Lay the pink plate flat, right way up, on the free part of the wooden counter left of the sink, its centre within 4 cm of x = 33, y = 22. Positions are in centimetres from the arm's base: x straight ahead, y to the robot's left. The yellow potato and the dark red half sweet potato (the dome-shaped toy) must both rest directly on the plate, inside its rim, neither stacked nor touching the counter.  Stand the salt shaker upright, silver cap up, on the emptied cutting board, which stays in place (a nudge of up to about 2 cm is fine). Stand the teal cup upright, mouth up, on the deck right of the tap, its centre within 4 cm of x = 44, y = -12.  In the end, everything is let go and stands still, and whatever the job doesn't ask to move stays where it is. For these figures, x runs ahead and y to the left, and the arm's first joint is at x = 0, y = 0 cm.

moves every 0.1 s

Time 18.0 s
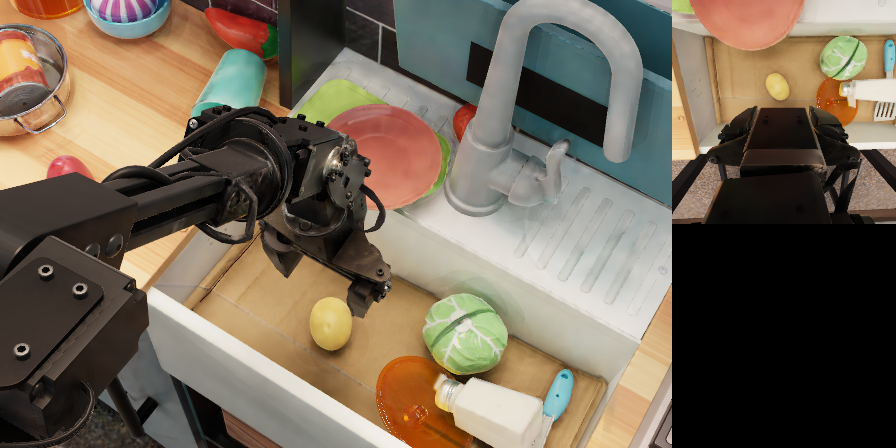C559 R498651329508600506416503554052

R496495510503498499500
R492490519507496498500
R485487527508493498500
R481485531509492497500
R486489522507495498500
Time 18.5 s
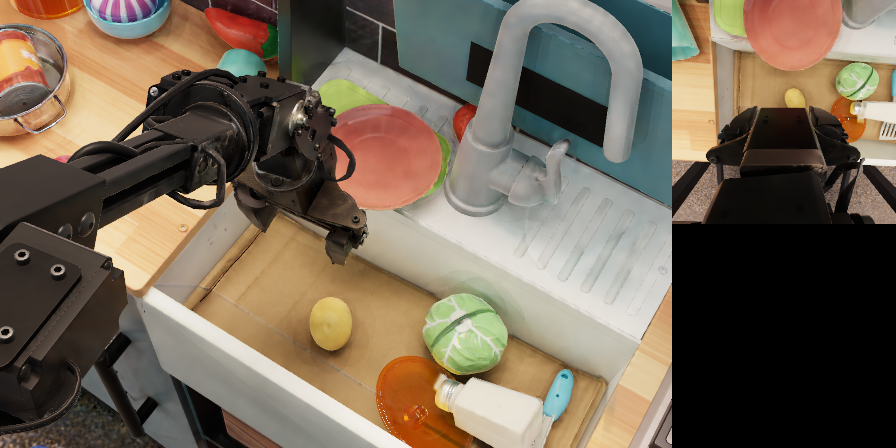C559 R493647338510599514411502545052

R484492522506494499500
R482491528507493499500
R482491528508493499500
R481491528508493499500
R481490530508492498500
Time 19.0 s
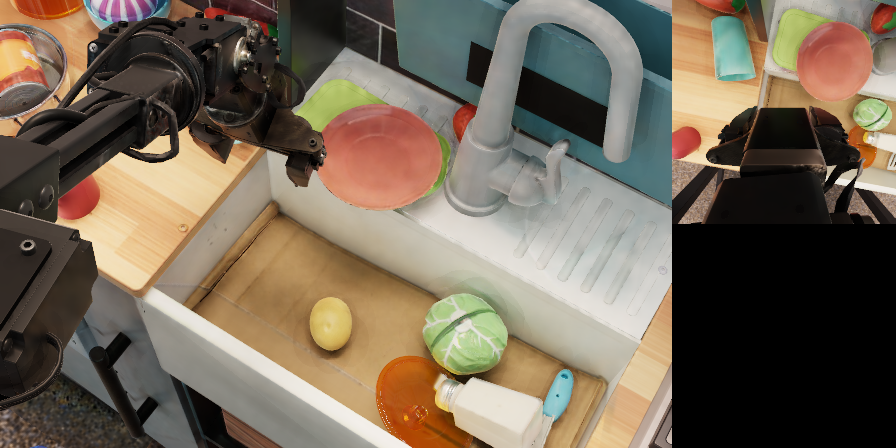C559 R487641349511596526406501535052

R482492528507493498500
R484496526506493499500
R486498523506494499500
R488499520505495499500
R492500512503497499500
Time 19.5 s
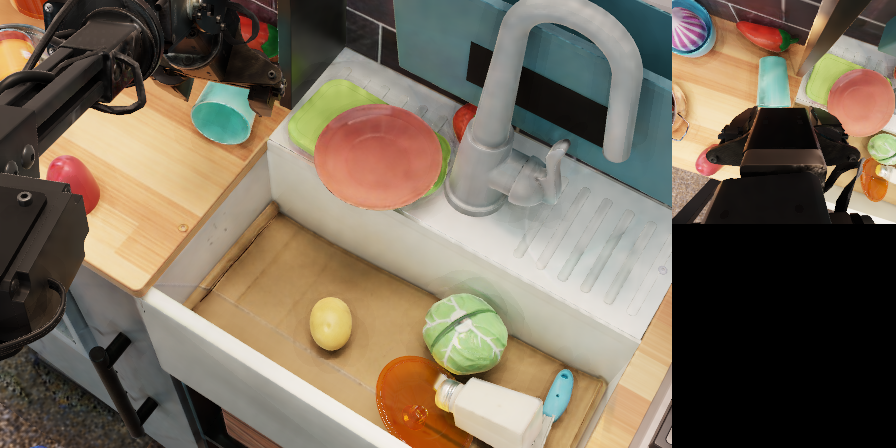C559 R480638361510592537403501524052

R495503510503498500500
R495505511503498500500
R495506511
R495505508502499500500
R498506505
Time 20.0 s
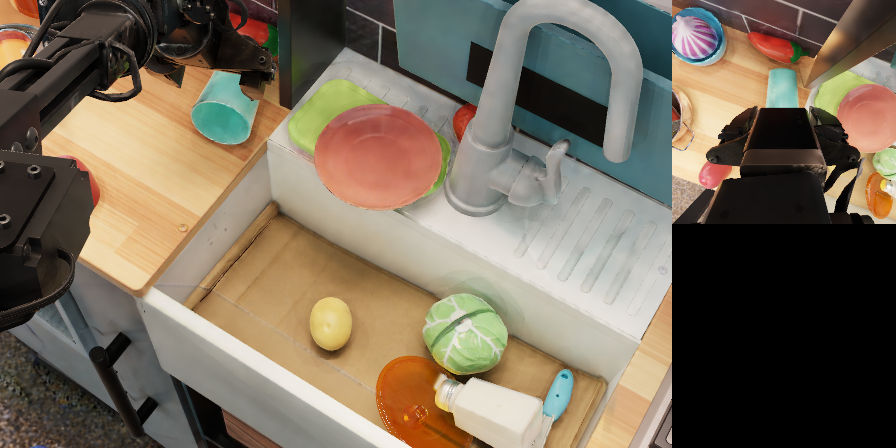C559 R478639365510591540402501521052

R500508504
R501509503
R501510503
R501506503
R501503501
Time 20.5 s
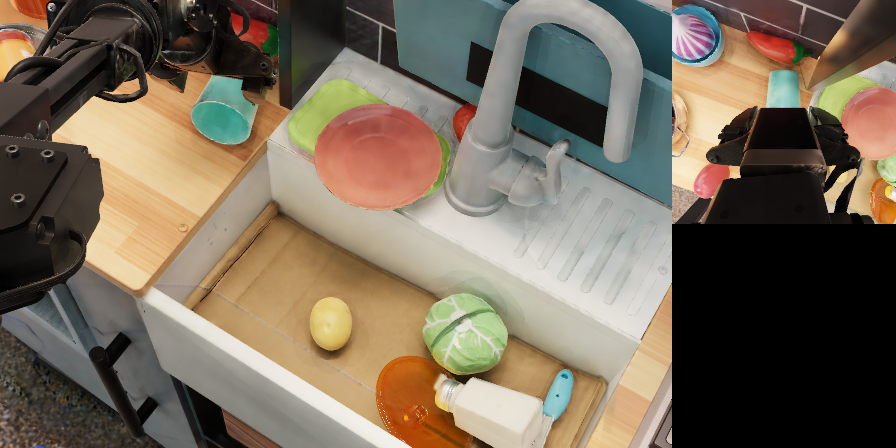C559 R478642367509591540402501521052

hold
hold
hold
R502512505501503502500
R503523508500504503500
R503526506499503502500
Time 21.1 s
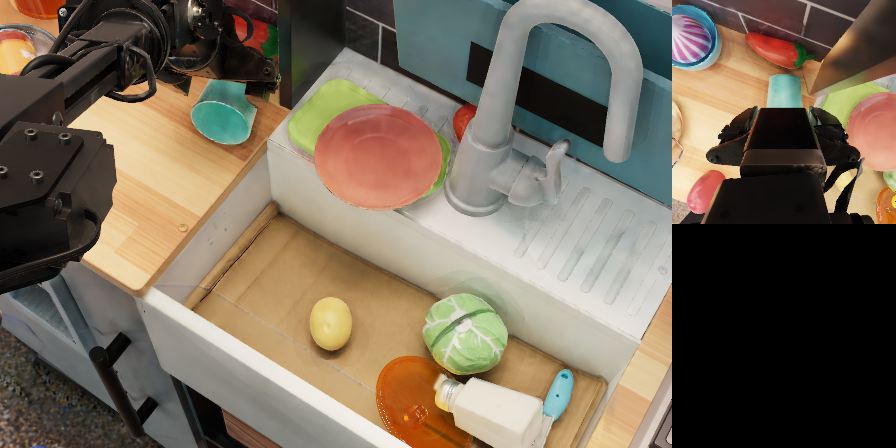C559 R478647369509591541402500521052

R504522506
R504513505
R503508503
R502504501500501500460
R501502500500501500460
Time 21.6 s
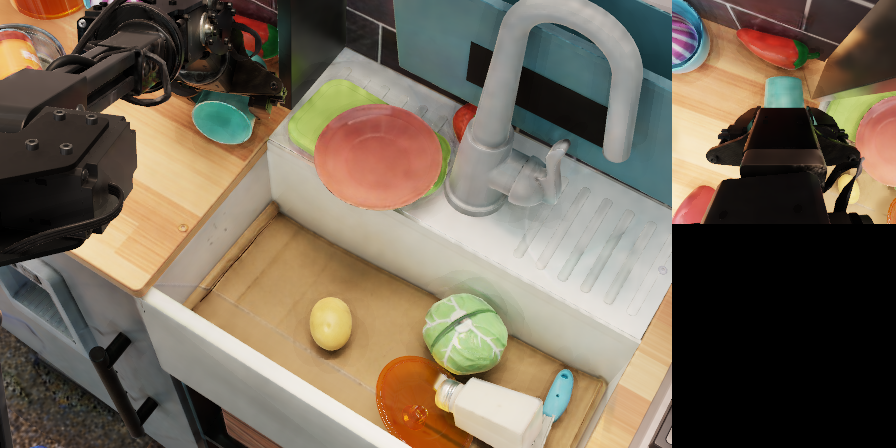C559 R479652370509591540403500522046

R501502500500501501460
R501502500500501501460
R502501500500501500460
R497494499
R491487498500500501490
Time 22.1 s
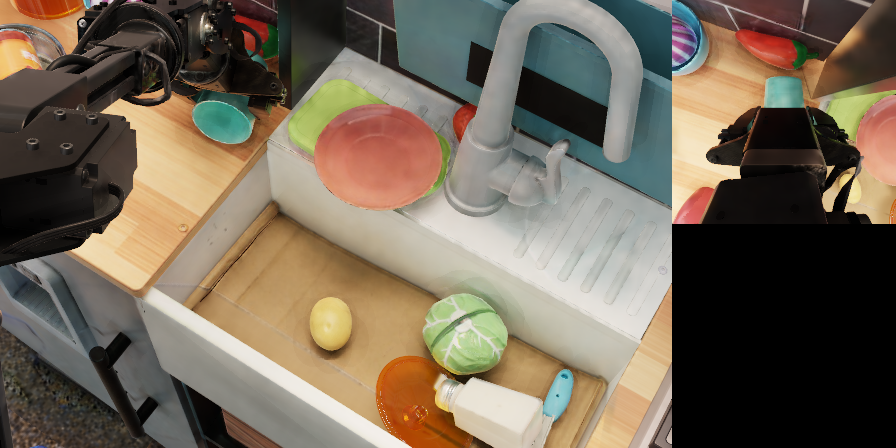C559 R479651371509591540403499524046

R488476498
R486470497
R489476499
R494488500
R499496500
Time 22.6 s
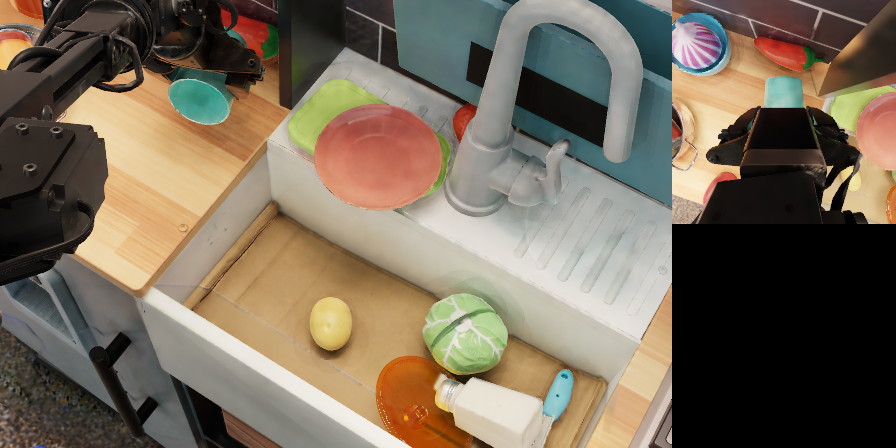C559 R475644370508591541403499523046

R499497499
R499497498
R499497499
R499497500
hold
hold
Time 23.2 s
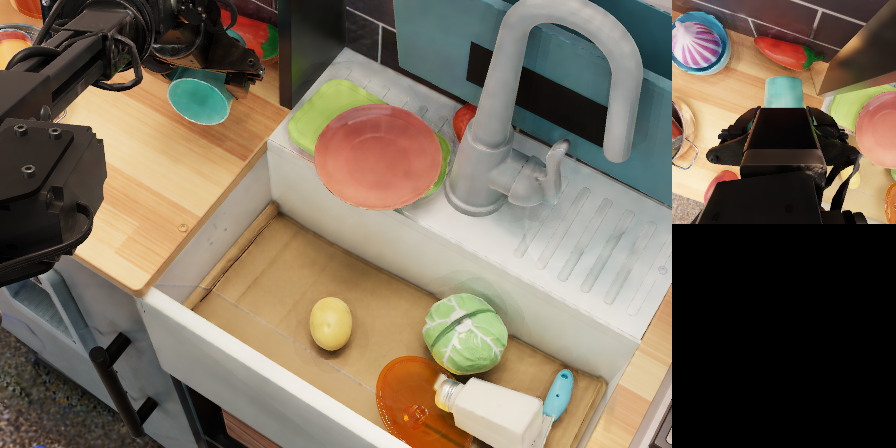C559 R475644370508591540403499523046

hold
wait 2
R502500493499493496490
R504500486497486491490
R506499482497483490490
R508498481497484490490
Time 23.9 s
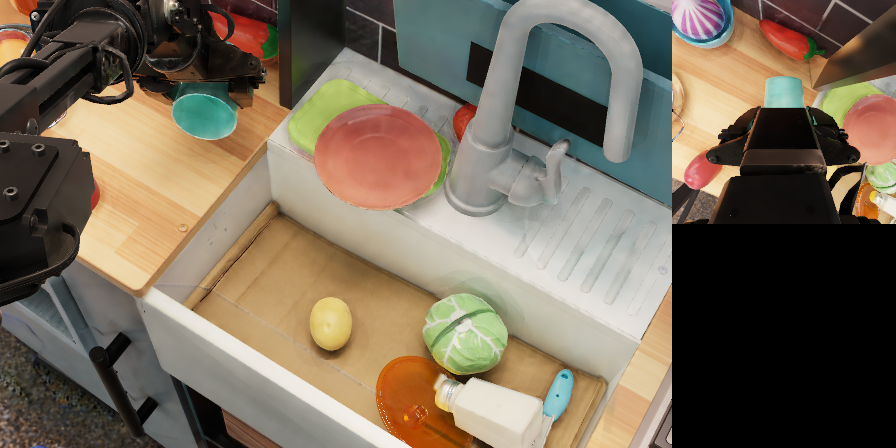C559 R476643365511592538401510506046

R511497482497484490490
R513496484498484490490
R515497485498485489490
R516497485498485489490
R518497486498484489490
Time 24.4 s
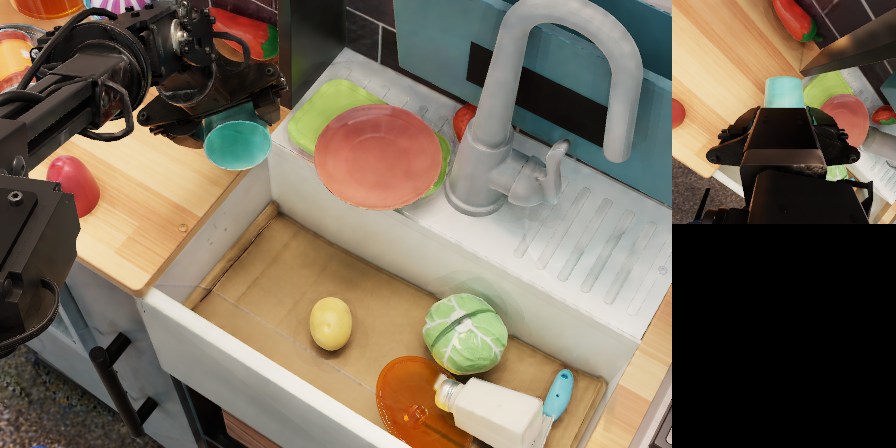C559 R482642357518591537407528476046

R520497486497485489490
R521497486497485489490
R521497486498485489490
R522497487498486488490
R523497487498486488490
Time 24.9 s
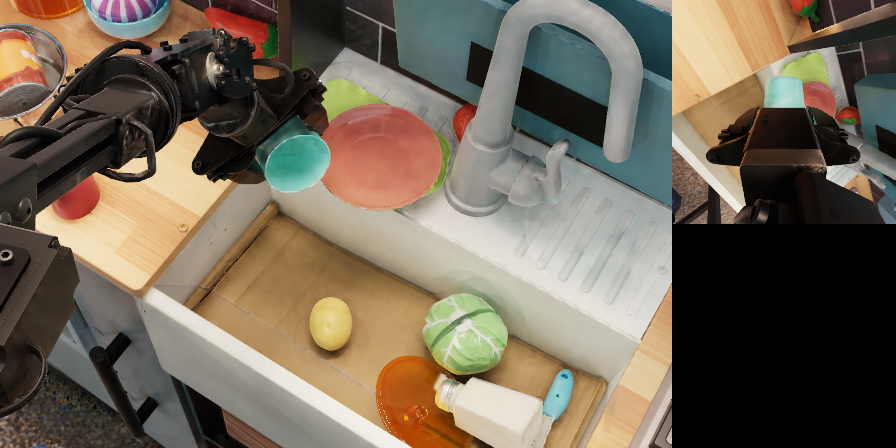C559 R491640351526589538425543450046

R523498487497486489490
R523497486497486488490
R524497487498486488490
R523498487498486489490
R524499486497486488490
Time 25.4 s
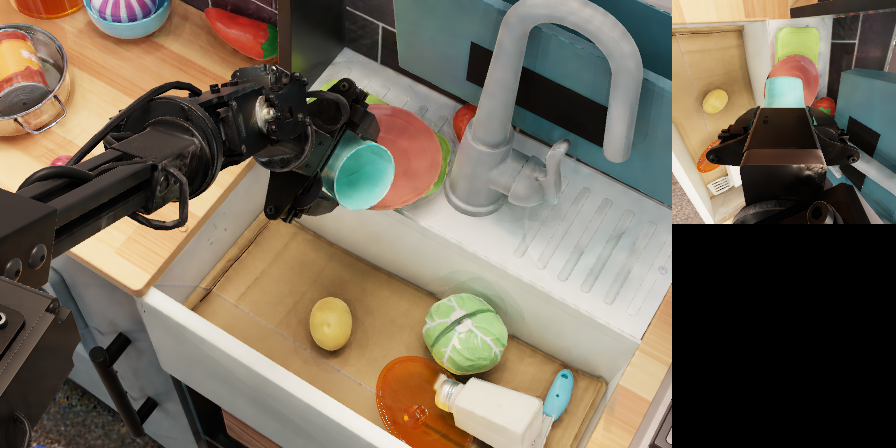C559 R502638345534585541452553430046

R524499486497486488490
R524499487497487488490
R524501487497487488490
R524504487495487488490
R524507486495487489490
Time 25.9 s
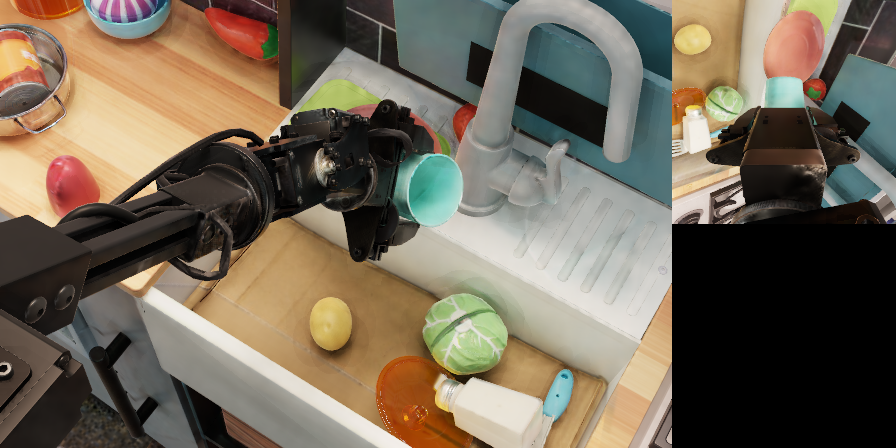C559 R513637341541579546485556418046

R523508486495487489490
R524507486496488489490
R523507487496487488490
R523508487495487488490
R523507488496487488490
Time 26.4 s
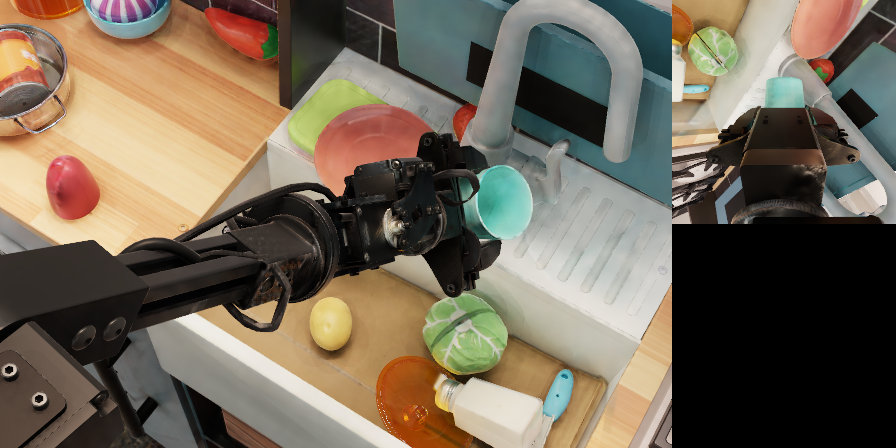C559 R524637336546571553520550416046

R523508489497488488490
R523507490497489487490
R523507491497489488490
R523506492497489487490
R524507492497488486490
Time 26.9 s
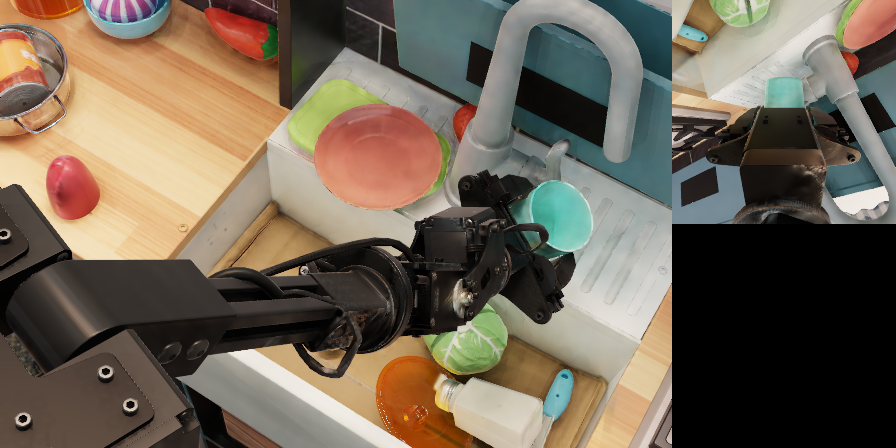C559 R534639333550562560550536421046

R523507493497489487490
R522507494497489487490
R521506497497489486490
R521506499497488486490
R520505501498488486490
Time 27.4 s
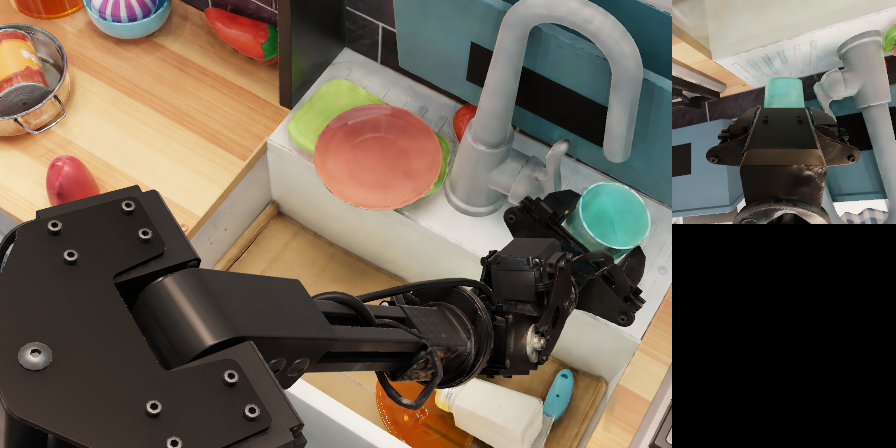C559 R544639334551553568573516434046

R518505503498489486490
R512507509499490488490
R507509511500492491490
R504508511500493493490
R501510507500496497490
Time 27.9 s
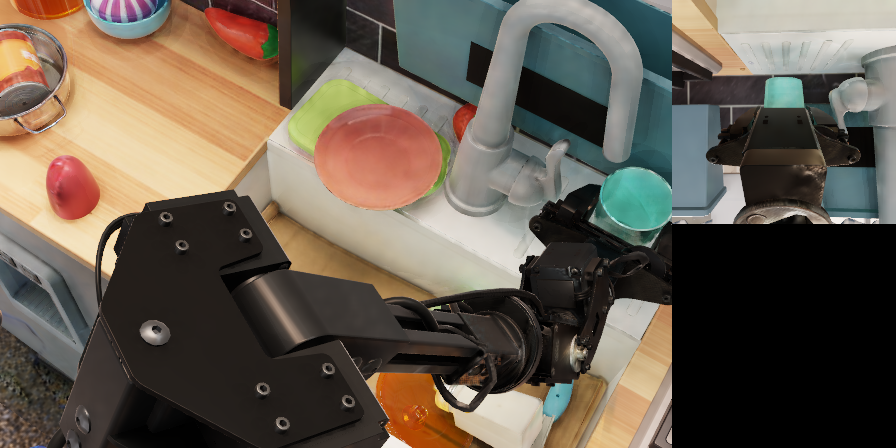C559 R549641337549545575583501445046

R500510503
R499511502
R499510502501499499490
R499511501
R500510500
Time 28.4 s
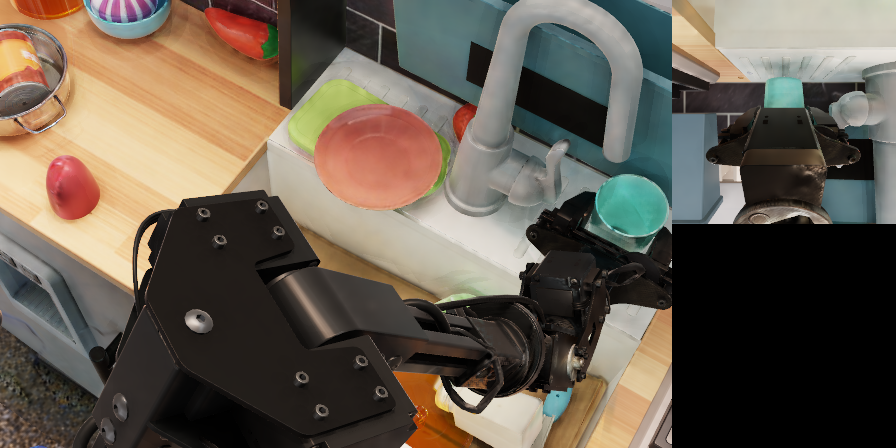C559 R549644338549544575584500446046

R499508499500500501514
R499505500500500500507
R499503500500500500506
R499503500
R499503500
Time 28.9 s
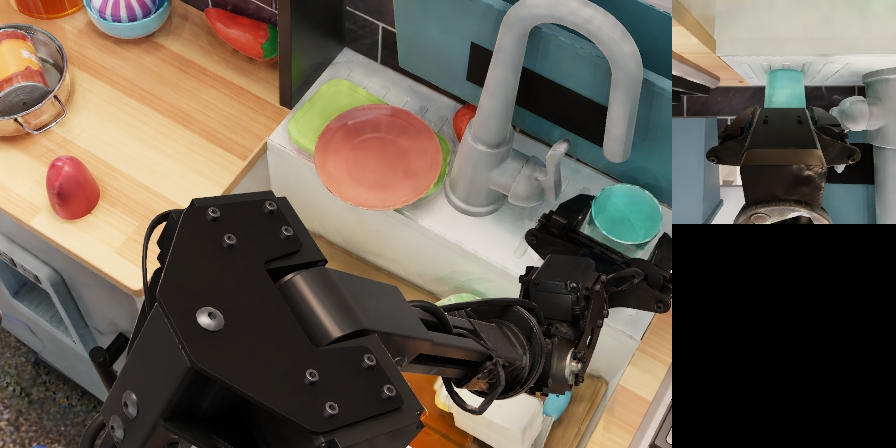C559 R550646338549544575584500446051

R500502500
R500502501
R499502500
R499502500
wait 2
R495497489
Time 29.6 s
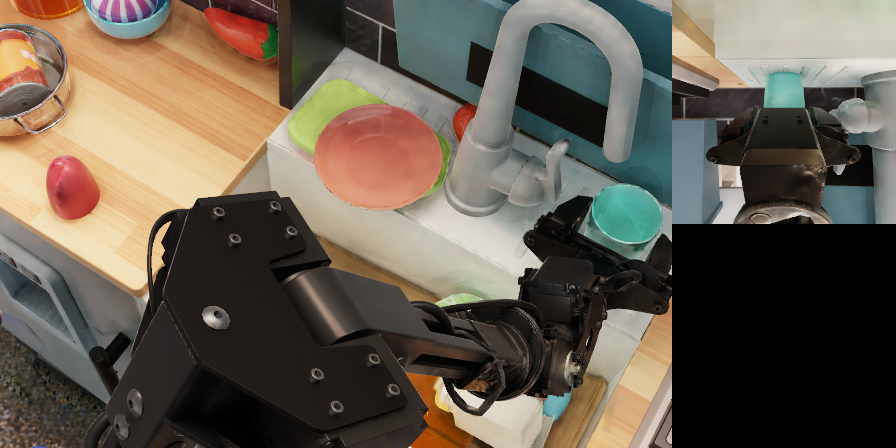C559 R549646338548544576584500446051

R490494478500501500500
R486495475501502501500
R487491476502503501500
R480494485506505507477
R474495494509507513477
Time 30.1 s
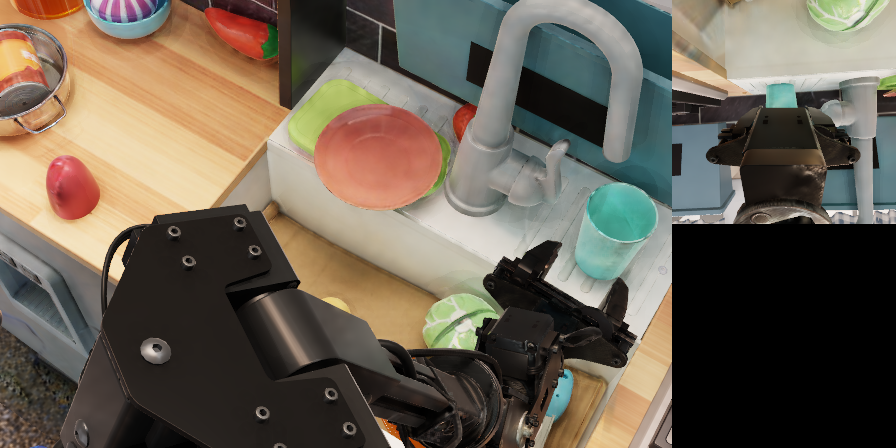C559 R541647329548545575581509443036

R474496499510507515486
R475497501510506515500
R476497502510507515500
R477497503510507514500
R476497504510507514500
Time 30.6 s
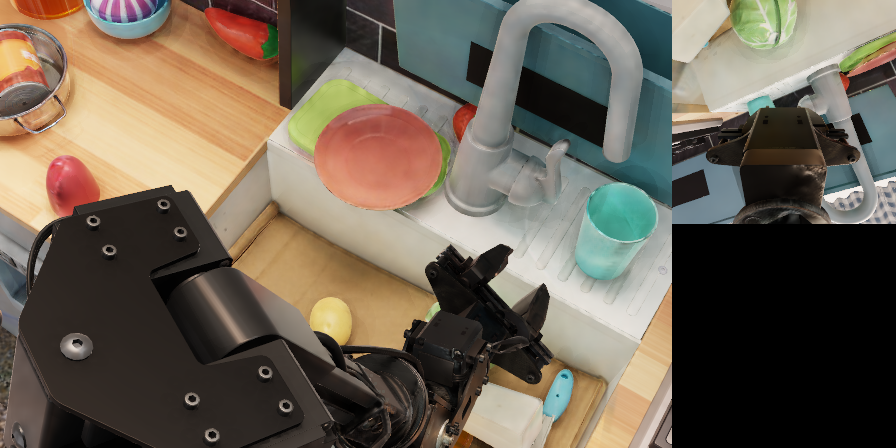C559 R529646329546545576566540437028

R477497505510507515500
R477498505511506515500
R477497505511506515500
R477499505510507515500
R477497506510506514500
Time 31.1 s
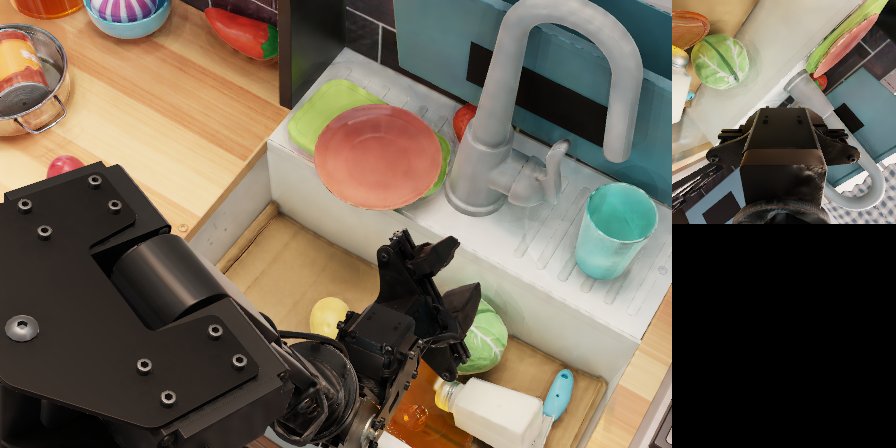C559 R519646331544544578543566438028

R477498507510505515500
R477498507510506515500
R478498506510506515500
R477499507510505515500
R478501507509505515500
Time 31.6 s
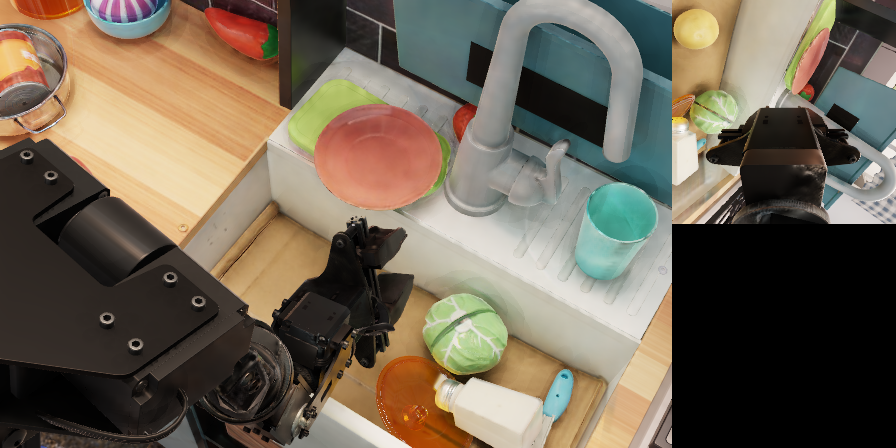C559 R509647333542543580515584447028

R478504507509506516500
R479504509509506516500
R480503511509505515500
R486503507505502509500
R492503509504501506500
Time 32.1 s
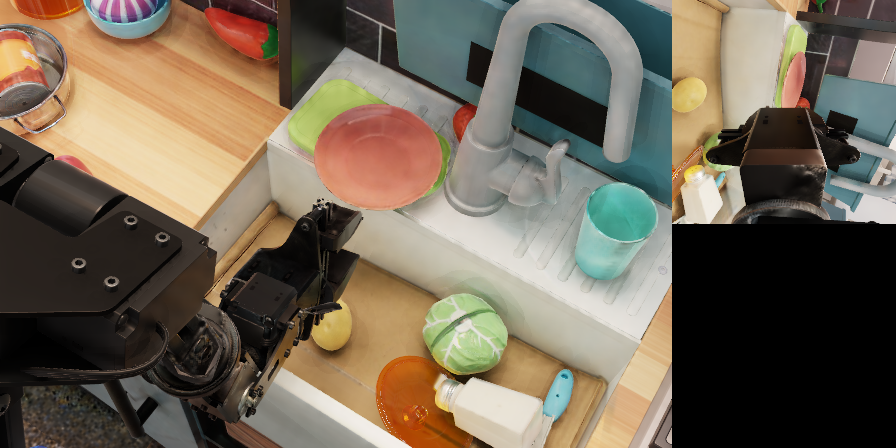C559 R501647338540540582492591460028

R496503509505503507500
R496503510504503507500
R497502509504502505500
R499503508502501503500
R502504506
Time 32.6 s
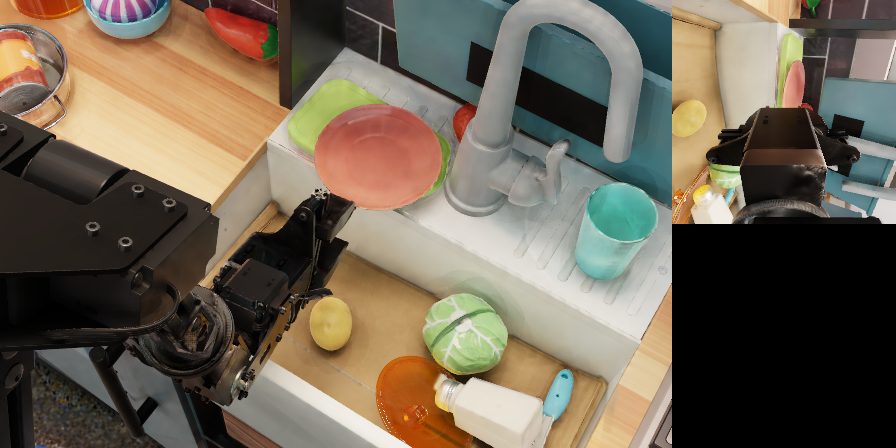C559 R500648341540539583484592465028

R503504506499500502500
R503505506
R503504503
R501504500
R500502499
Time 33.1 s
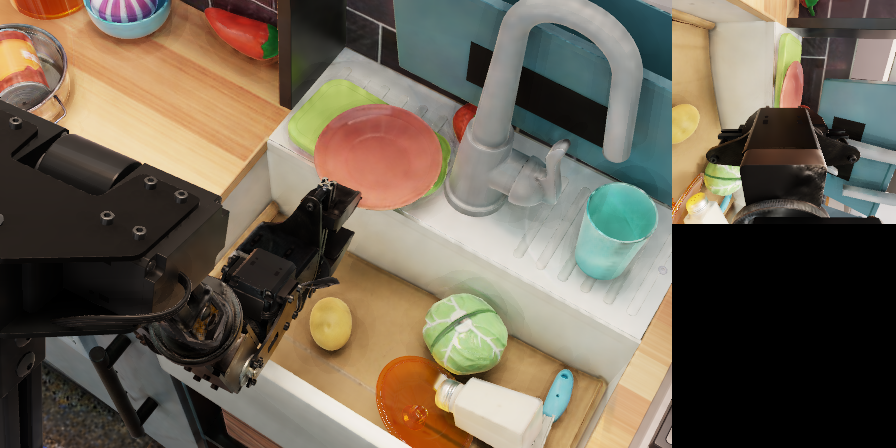C559 R501648343540538583485593465028

hold
hold
hold
hold
hold
hold
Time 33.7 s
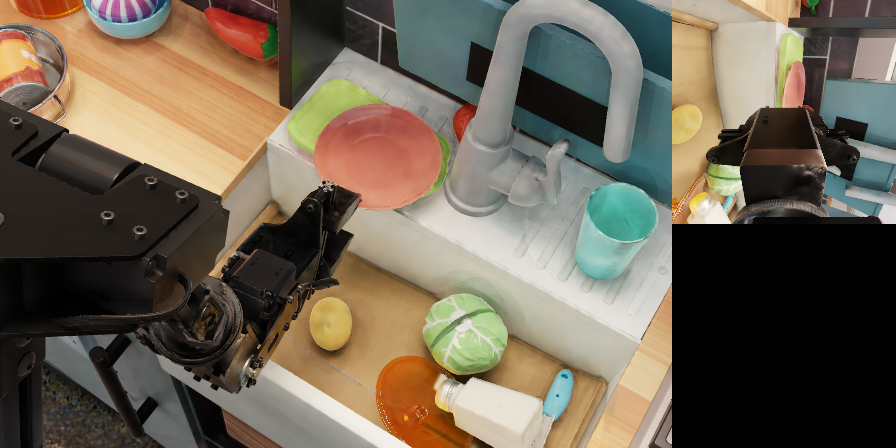C559 R501649343540539583483592465028

hold
R505504507
R511507512500501501500
R511507514
R508507512
R504505508
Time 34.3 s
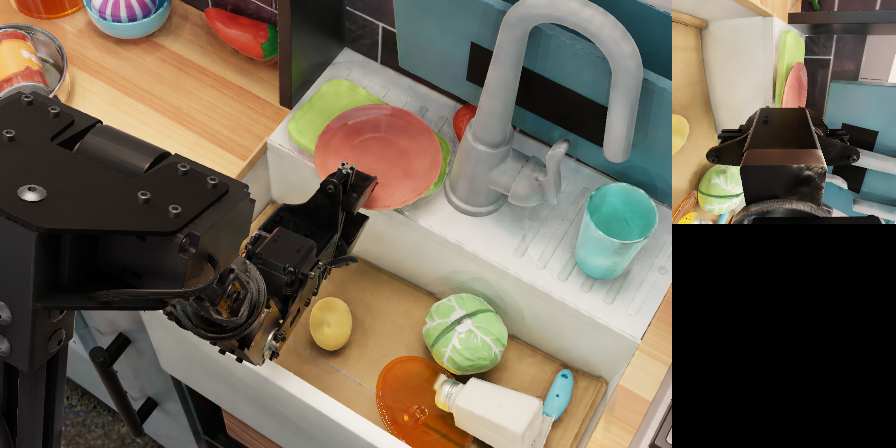C559 R504651349540539583482592465028

R503504505
R501502502500500500472
R501501501500500500472
R500500500500500500485
R500500499
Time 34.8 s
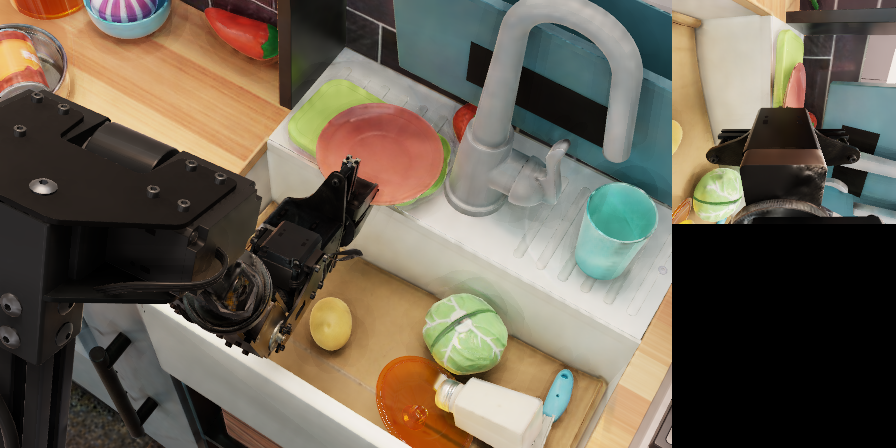C559 R505652350540538583483592466003

hold
hold
R498495500
R496489500
R494480501500499499498
R493476501
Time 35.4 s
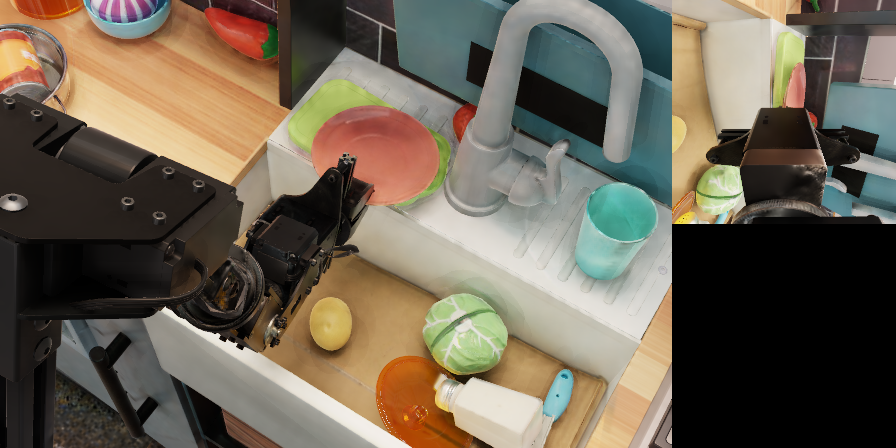C559 R503649350539542582481591463003

R497479503
R499488503
R499496501
R499497500
R499496501
R499496501
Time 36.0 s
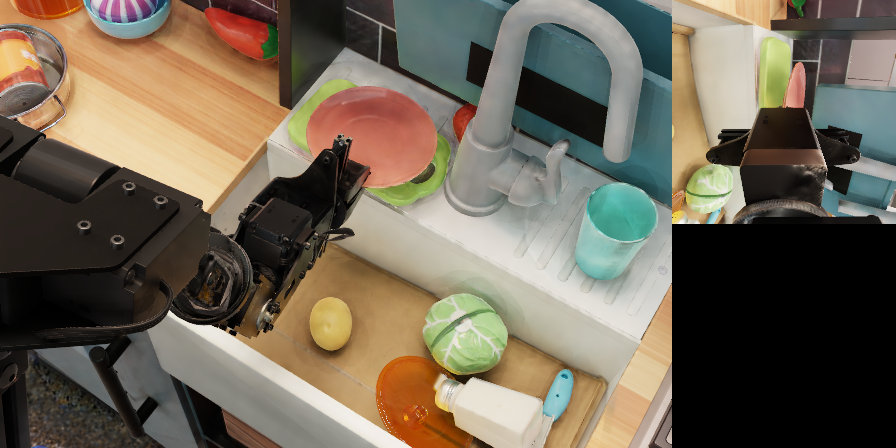C559 R503646350539540583481591464003

R500497500
hold
hold
R501498501
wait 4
R487498496497496500498
R475498491493492502498
R465496491491488502498
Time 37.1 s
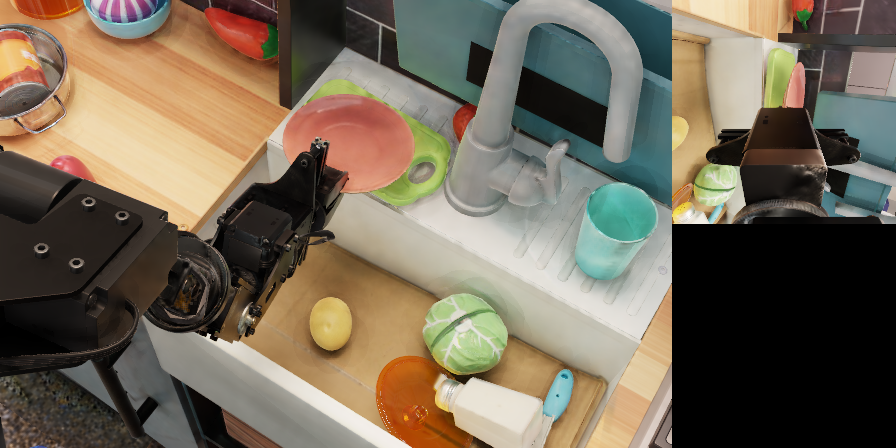C559 R497645348534546582482589458003

R462494493492487502498
R467494495493489502498
R468494504495489502498
R466494511495488502498
R466494514495488502498
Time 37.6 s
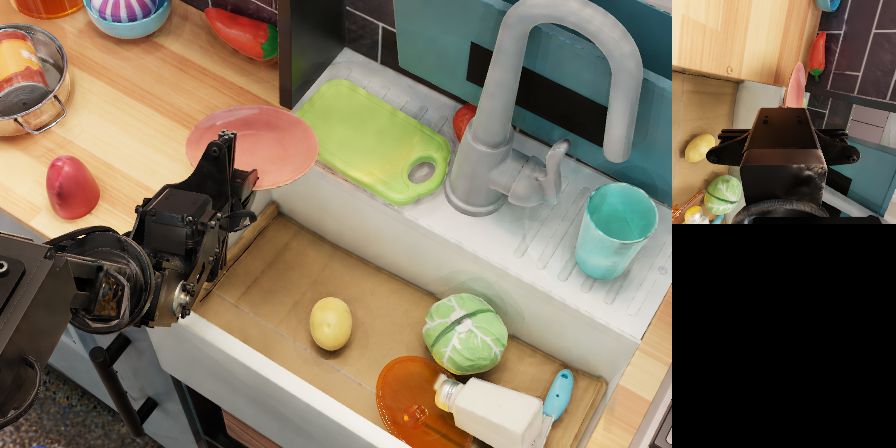C559 R481643347517557580489582444003

R466497518495488501498
R468503519495489501498
R473505517496491502498
R479508513497493502498
R485512510496494501498
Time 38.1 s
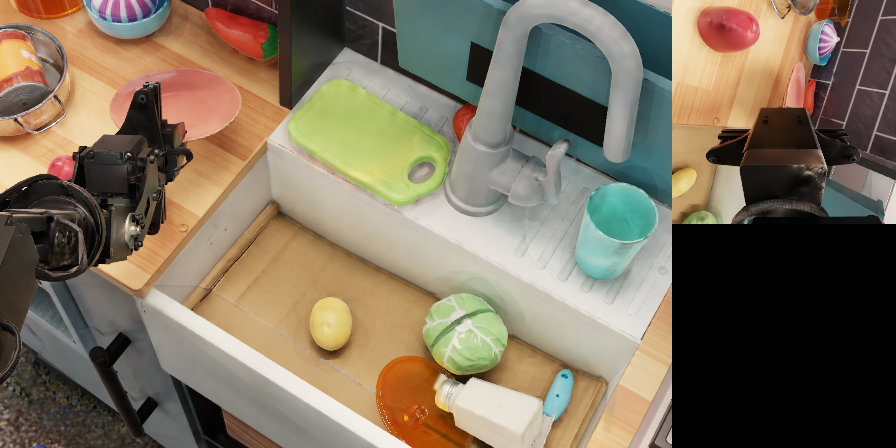C559 R469642355505560580498580440003

R488512509496496501498
R492509507497498500498
R495510504499499500498
R497510502
R499512501
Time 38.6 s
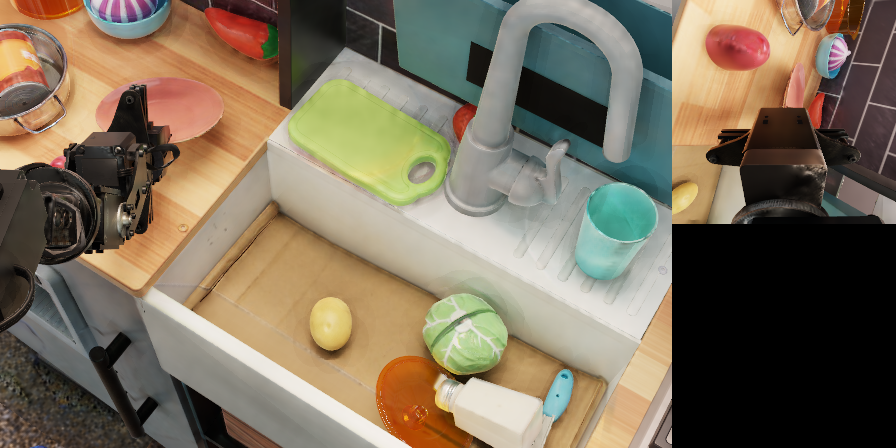C559 R466646357502563578499578437003

R499510502
R500509501
R500509499
R501507499
R501506499500500500532
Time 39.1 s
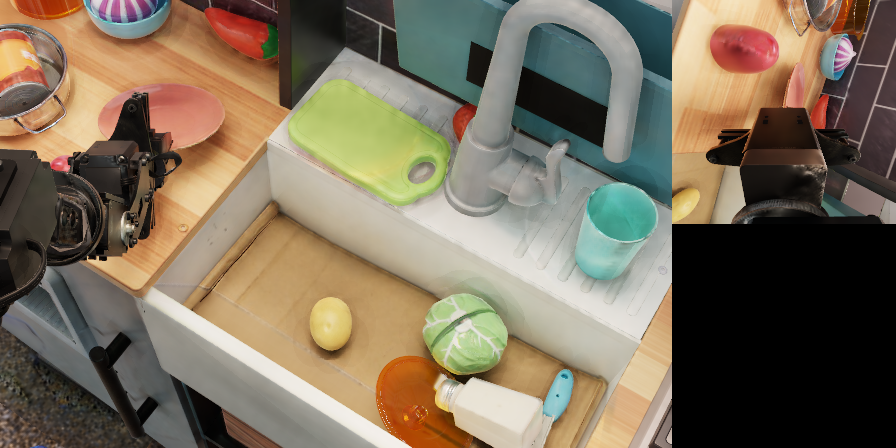C559 R466649358502562578499578438003

R500504500500500500532
R500503500499500500523
R501503500499500500505
R501503499
R501503499
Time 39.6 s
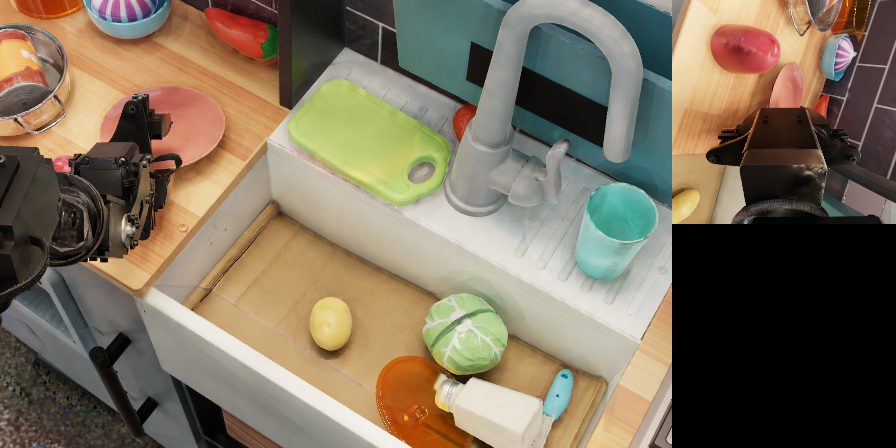C559 R466649358502562578499578438033

hold
hold
hold
hold
hold
R500496490501500500500
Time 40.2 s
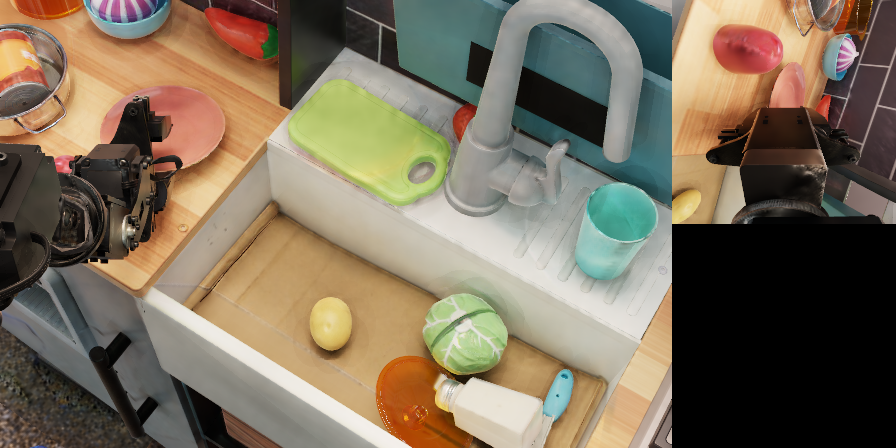C559 R465650357502563578499578437033

R499492481
R504490476499504503518
R508487478497509506518
R513489482494513508511
R515490486492515510500
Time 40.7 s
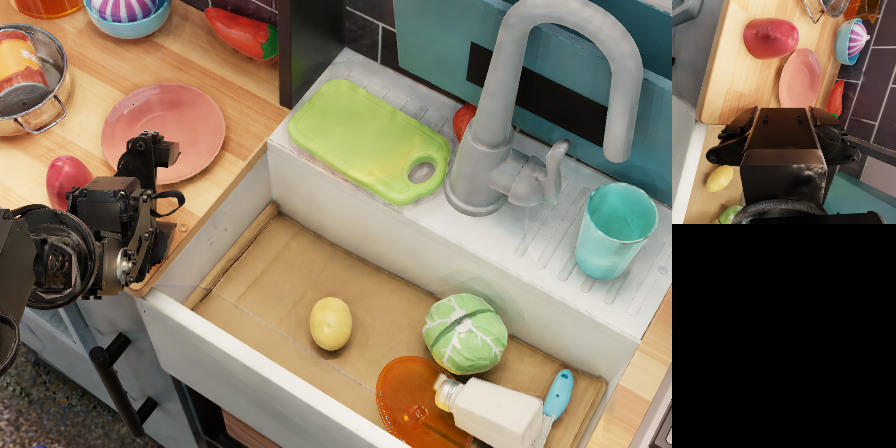C559 R468648347505569572486572432051

R516491491494516510500
R517492494495516509500
R516496494493516509500
R516497495493516509500
R515501494493515509500
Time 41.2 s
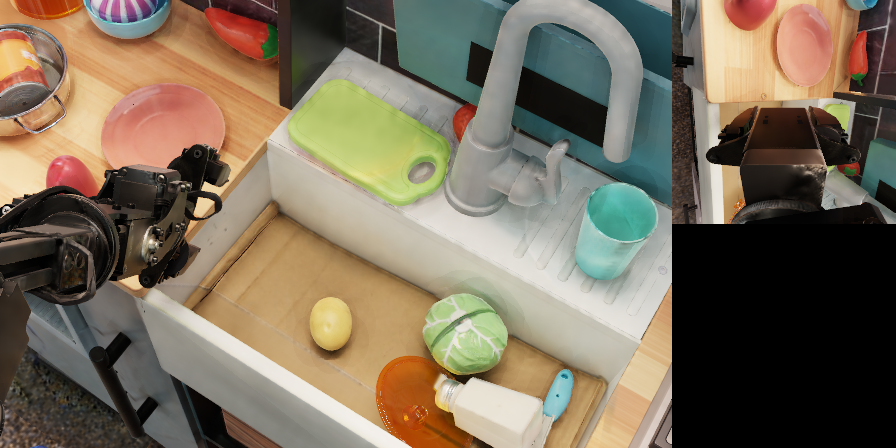C559 R475648342510581558459557429051

R515505493492515509500
R515505493492516509500
R515504494492517508500
R516504494492516507500
R516506494492516507500
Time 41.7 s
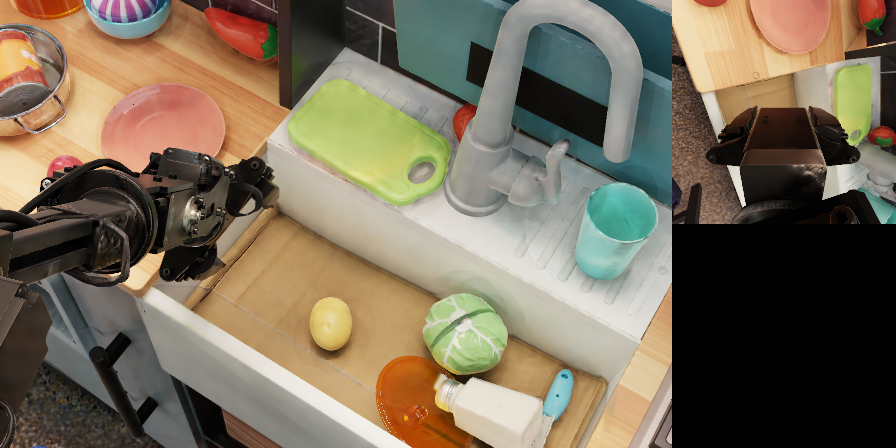C559 R482649340512589544434541437051

R515506494492517508500
R515507493492517508500
R515507494492517507500
R515507494491518507500
R514507494491517507500
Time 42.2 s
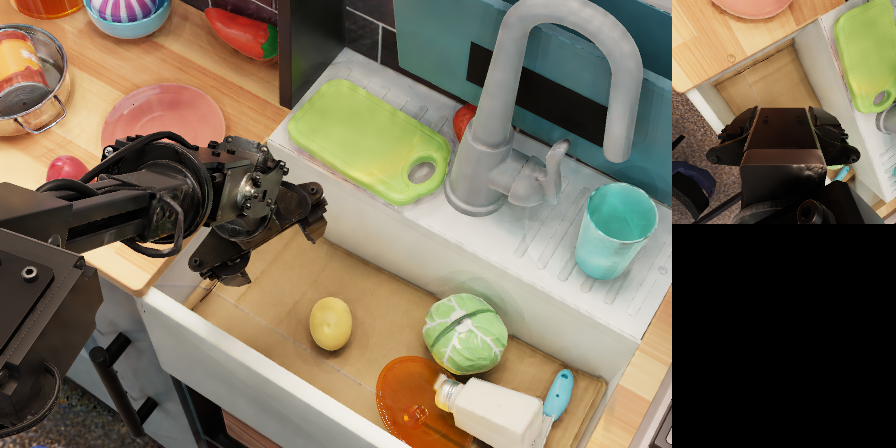C559 R489653337511596527414522455051

R514508494491516507500
R515509494491517507500
R514510494491517507500
R513512493491517507500
R513513494492517507500
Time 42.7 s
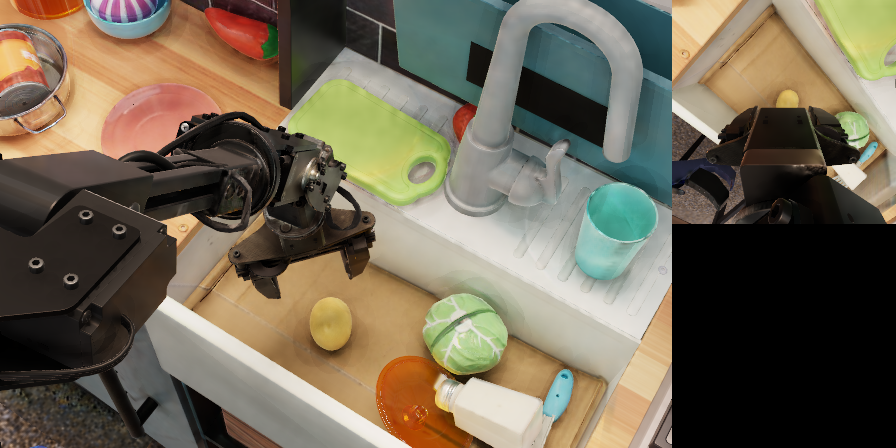C559 R496658334505599510403507477051

R511514495493515506500
R508514496494511504500
R505512497496508503500
R504509497497507503500
R503506497498505502500
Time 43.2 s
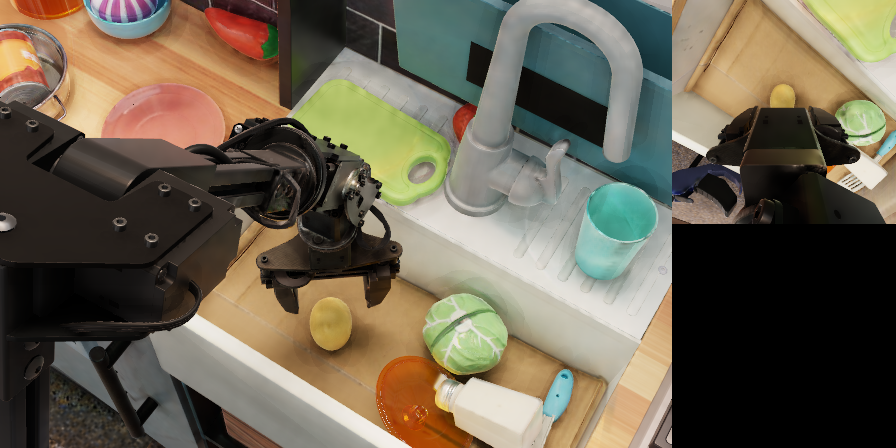C559 R499663333501600502400501491051

R502505499499503501500
R500506500
R500507501
R500508501501501500500
R500505501
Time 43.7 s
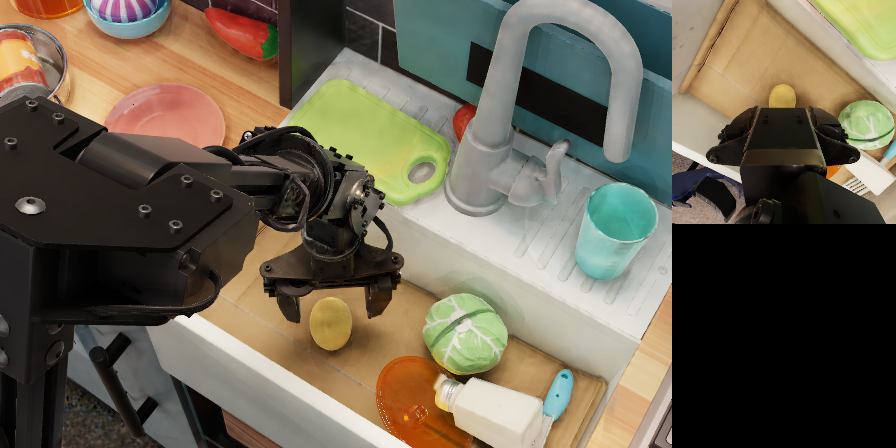C559 R499666332500600500400500492051

R500502501
hold
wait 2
R499510502500499500500
R497520502500496500500
R497522501499496500500
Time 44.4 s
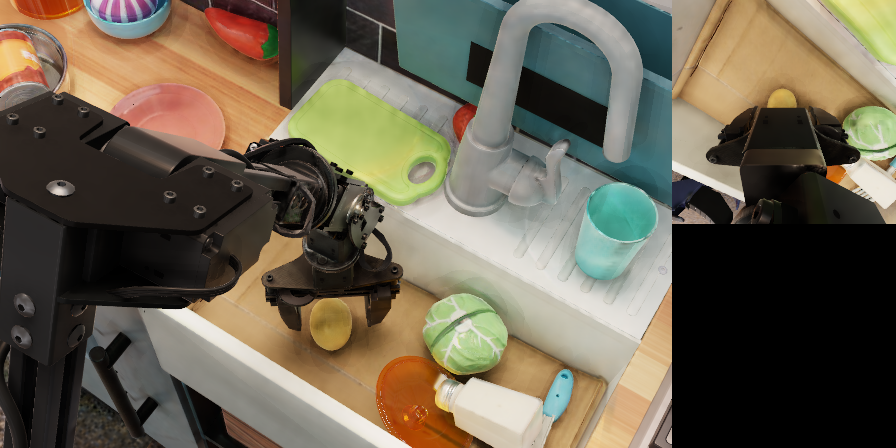C559 R499671332500600501400500492051

R498519501
R499513501
R499508501
R500503502501499500460
R500501502501499500460
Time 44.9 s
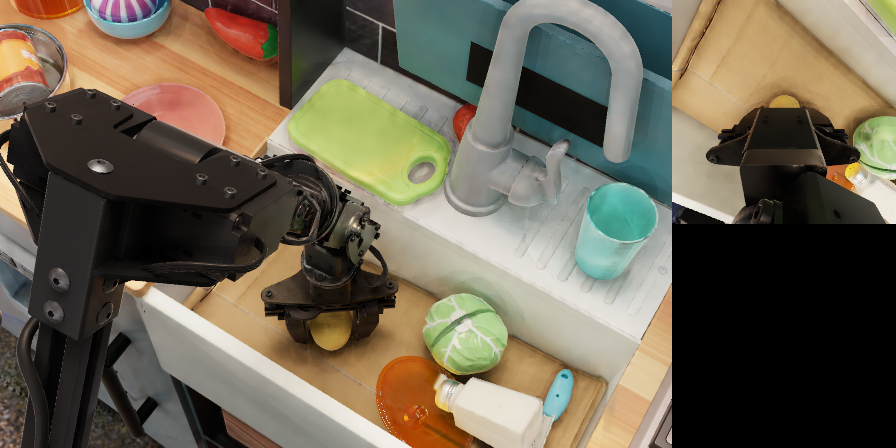C559 R498676332499600500400499491034

R501500502501499500462
R500500501500500500470
R500499501500500500471
R500500501500499500471
R499492499
R499485498
R499476498499500500490
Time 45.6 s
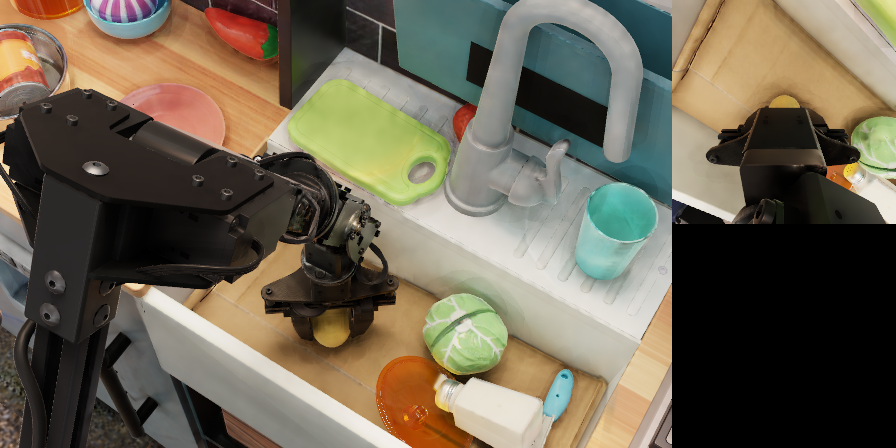C559 R498674332499600500400499491030

R500467498
R501477500
R500490499
R499497498
R500498498
R499498498
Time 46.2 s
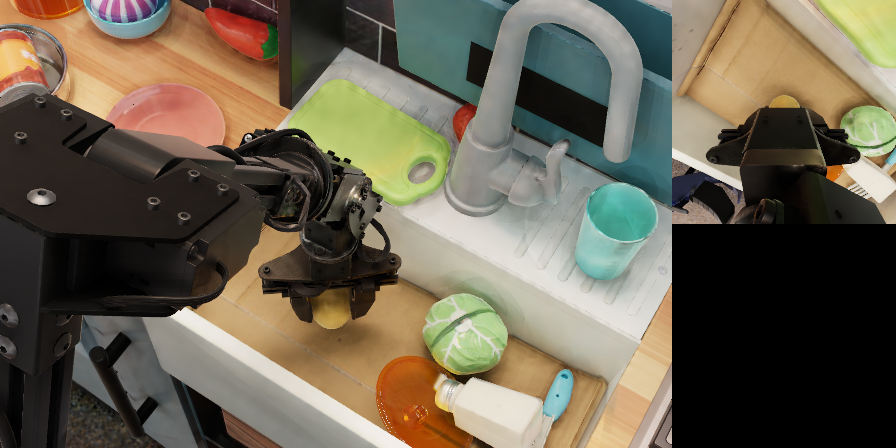C559 R499668333499600501400499491030

R499498498
R499498498
hold
hold
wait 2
R495492509500501500490
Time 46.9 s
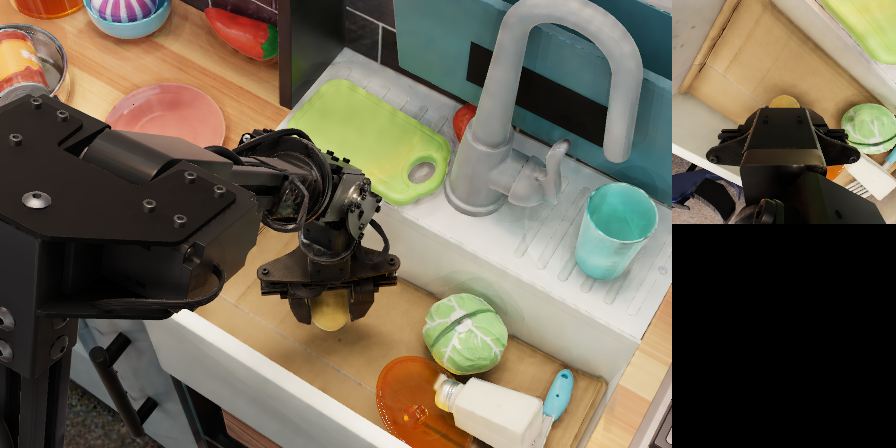C559 R498667332499600499400499491030

R490484518501502500490
R483476528502502499490
R478472532502502499490
R474469535502502499490
R471467537502503499490
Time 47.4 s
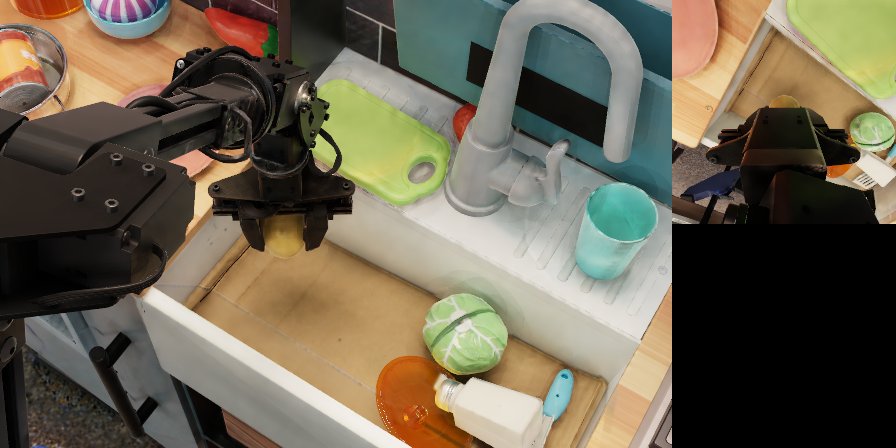C559 R489655344499600499400499498030

R471474535502502499490
R473481532501501499490
R477488524500501500490
R477493525500501500490
R477499523499502500490
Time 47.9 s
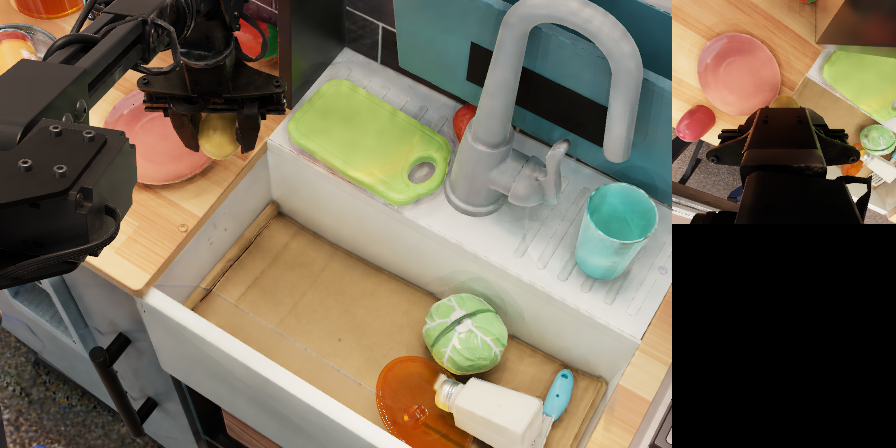C559 R477645357500600502400500503030

R481502519
R485507515500500500490
R488510513
R490512511500501500490
R493509507
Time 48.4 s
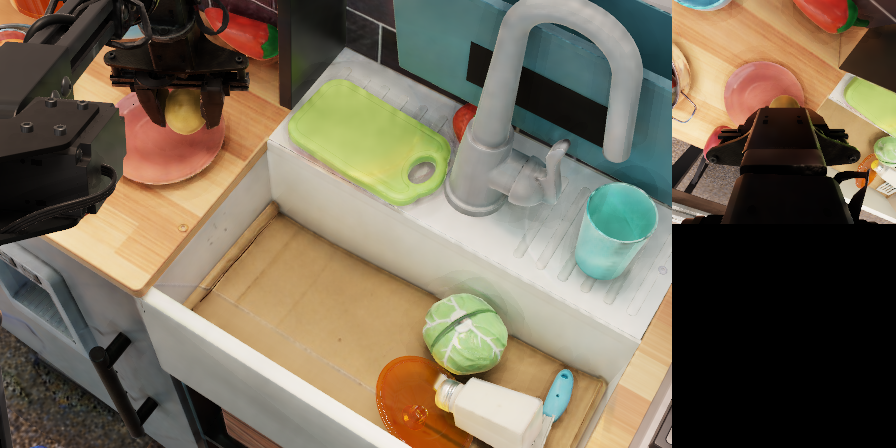C559 R471647363500600501400500504030

R497509503
R498510501
R498512500
R499512502
R499512501
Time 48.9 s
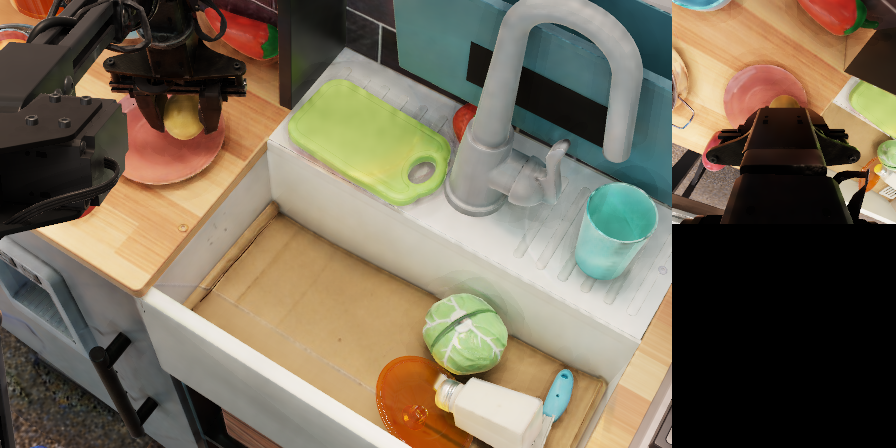C559 R471650363500600501400500504030

R499511500
R500510500
R499508501500501500516
R499505502500501500516
R499505501500500500514
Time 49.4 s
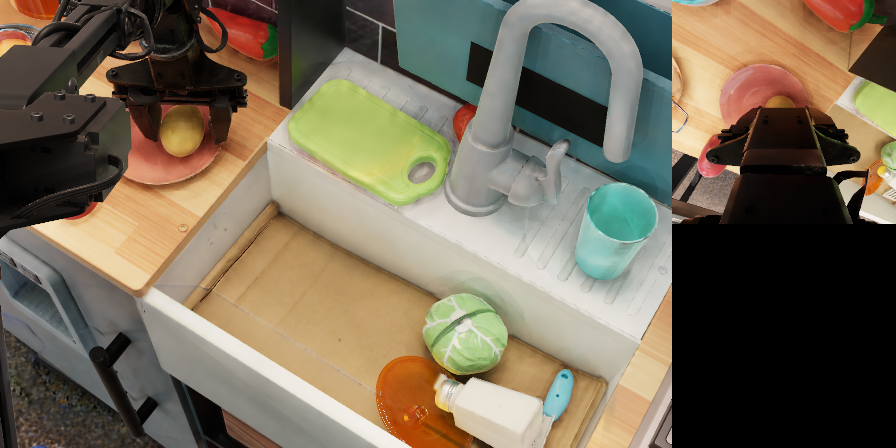C559 R471652363500600500400500504043

R499504502
R500504501
R499504502
R499502501
hold
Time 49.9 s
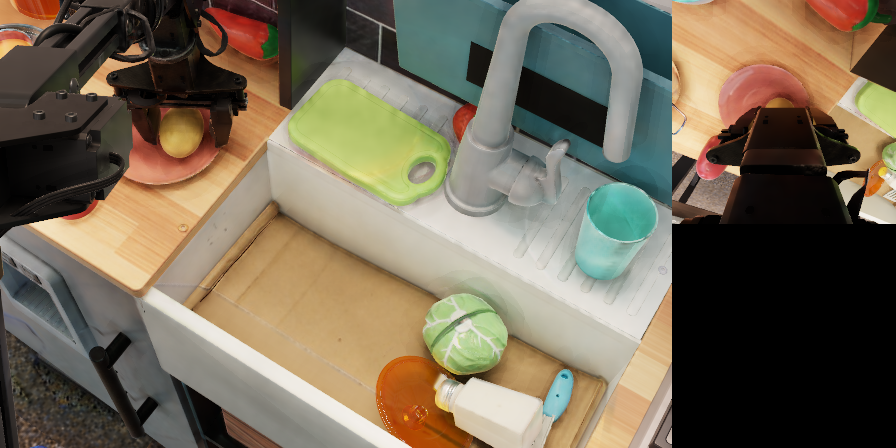C559 R470653363500600500400500504044

hold
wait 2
R501487501
R502473502501499500500
R497471498501502500500
R492474494500506500500
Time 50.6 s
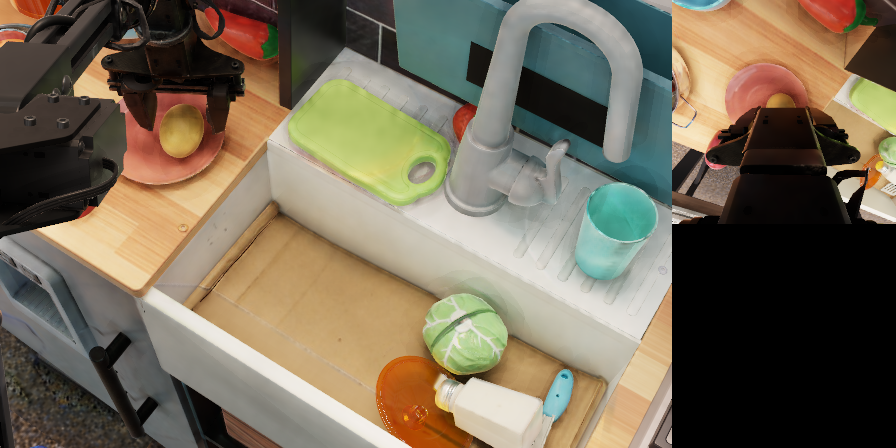C559 R470648363500600501400500507044

R483477488500512500507
R475480484499515500507
R471483482500516500500
R470484483502516500500
R471489484502516500500
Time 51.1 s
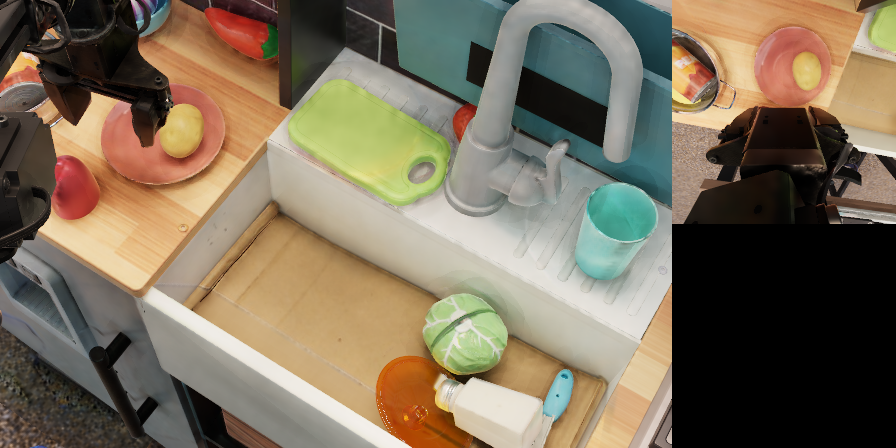C559 R458640355500600500407500537050

R475491485501514500500
R482495489500509500500
R486498492501507500500
R488502493501507500500
R490502493501505500500
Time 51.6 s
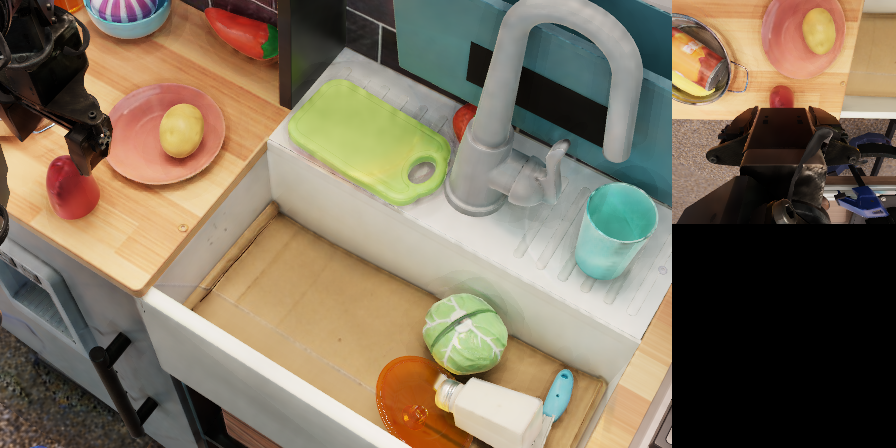C559 R450641350500600500415500553050

R494503496
R498504498
R500505499500500500500
R500506499
R501506499499500500500
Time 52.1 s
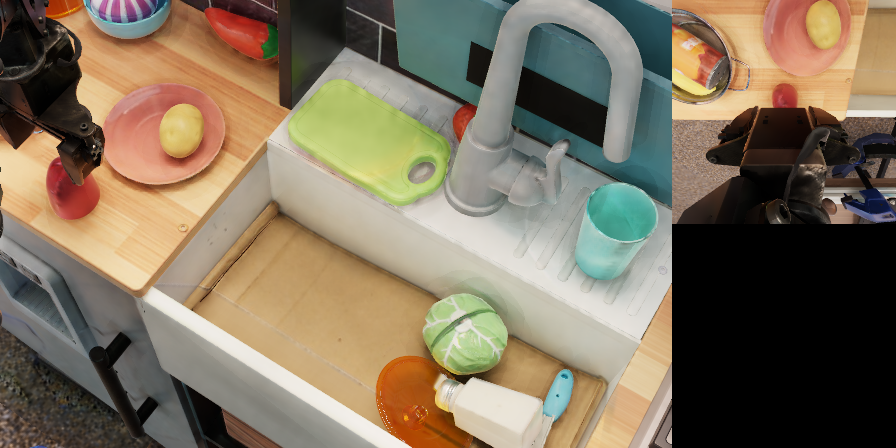C559 R449642350500600502415499553050

R502505499
R501504499
R501502499
hold
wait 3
R501511498498500501500
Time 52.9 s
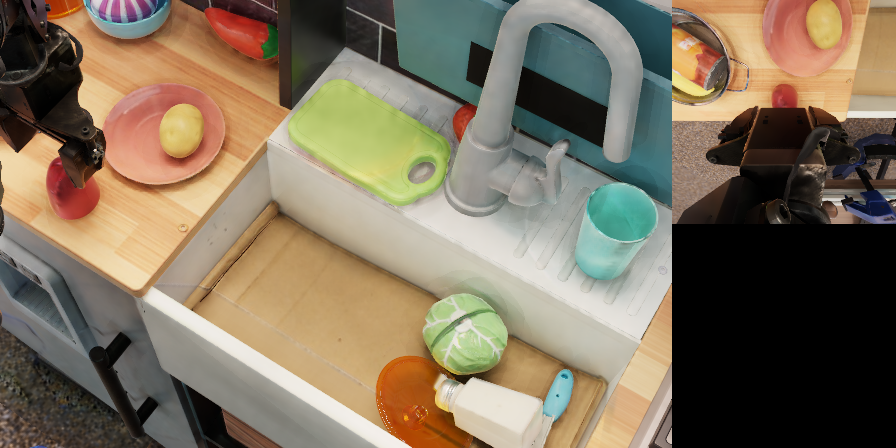C559 R449643350500600502415499553050

R502522498
R502524497
R501520497
R501513499
R501508500
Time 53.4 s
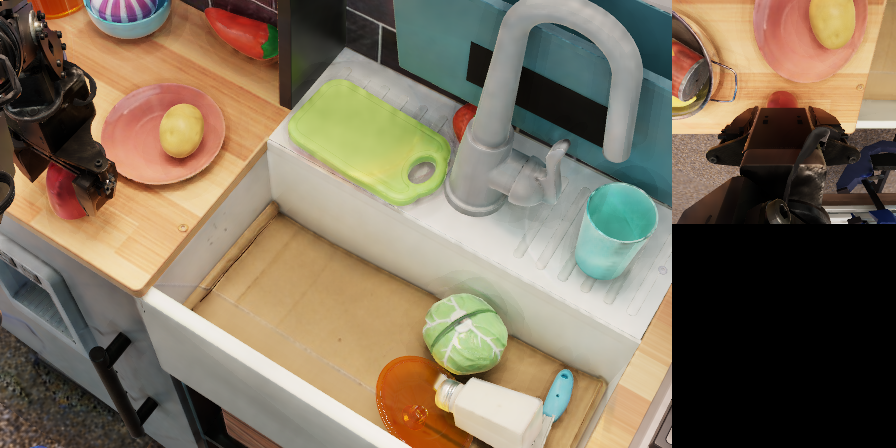C559 R450652349500600500416500554050

R500504499500500501460
R500501500500500501460
R500500500500500501462
R501501500499501500467
R501501499499501500467
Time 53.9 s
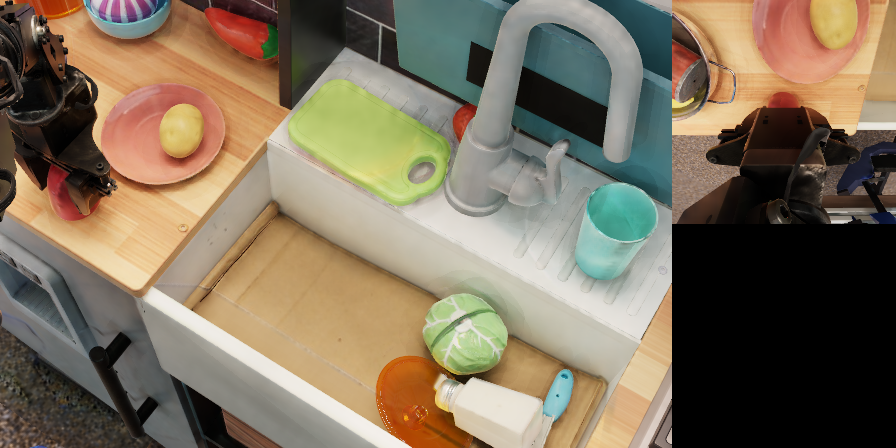C559 R450653349500600501416500554034

R500500500500500501467
R500492501
R500482502
R499473502
R500467502
R500475502
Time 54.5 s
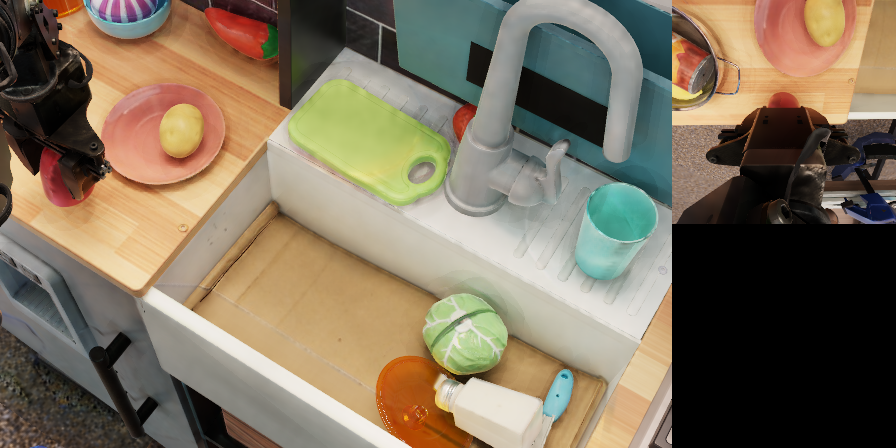C559 R450646349500600498416501554034

R500487502
R499496500
R499496500
R499496500
R500496500
R500497500
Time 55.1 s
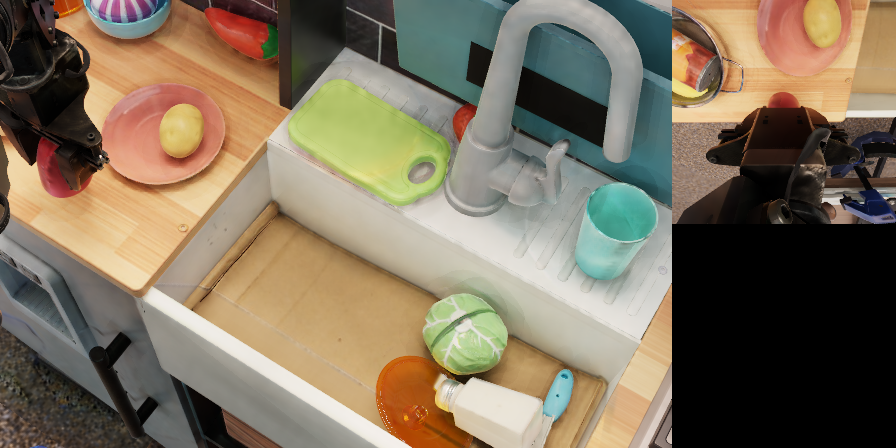C559 R450645349500600499416500554034

R499497500
hold
hold
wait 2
R504502504500508500490
R507504508500515499490
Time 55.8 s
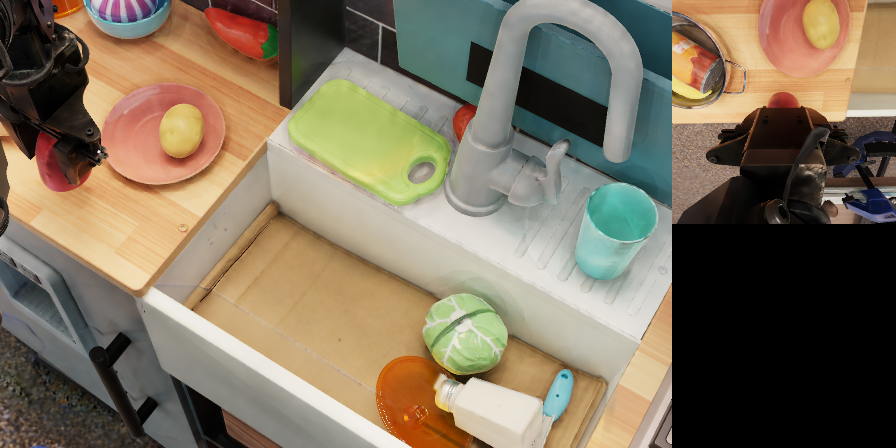C559 R450643351499600501419499558034

R510504511499519499490
R511501512500519499490
R512503511499519499490
R512503511499519499490
R512504512500519499490
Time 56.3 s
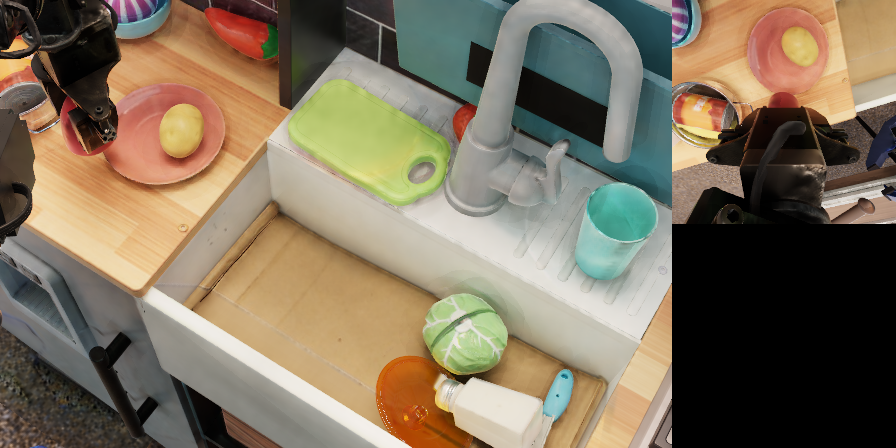C559 R454641357499600503443497582034

R512504512500519498490
R512506511499519498490
R512507511499519499490
R511512511500518499490
R510514510501515499490
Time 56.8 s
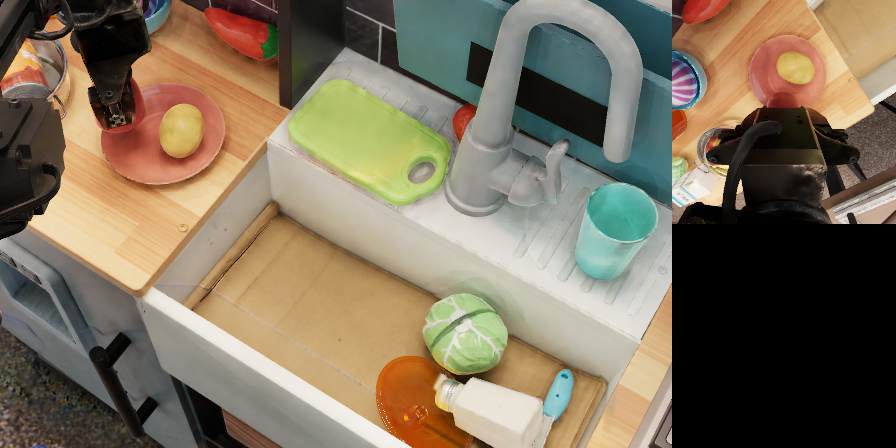C559 R459643362501600503472497596034

R508513508501510499490
R505513504500505499490
R504512502500503499490
R502513501
R502512500
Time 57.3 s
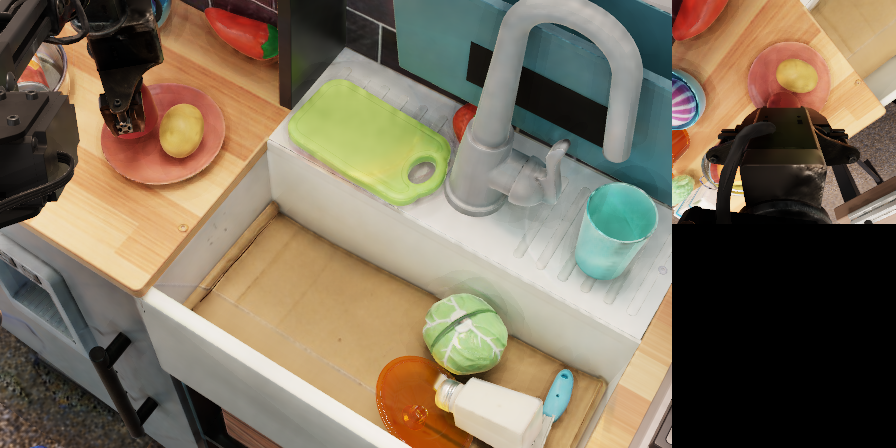C559 R460647364501600503478497598034

R502511499
R502511499
R502512499
R502510500499500499514
R502508499499500499512
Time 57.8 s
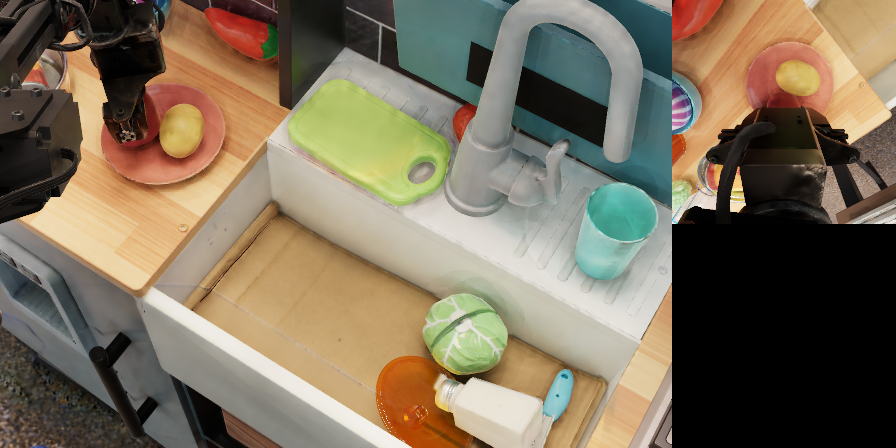C559 R460649364501600503478497598039

R501506499500500499510
R502505500
R502504500
R502505500
R501504500
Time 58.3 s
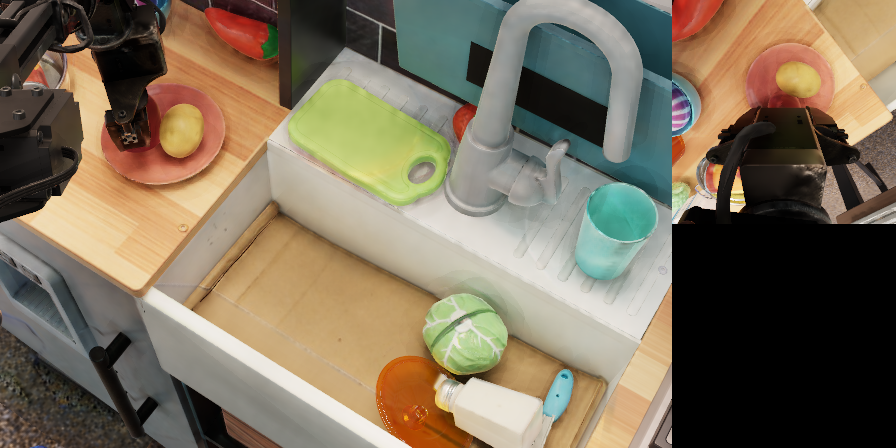C559 R460650364502600503478497598045

R501503499
hold
hold
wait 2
R499486501
R499471502501500500500
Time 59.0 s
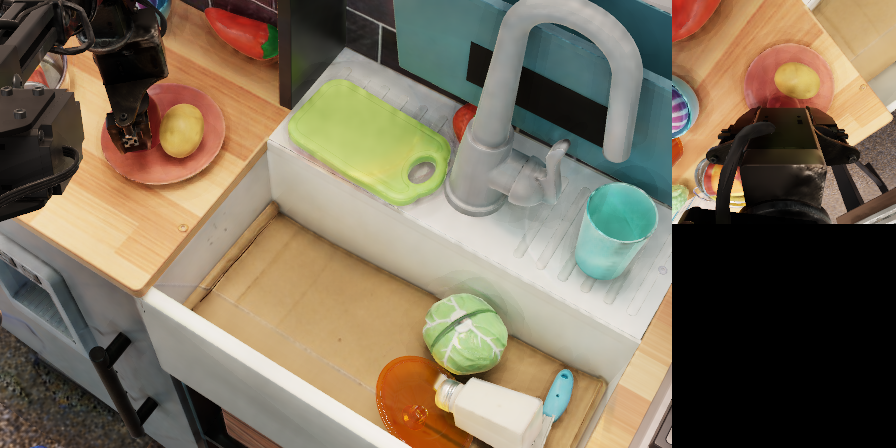C559 R460650364502600502478498598045

R503467500501502500500
R508468498501504499500
R519477489499508496507
R528485481497511494507
R520490485497507497500
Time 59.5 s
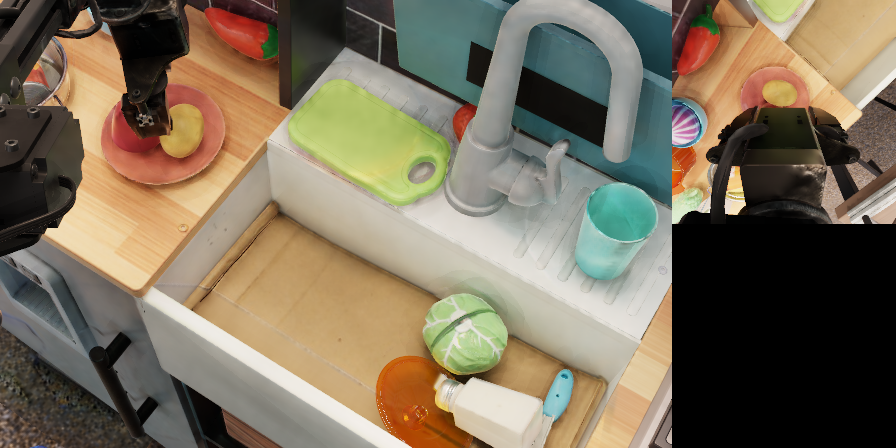C559 R468640360507600501489500599051

R520495484497507497500
R525499480496509495500
R529499477496511494500
R531500477496512494500
R530502477496511494500
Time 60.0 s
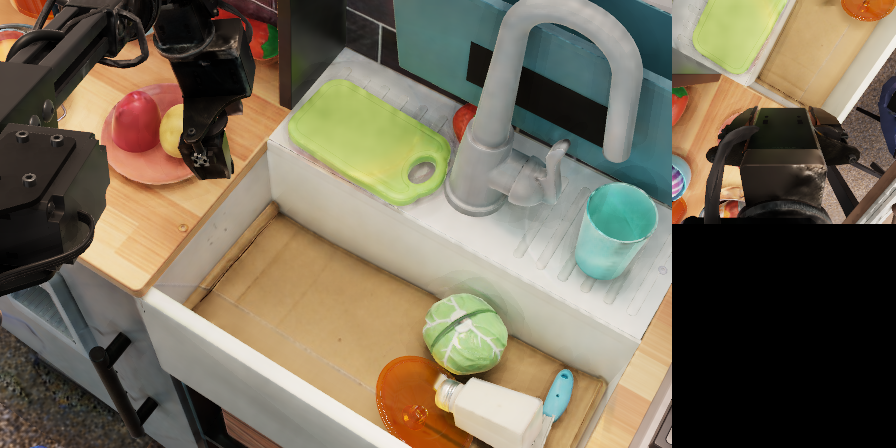C559 R479641352515599493504507600051

R531503478497511494500
R518501486498507497500
R518502486498507497500
R523504482497509495500
R528507477496511495500
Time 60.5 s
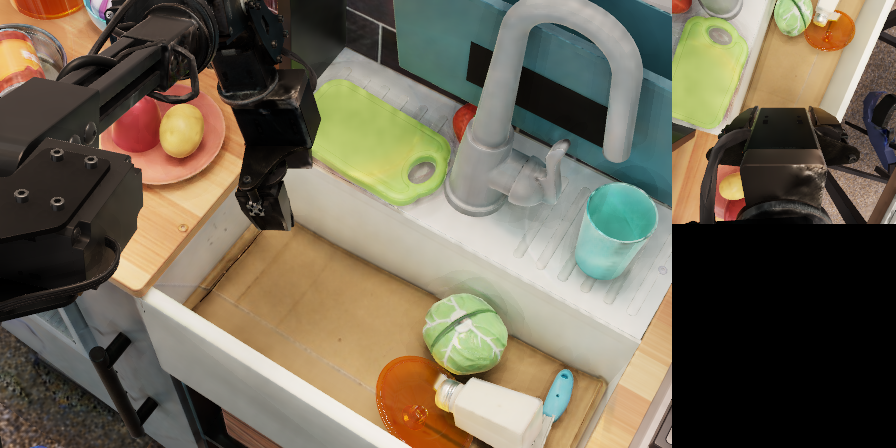C559 R493645342523596482522513597051

R519504485498507497500
R519505485498507497500
R523508481497509495500
R527509477495510495500
R519506483497507497500
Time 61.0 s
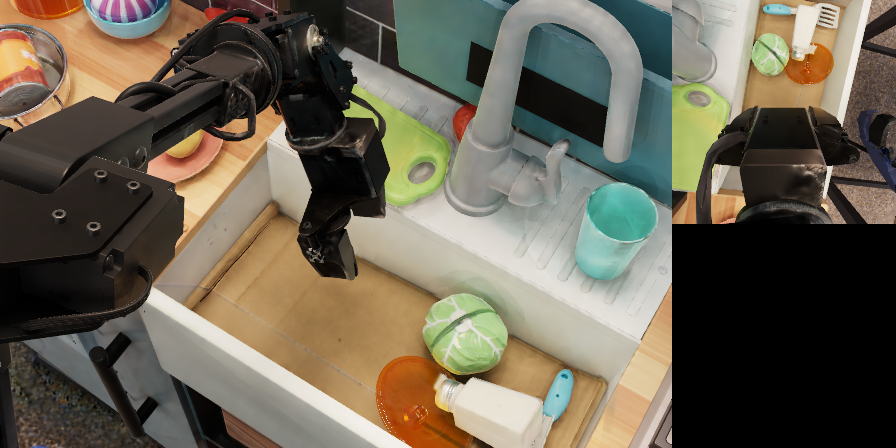C559 R504647333528593475537514592051

R519507483497507497500
R523510480496509495500
R528511476496511495500
R518508483497507497500
R518509484497507497500
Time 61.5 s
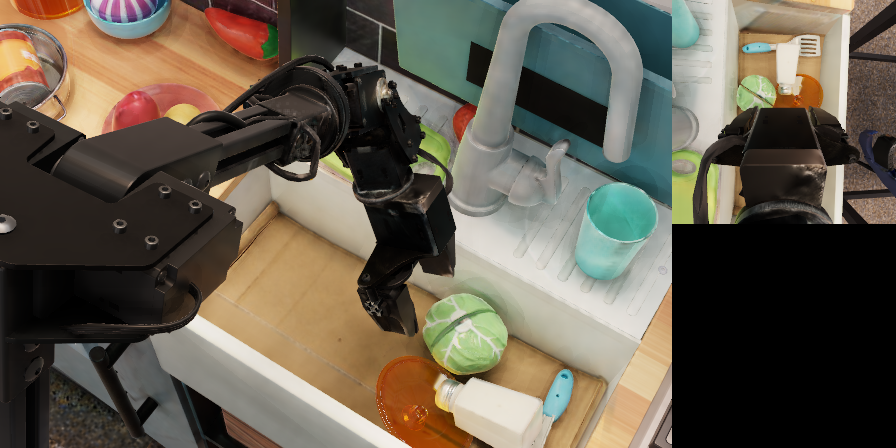C559 R515651325531589466550515585051

R522512482497508496500
R522514479497508497500
R516509485498506498500
R511508489498504498500
R509510491499503498500
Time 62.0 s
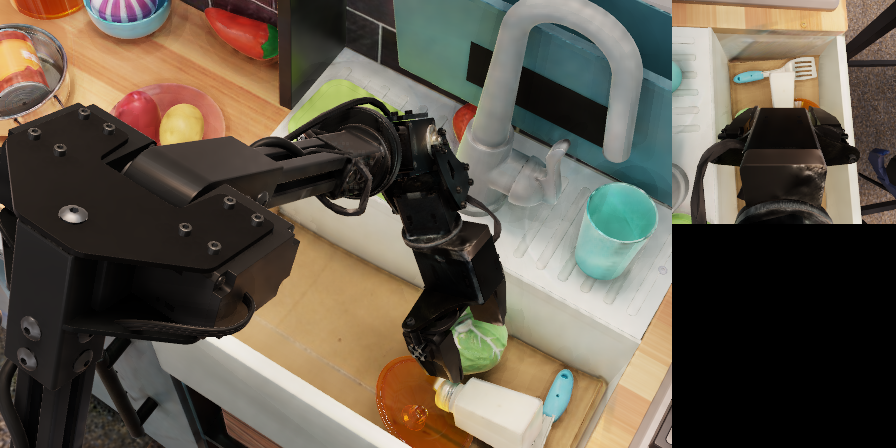C559 R523656318532586460559515579051

R509510491
R508508492499502500500
R506507493498502500500
R504505496
R503505497
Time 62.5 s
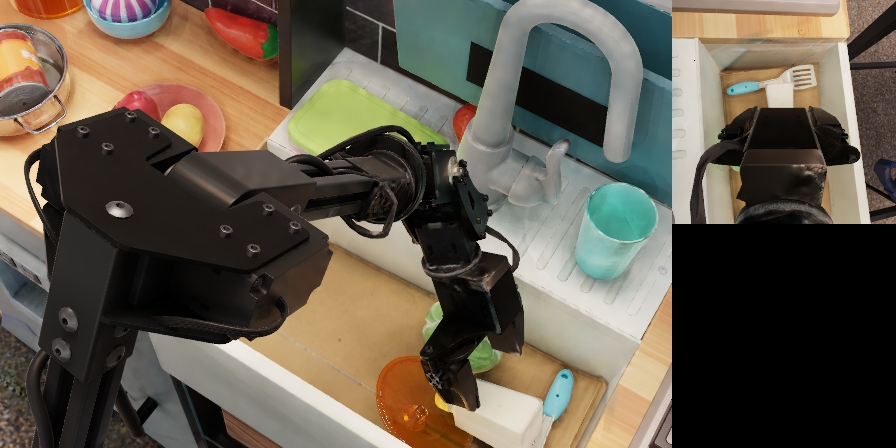C559 R526659315532585457561517578051

R502505497
R502506496
R502506497
R501504497
R500502498
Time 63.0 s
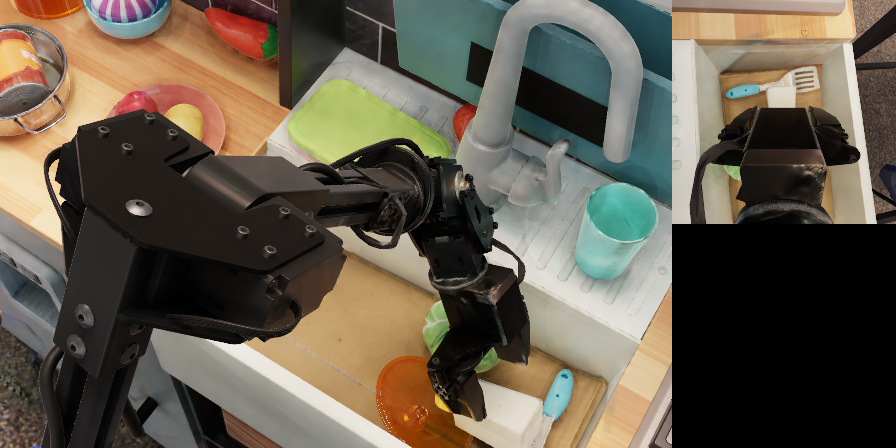C559 R527662314532585457561516578051

hold
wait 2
R503509496
R506518492
R506521488
R504519488
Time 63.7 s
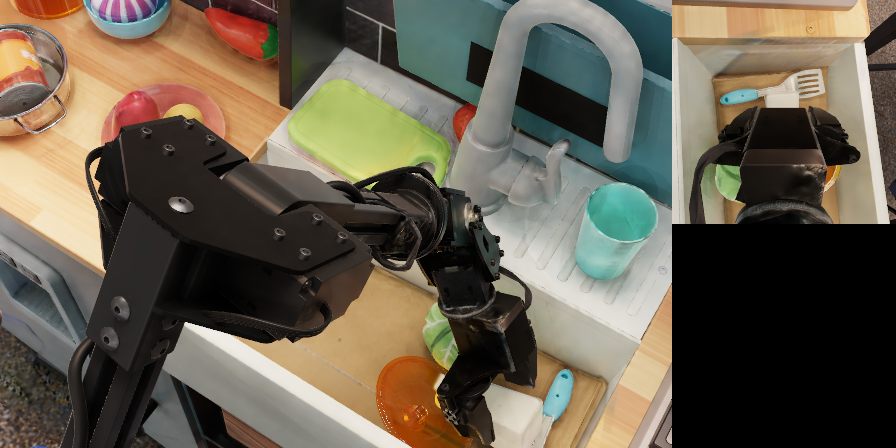C559 R529667312532585458561515578051

R503512492
R502508495
R501504498500501500460
R500502499500501500460
R500500500500500500462
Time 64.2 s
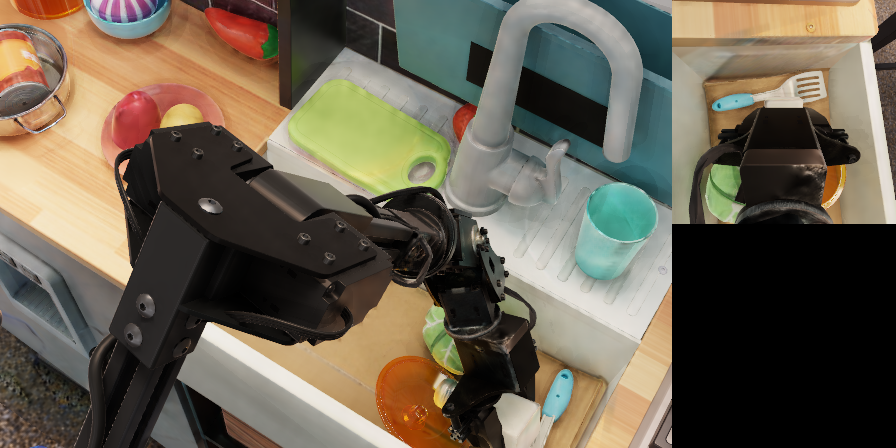C559 R530671309532585457562516577034

R500500500500500500467
R500500500500500500467
R500500500500500500467
R500492500
R499484499
R497474497
R497467496
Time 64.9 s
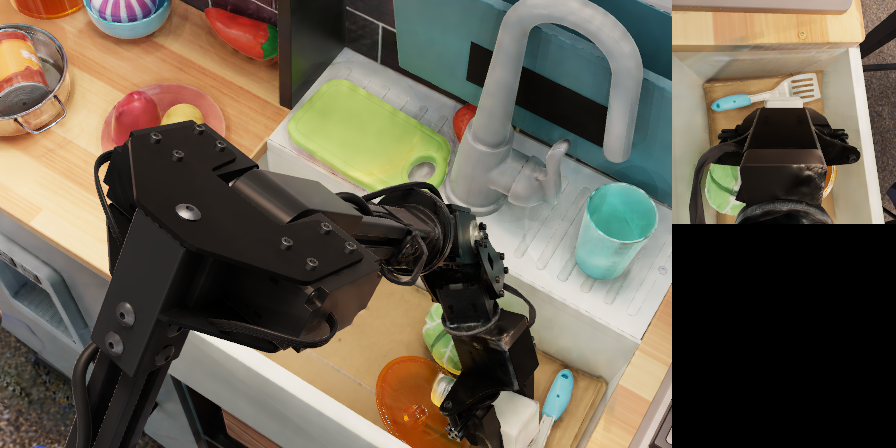C559 R530666309532585458561516577034

R498476497
R499489499
R498497498
R499497499
R499497498
R499497498
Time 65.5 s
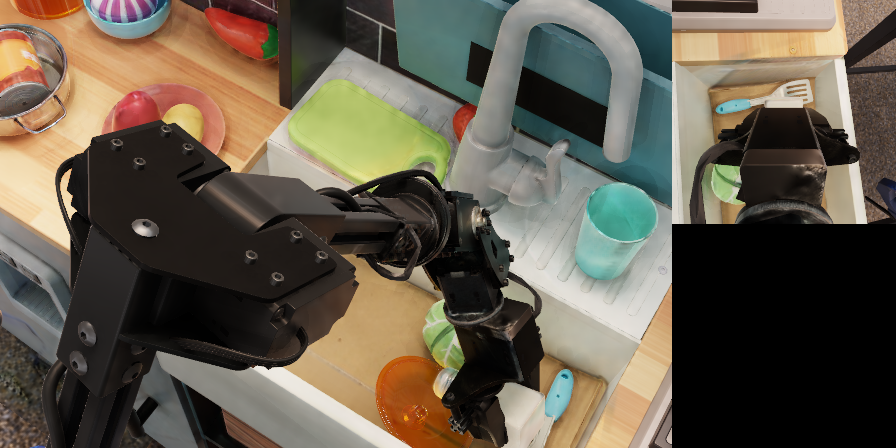C559 R530662308532585458562515577034

R499498500
hold
hold
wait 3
R497495505507503500490
R494491508514507500490
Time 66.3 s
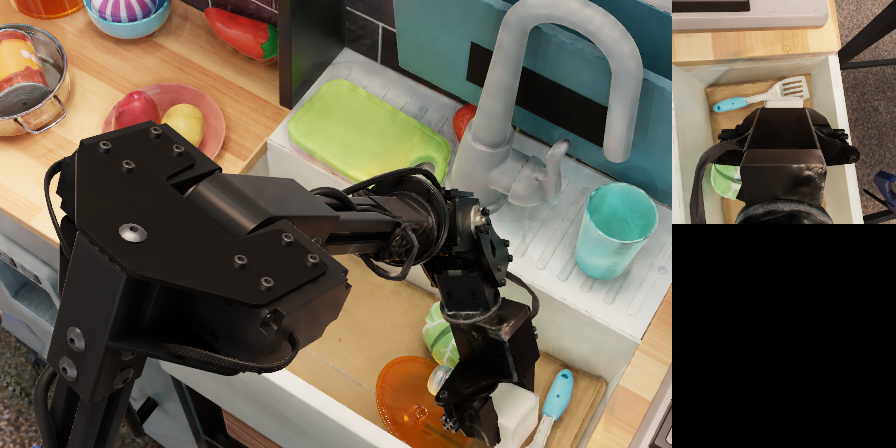C559 R528661308529587460565513575034

R493488512518509499490
R493488514519509498490
R493489516518509498490
R493488517518510498490
R492490519519510498490
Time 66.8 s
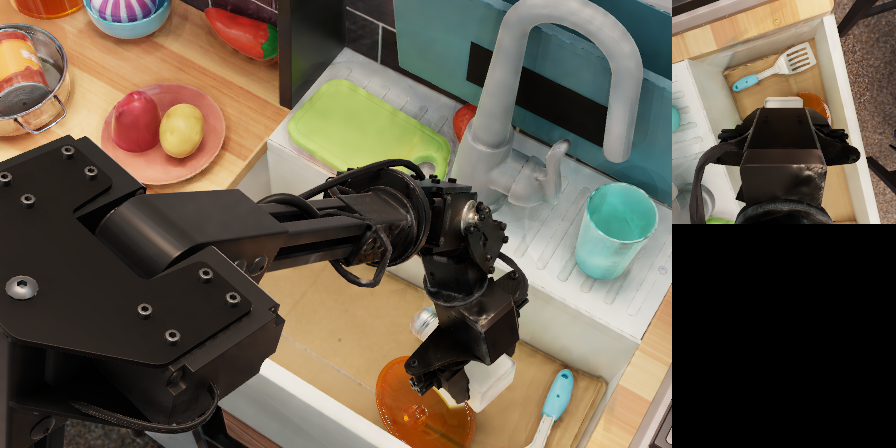C559 R523656315524596484576492565034

R492490520519509498490
R492491520518510499490
R493491520518510499490
R493492520518510498490
R493491521518510498490
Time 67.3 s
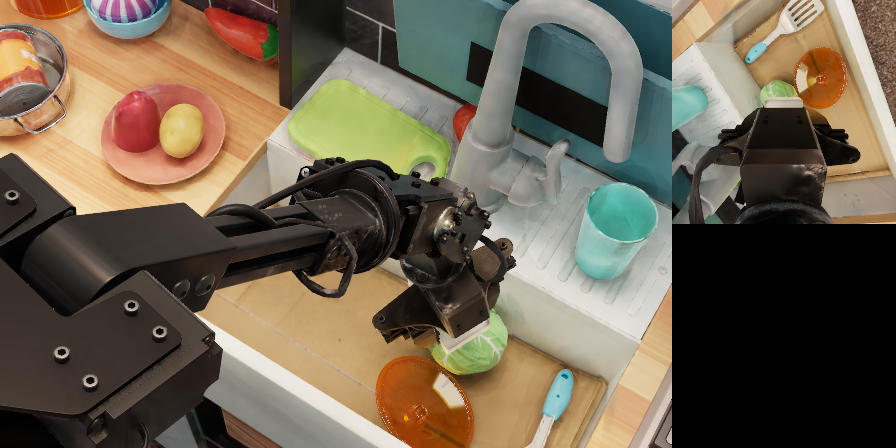C559 R519651324524597509586475544034

R493491521518510499490
R493491520518510499490
R494491520518511499490
R493493520517511499490
R492493520517510499490
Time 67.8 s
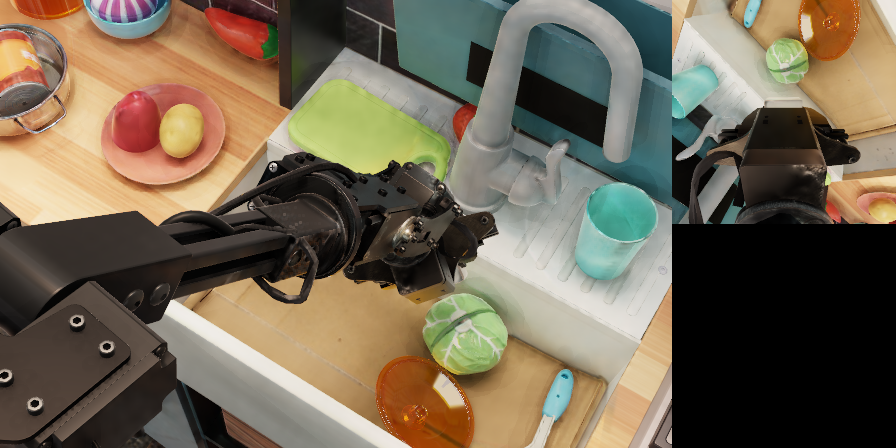C559 R516648333528590533592465518034

R491493521517510499490
R492493521517510499490
R492493521517509499490
R492496520517510500490
R492499520517511500490
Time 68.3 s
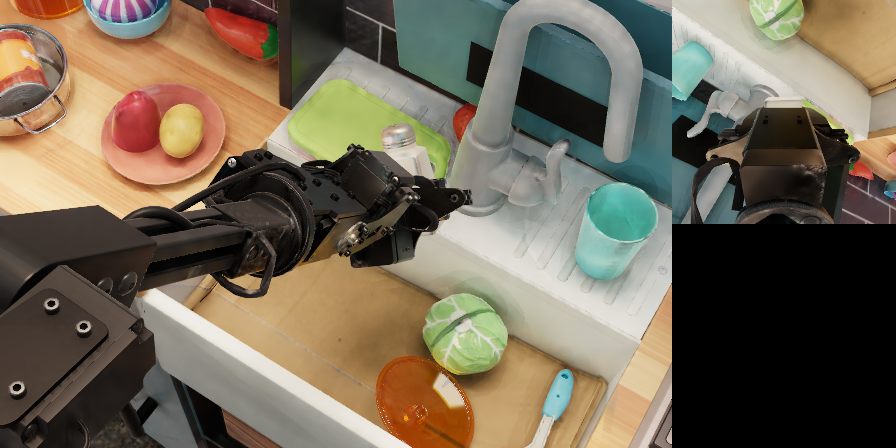C559 R513644343536577553593464489034

R492500519517510500490
R492499519517510500490
R491500519516509500490
R491500519516509500490
R492500520516509500490
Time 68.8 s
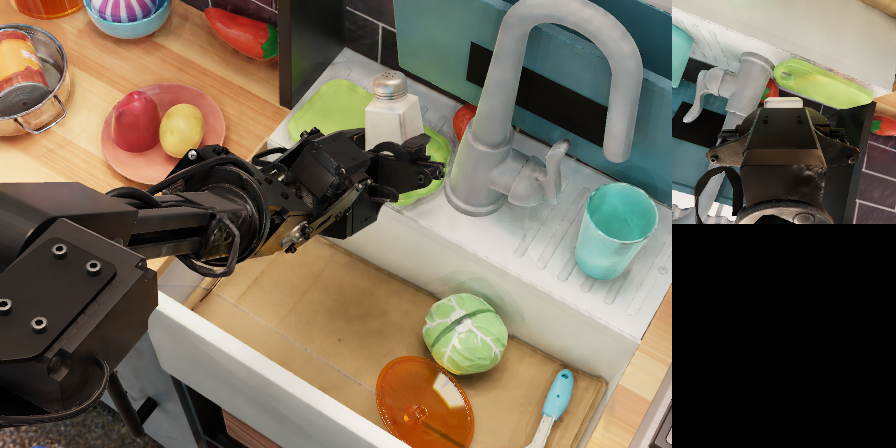C559 R510640352548557566588472461034

R493499521517509499490
R492500521517508499490
R492502520517508500490
R492504519518509500490
R491506519517509500490
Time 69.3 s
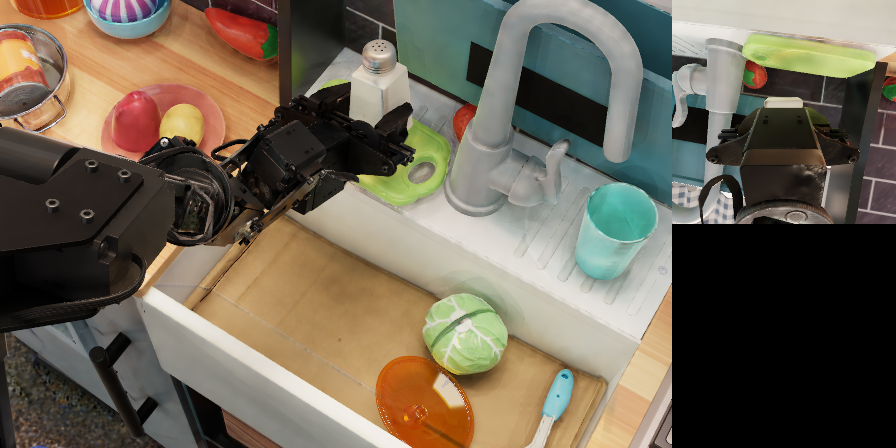C559 R508640360560536571579488440034

R492511517515508500490
R492513515513505499490
R494514511509504499490
R495515506505502500490
R496511505
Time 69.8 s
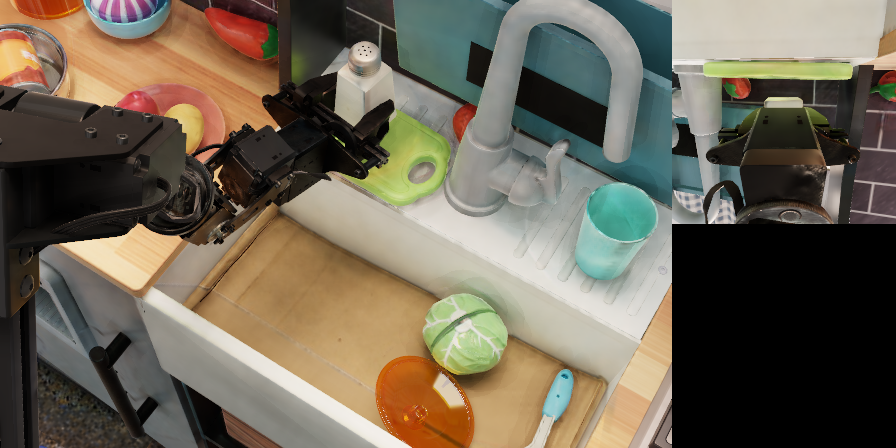C559 R506644365566525571574498432034

R497510503
R498509503
R498506502
R498506502
R499506502
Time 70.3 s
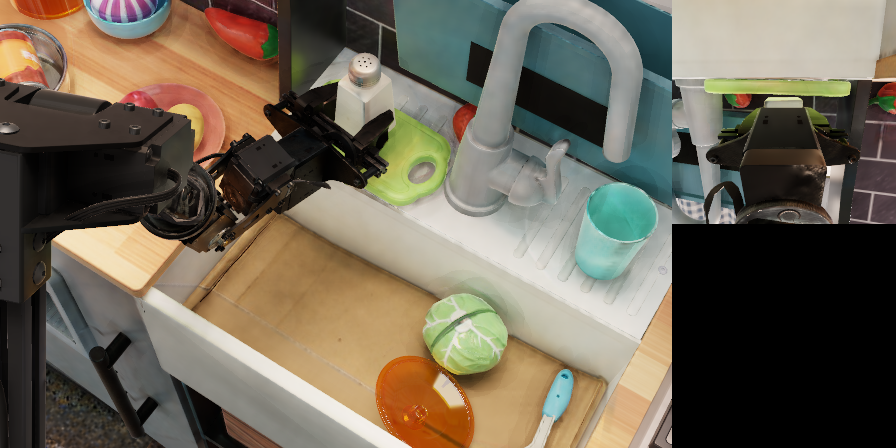C559 R506647365566525571573499432034

R498505502501499499515
R499503501501499499515
R499501502502500499513
R498501502
R498502501
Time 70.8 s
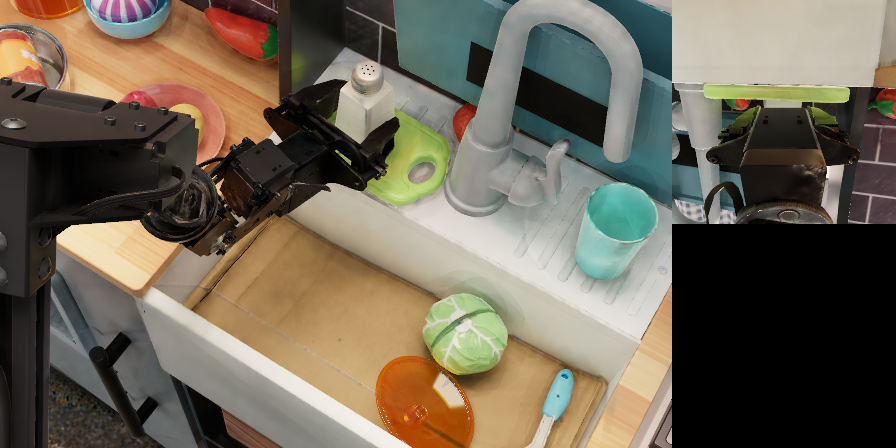C559 R506648365566524571573498432047

R499501501
hold
hold
hold
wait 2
R493495493
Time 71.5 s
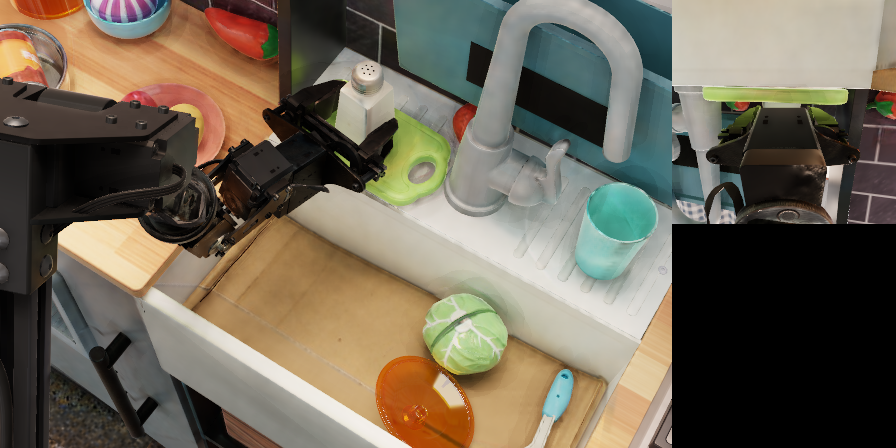C559 R505648365566523571573499432047

R487490485
R489492488
R490490490
R489492488
R488493486
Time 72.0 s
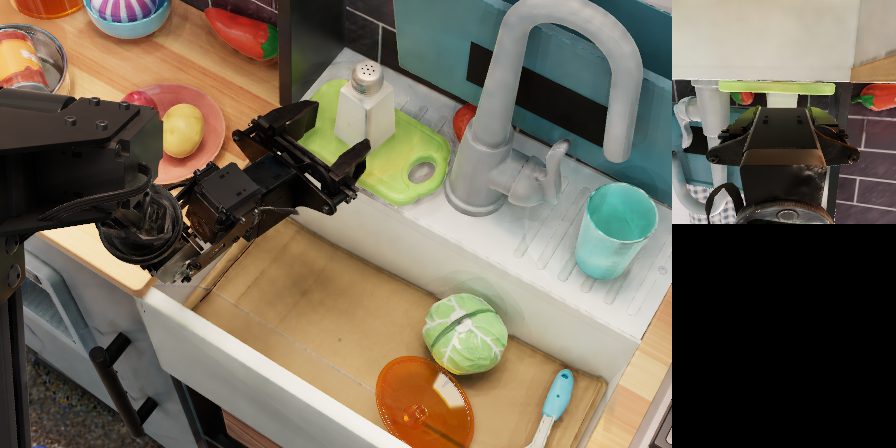C559 R500647359566524571574498432047

R490493490
R494494493
R493491491
R490487488
R492488493
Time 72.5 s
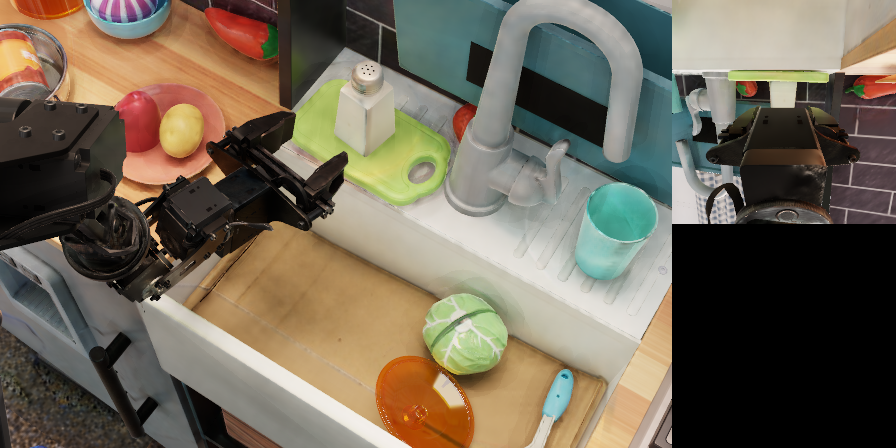C559 R496644355566525571574499432047

R496493498
R500497499
R501498498
R500498499
R501498498
R501498499
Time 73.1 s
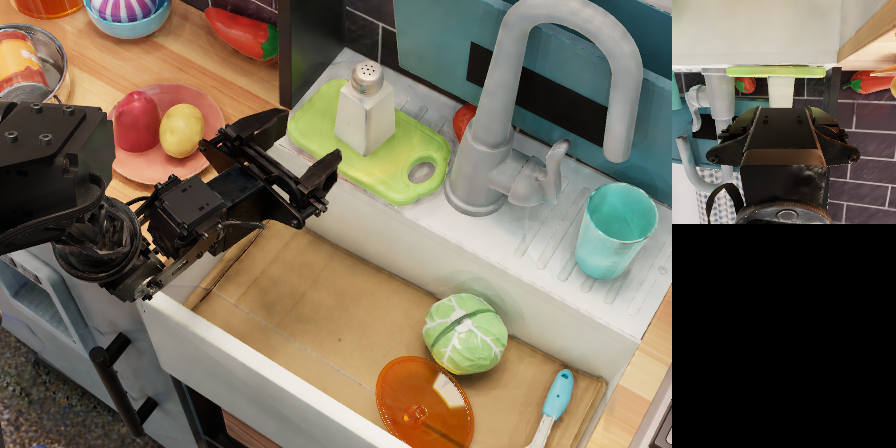C559 R495643355566524571574499432047

hold
hold
hold
hold
hold
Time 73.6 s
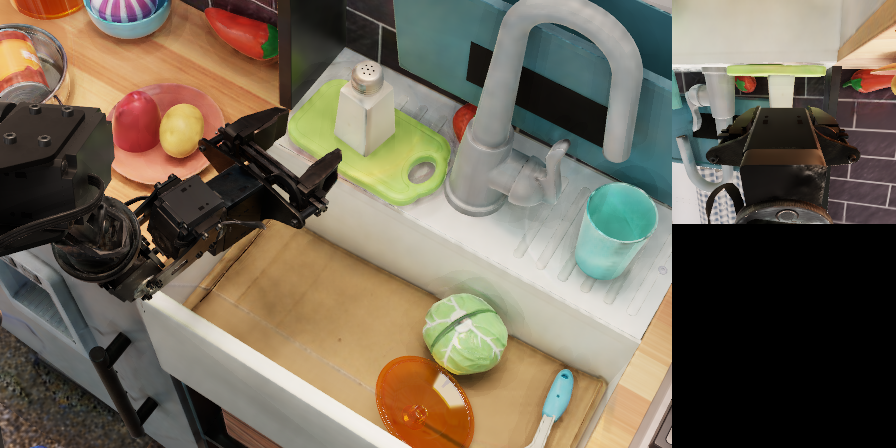C559 R495643354566524571574499432047

hold
hold
hold
hold
hold
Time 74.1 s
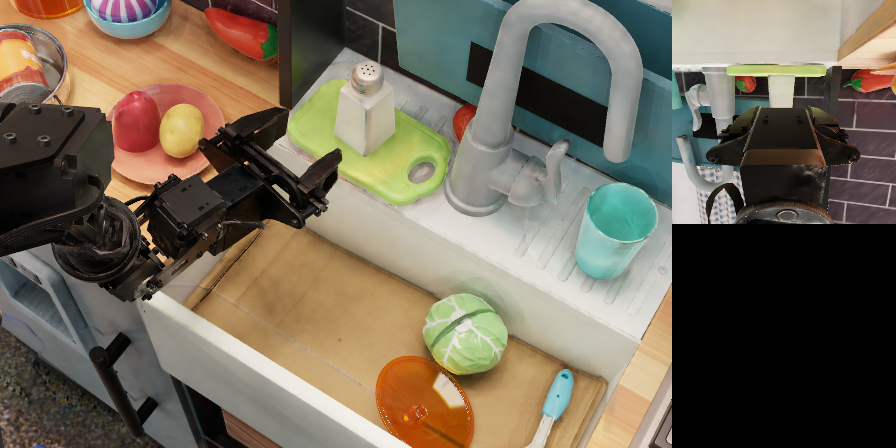C559 R495643354566524571574499432047

hold
hold
hold
hold
hold
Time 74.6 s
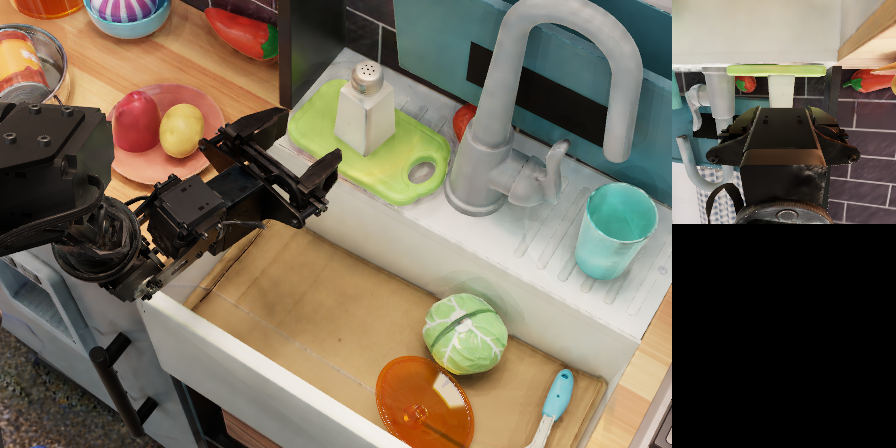C559 R495643354566524571574499432047

done
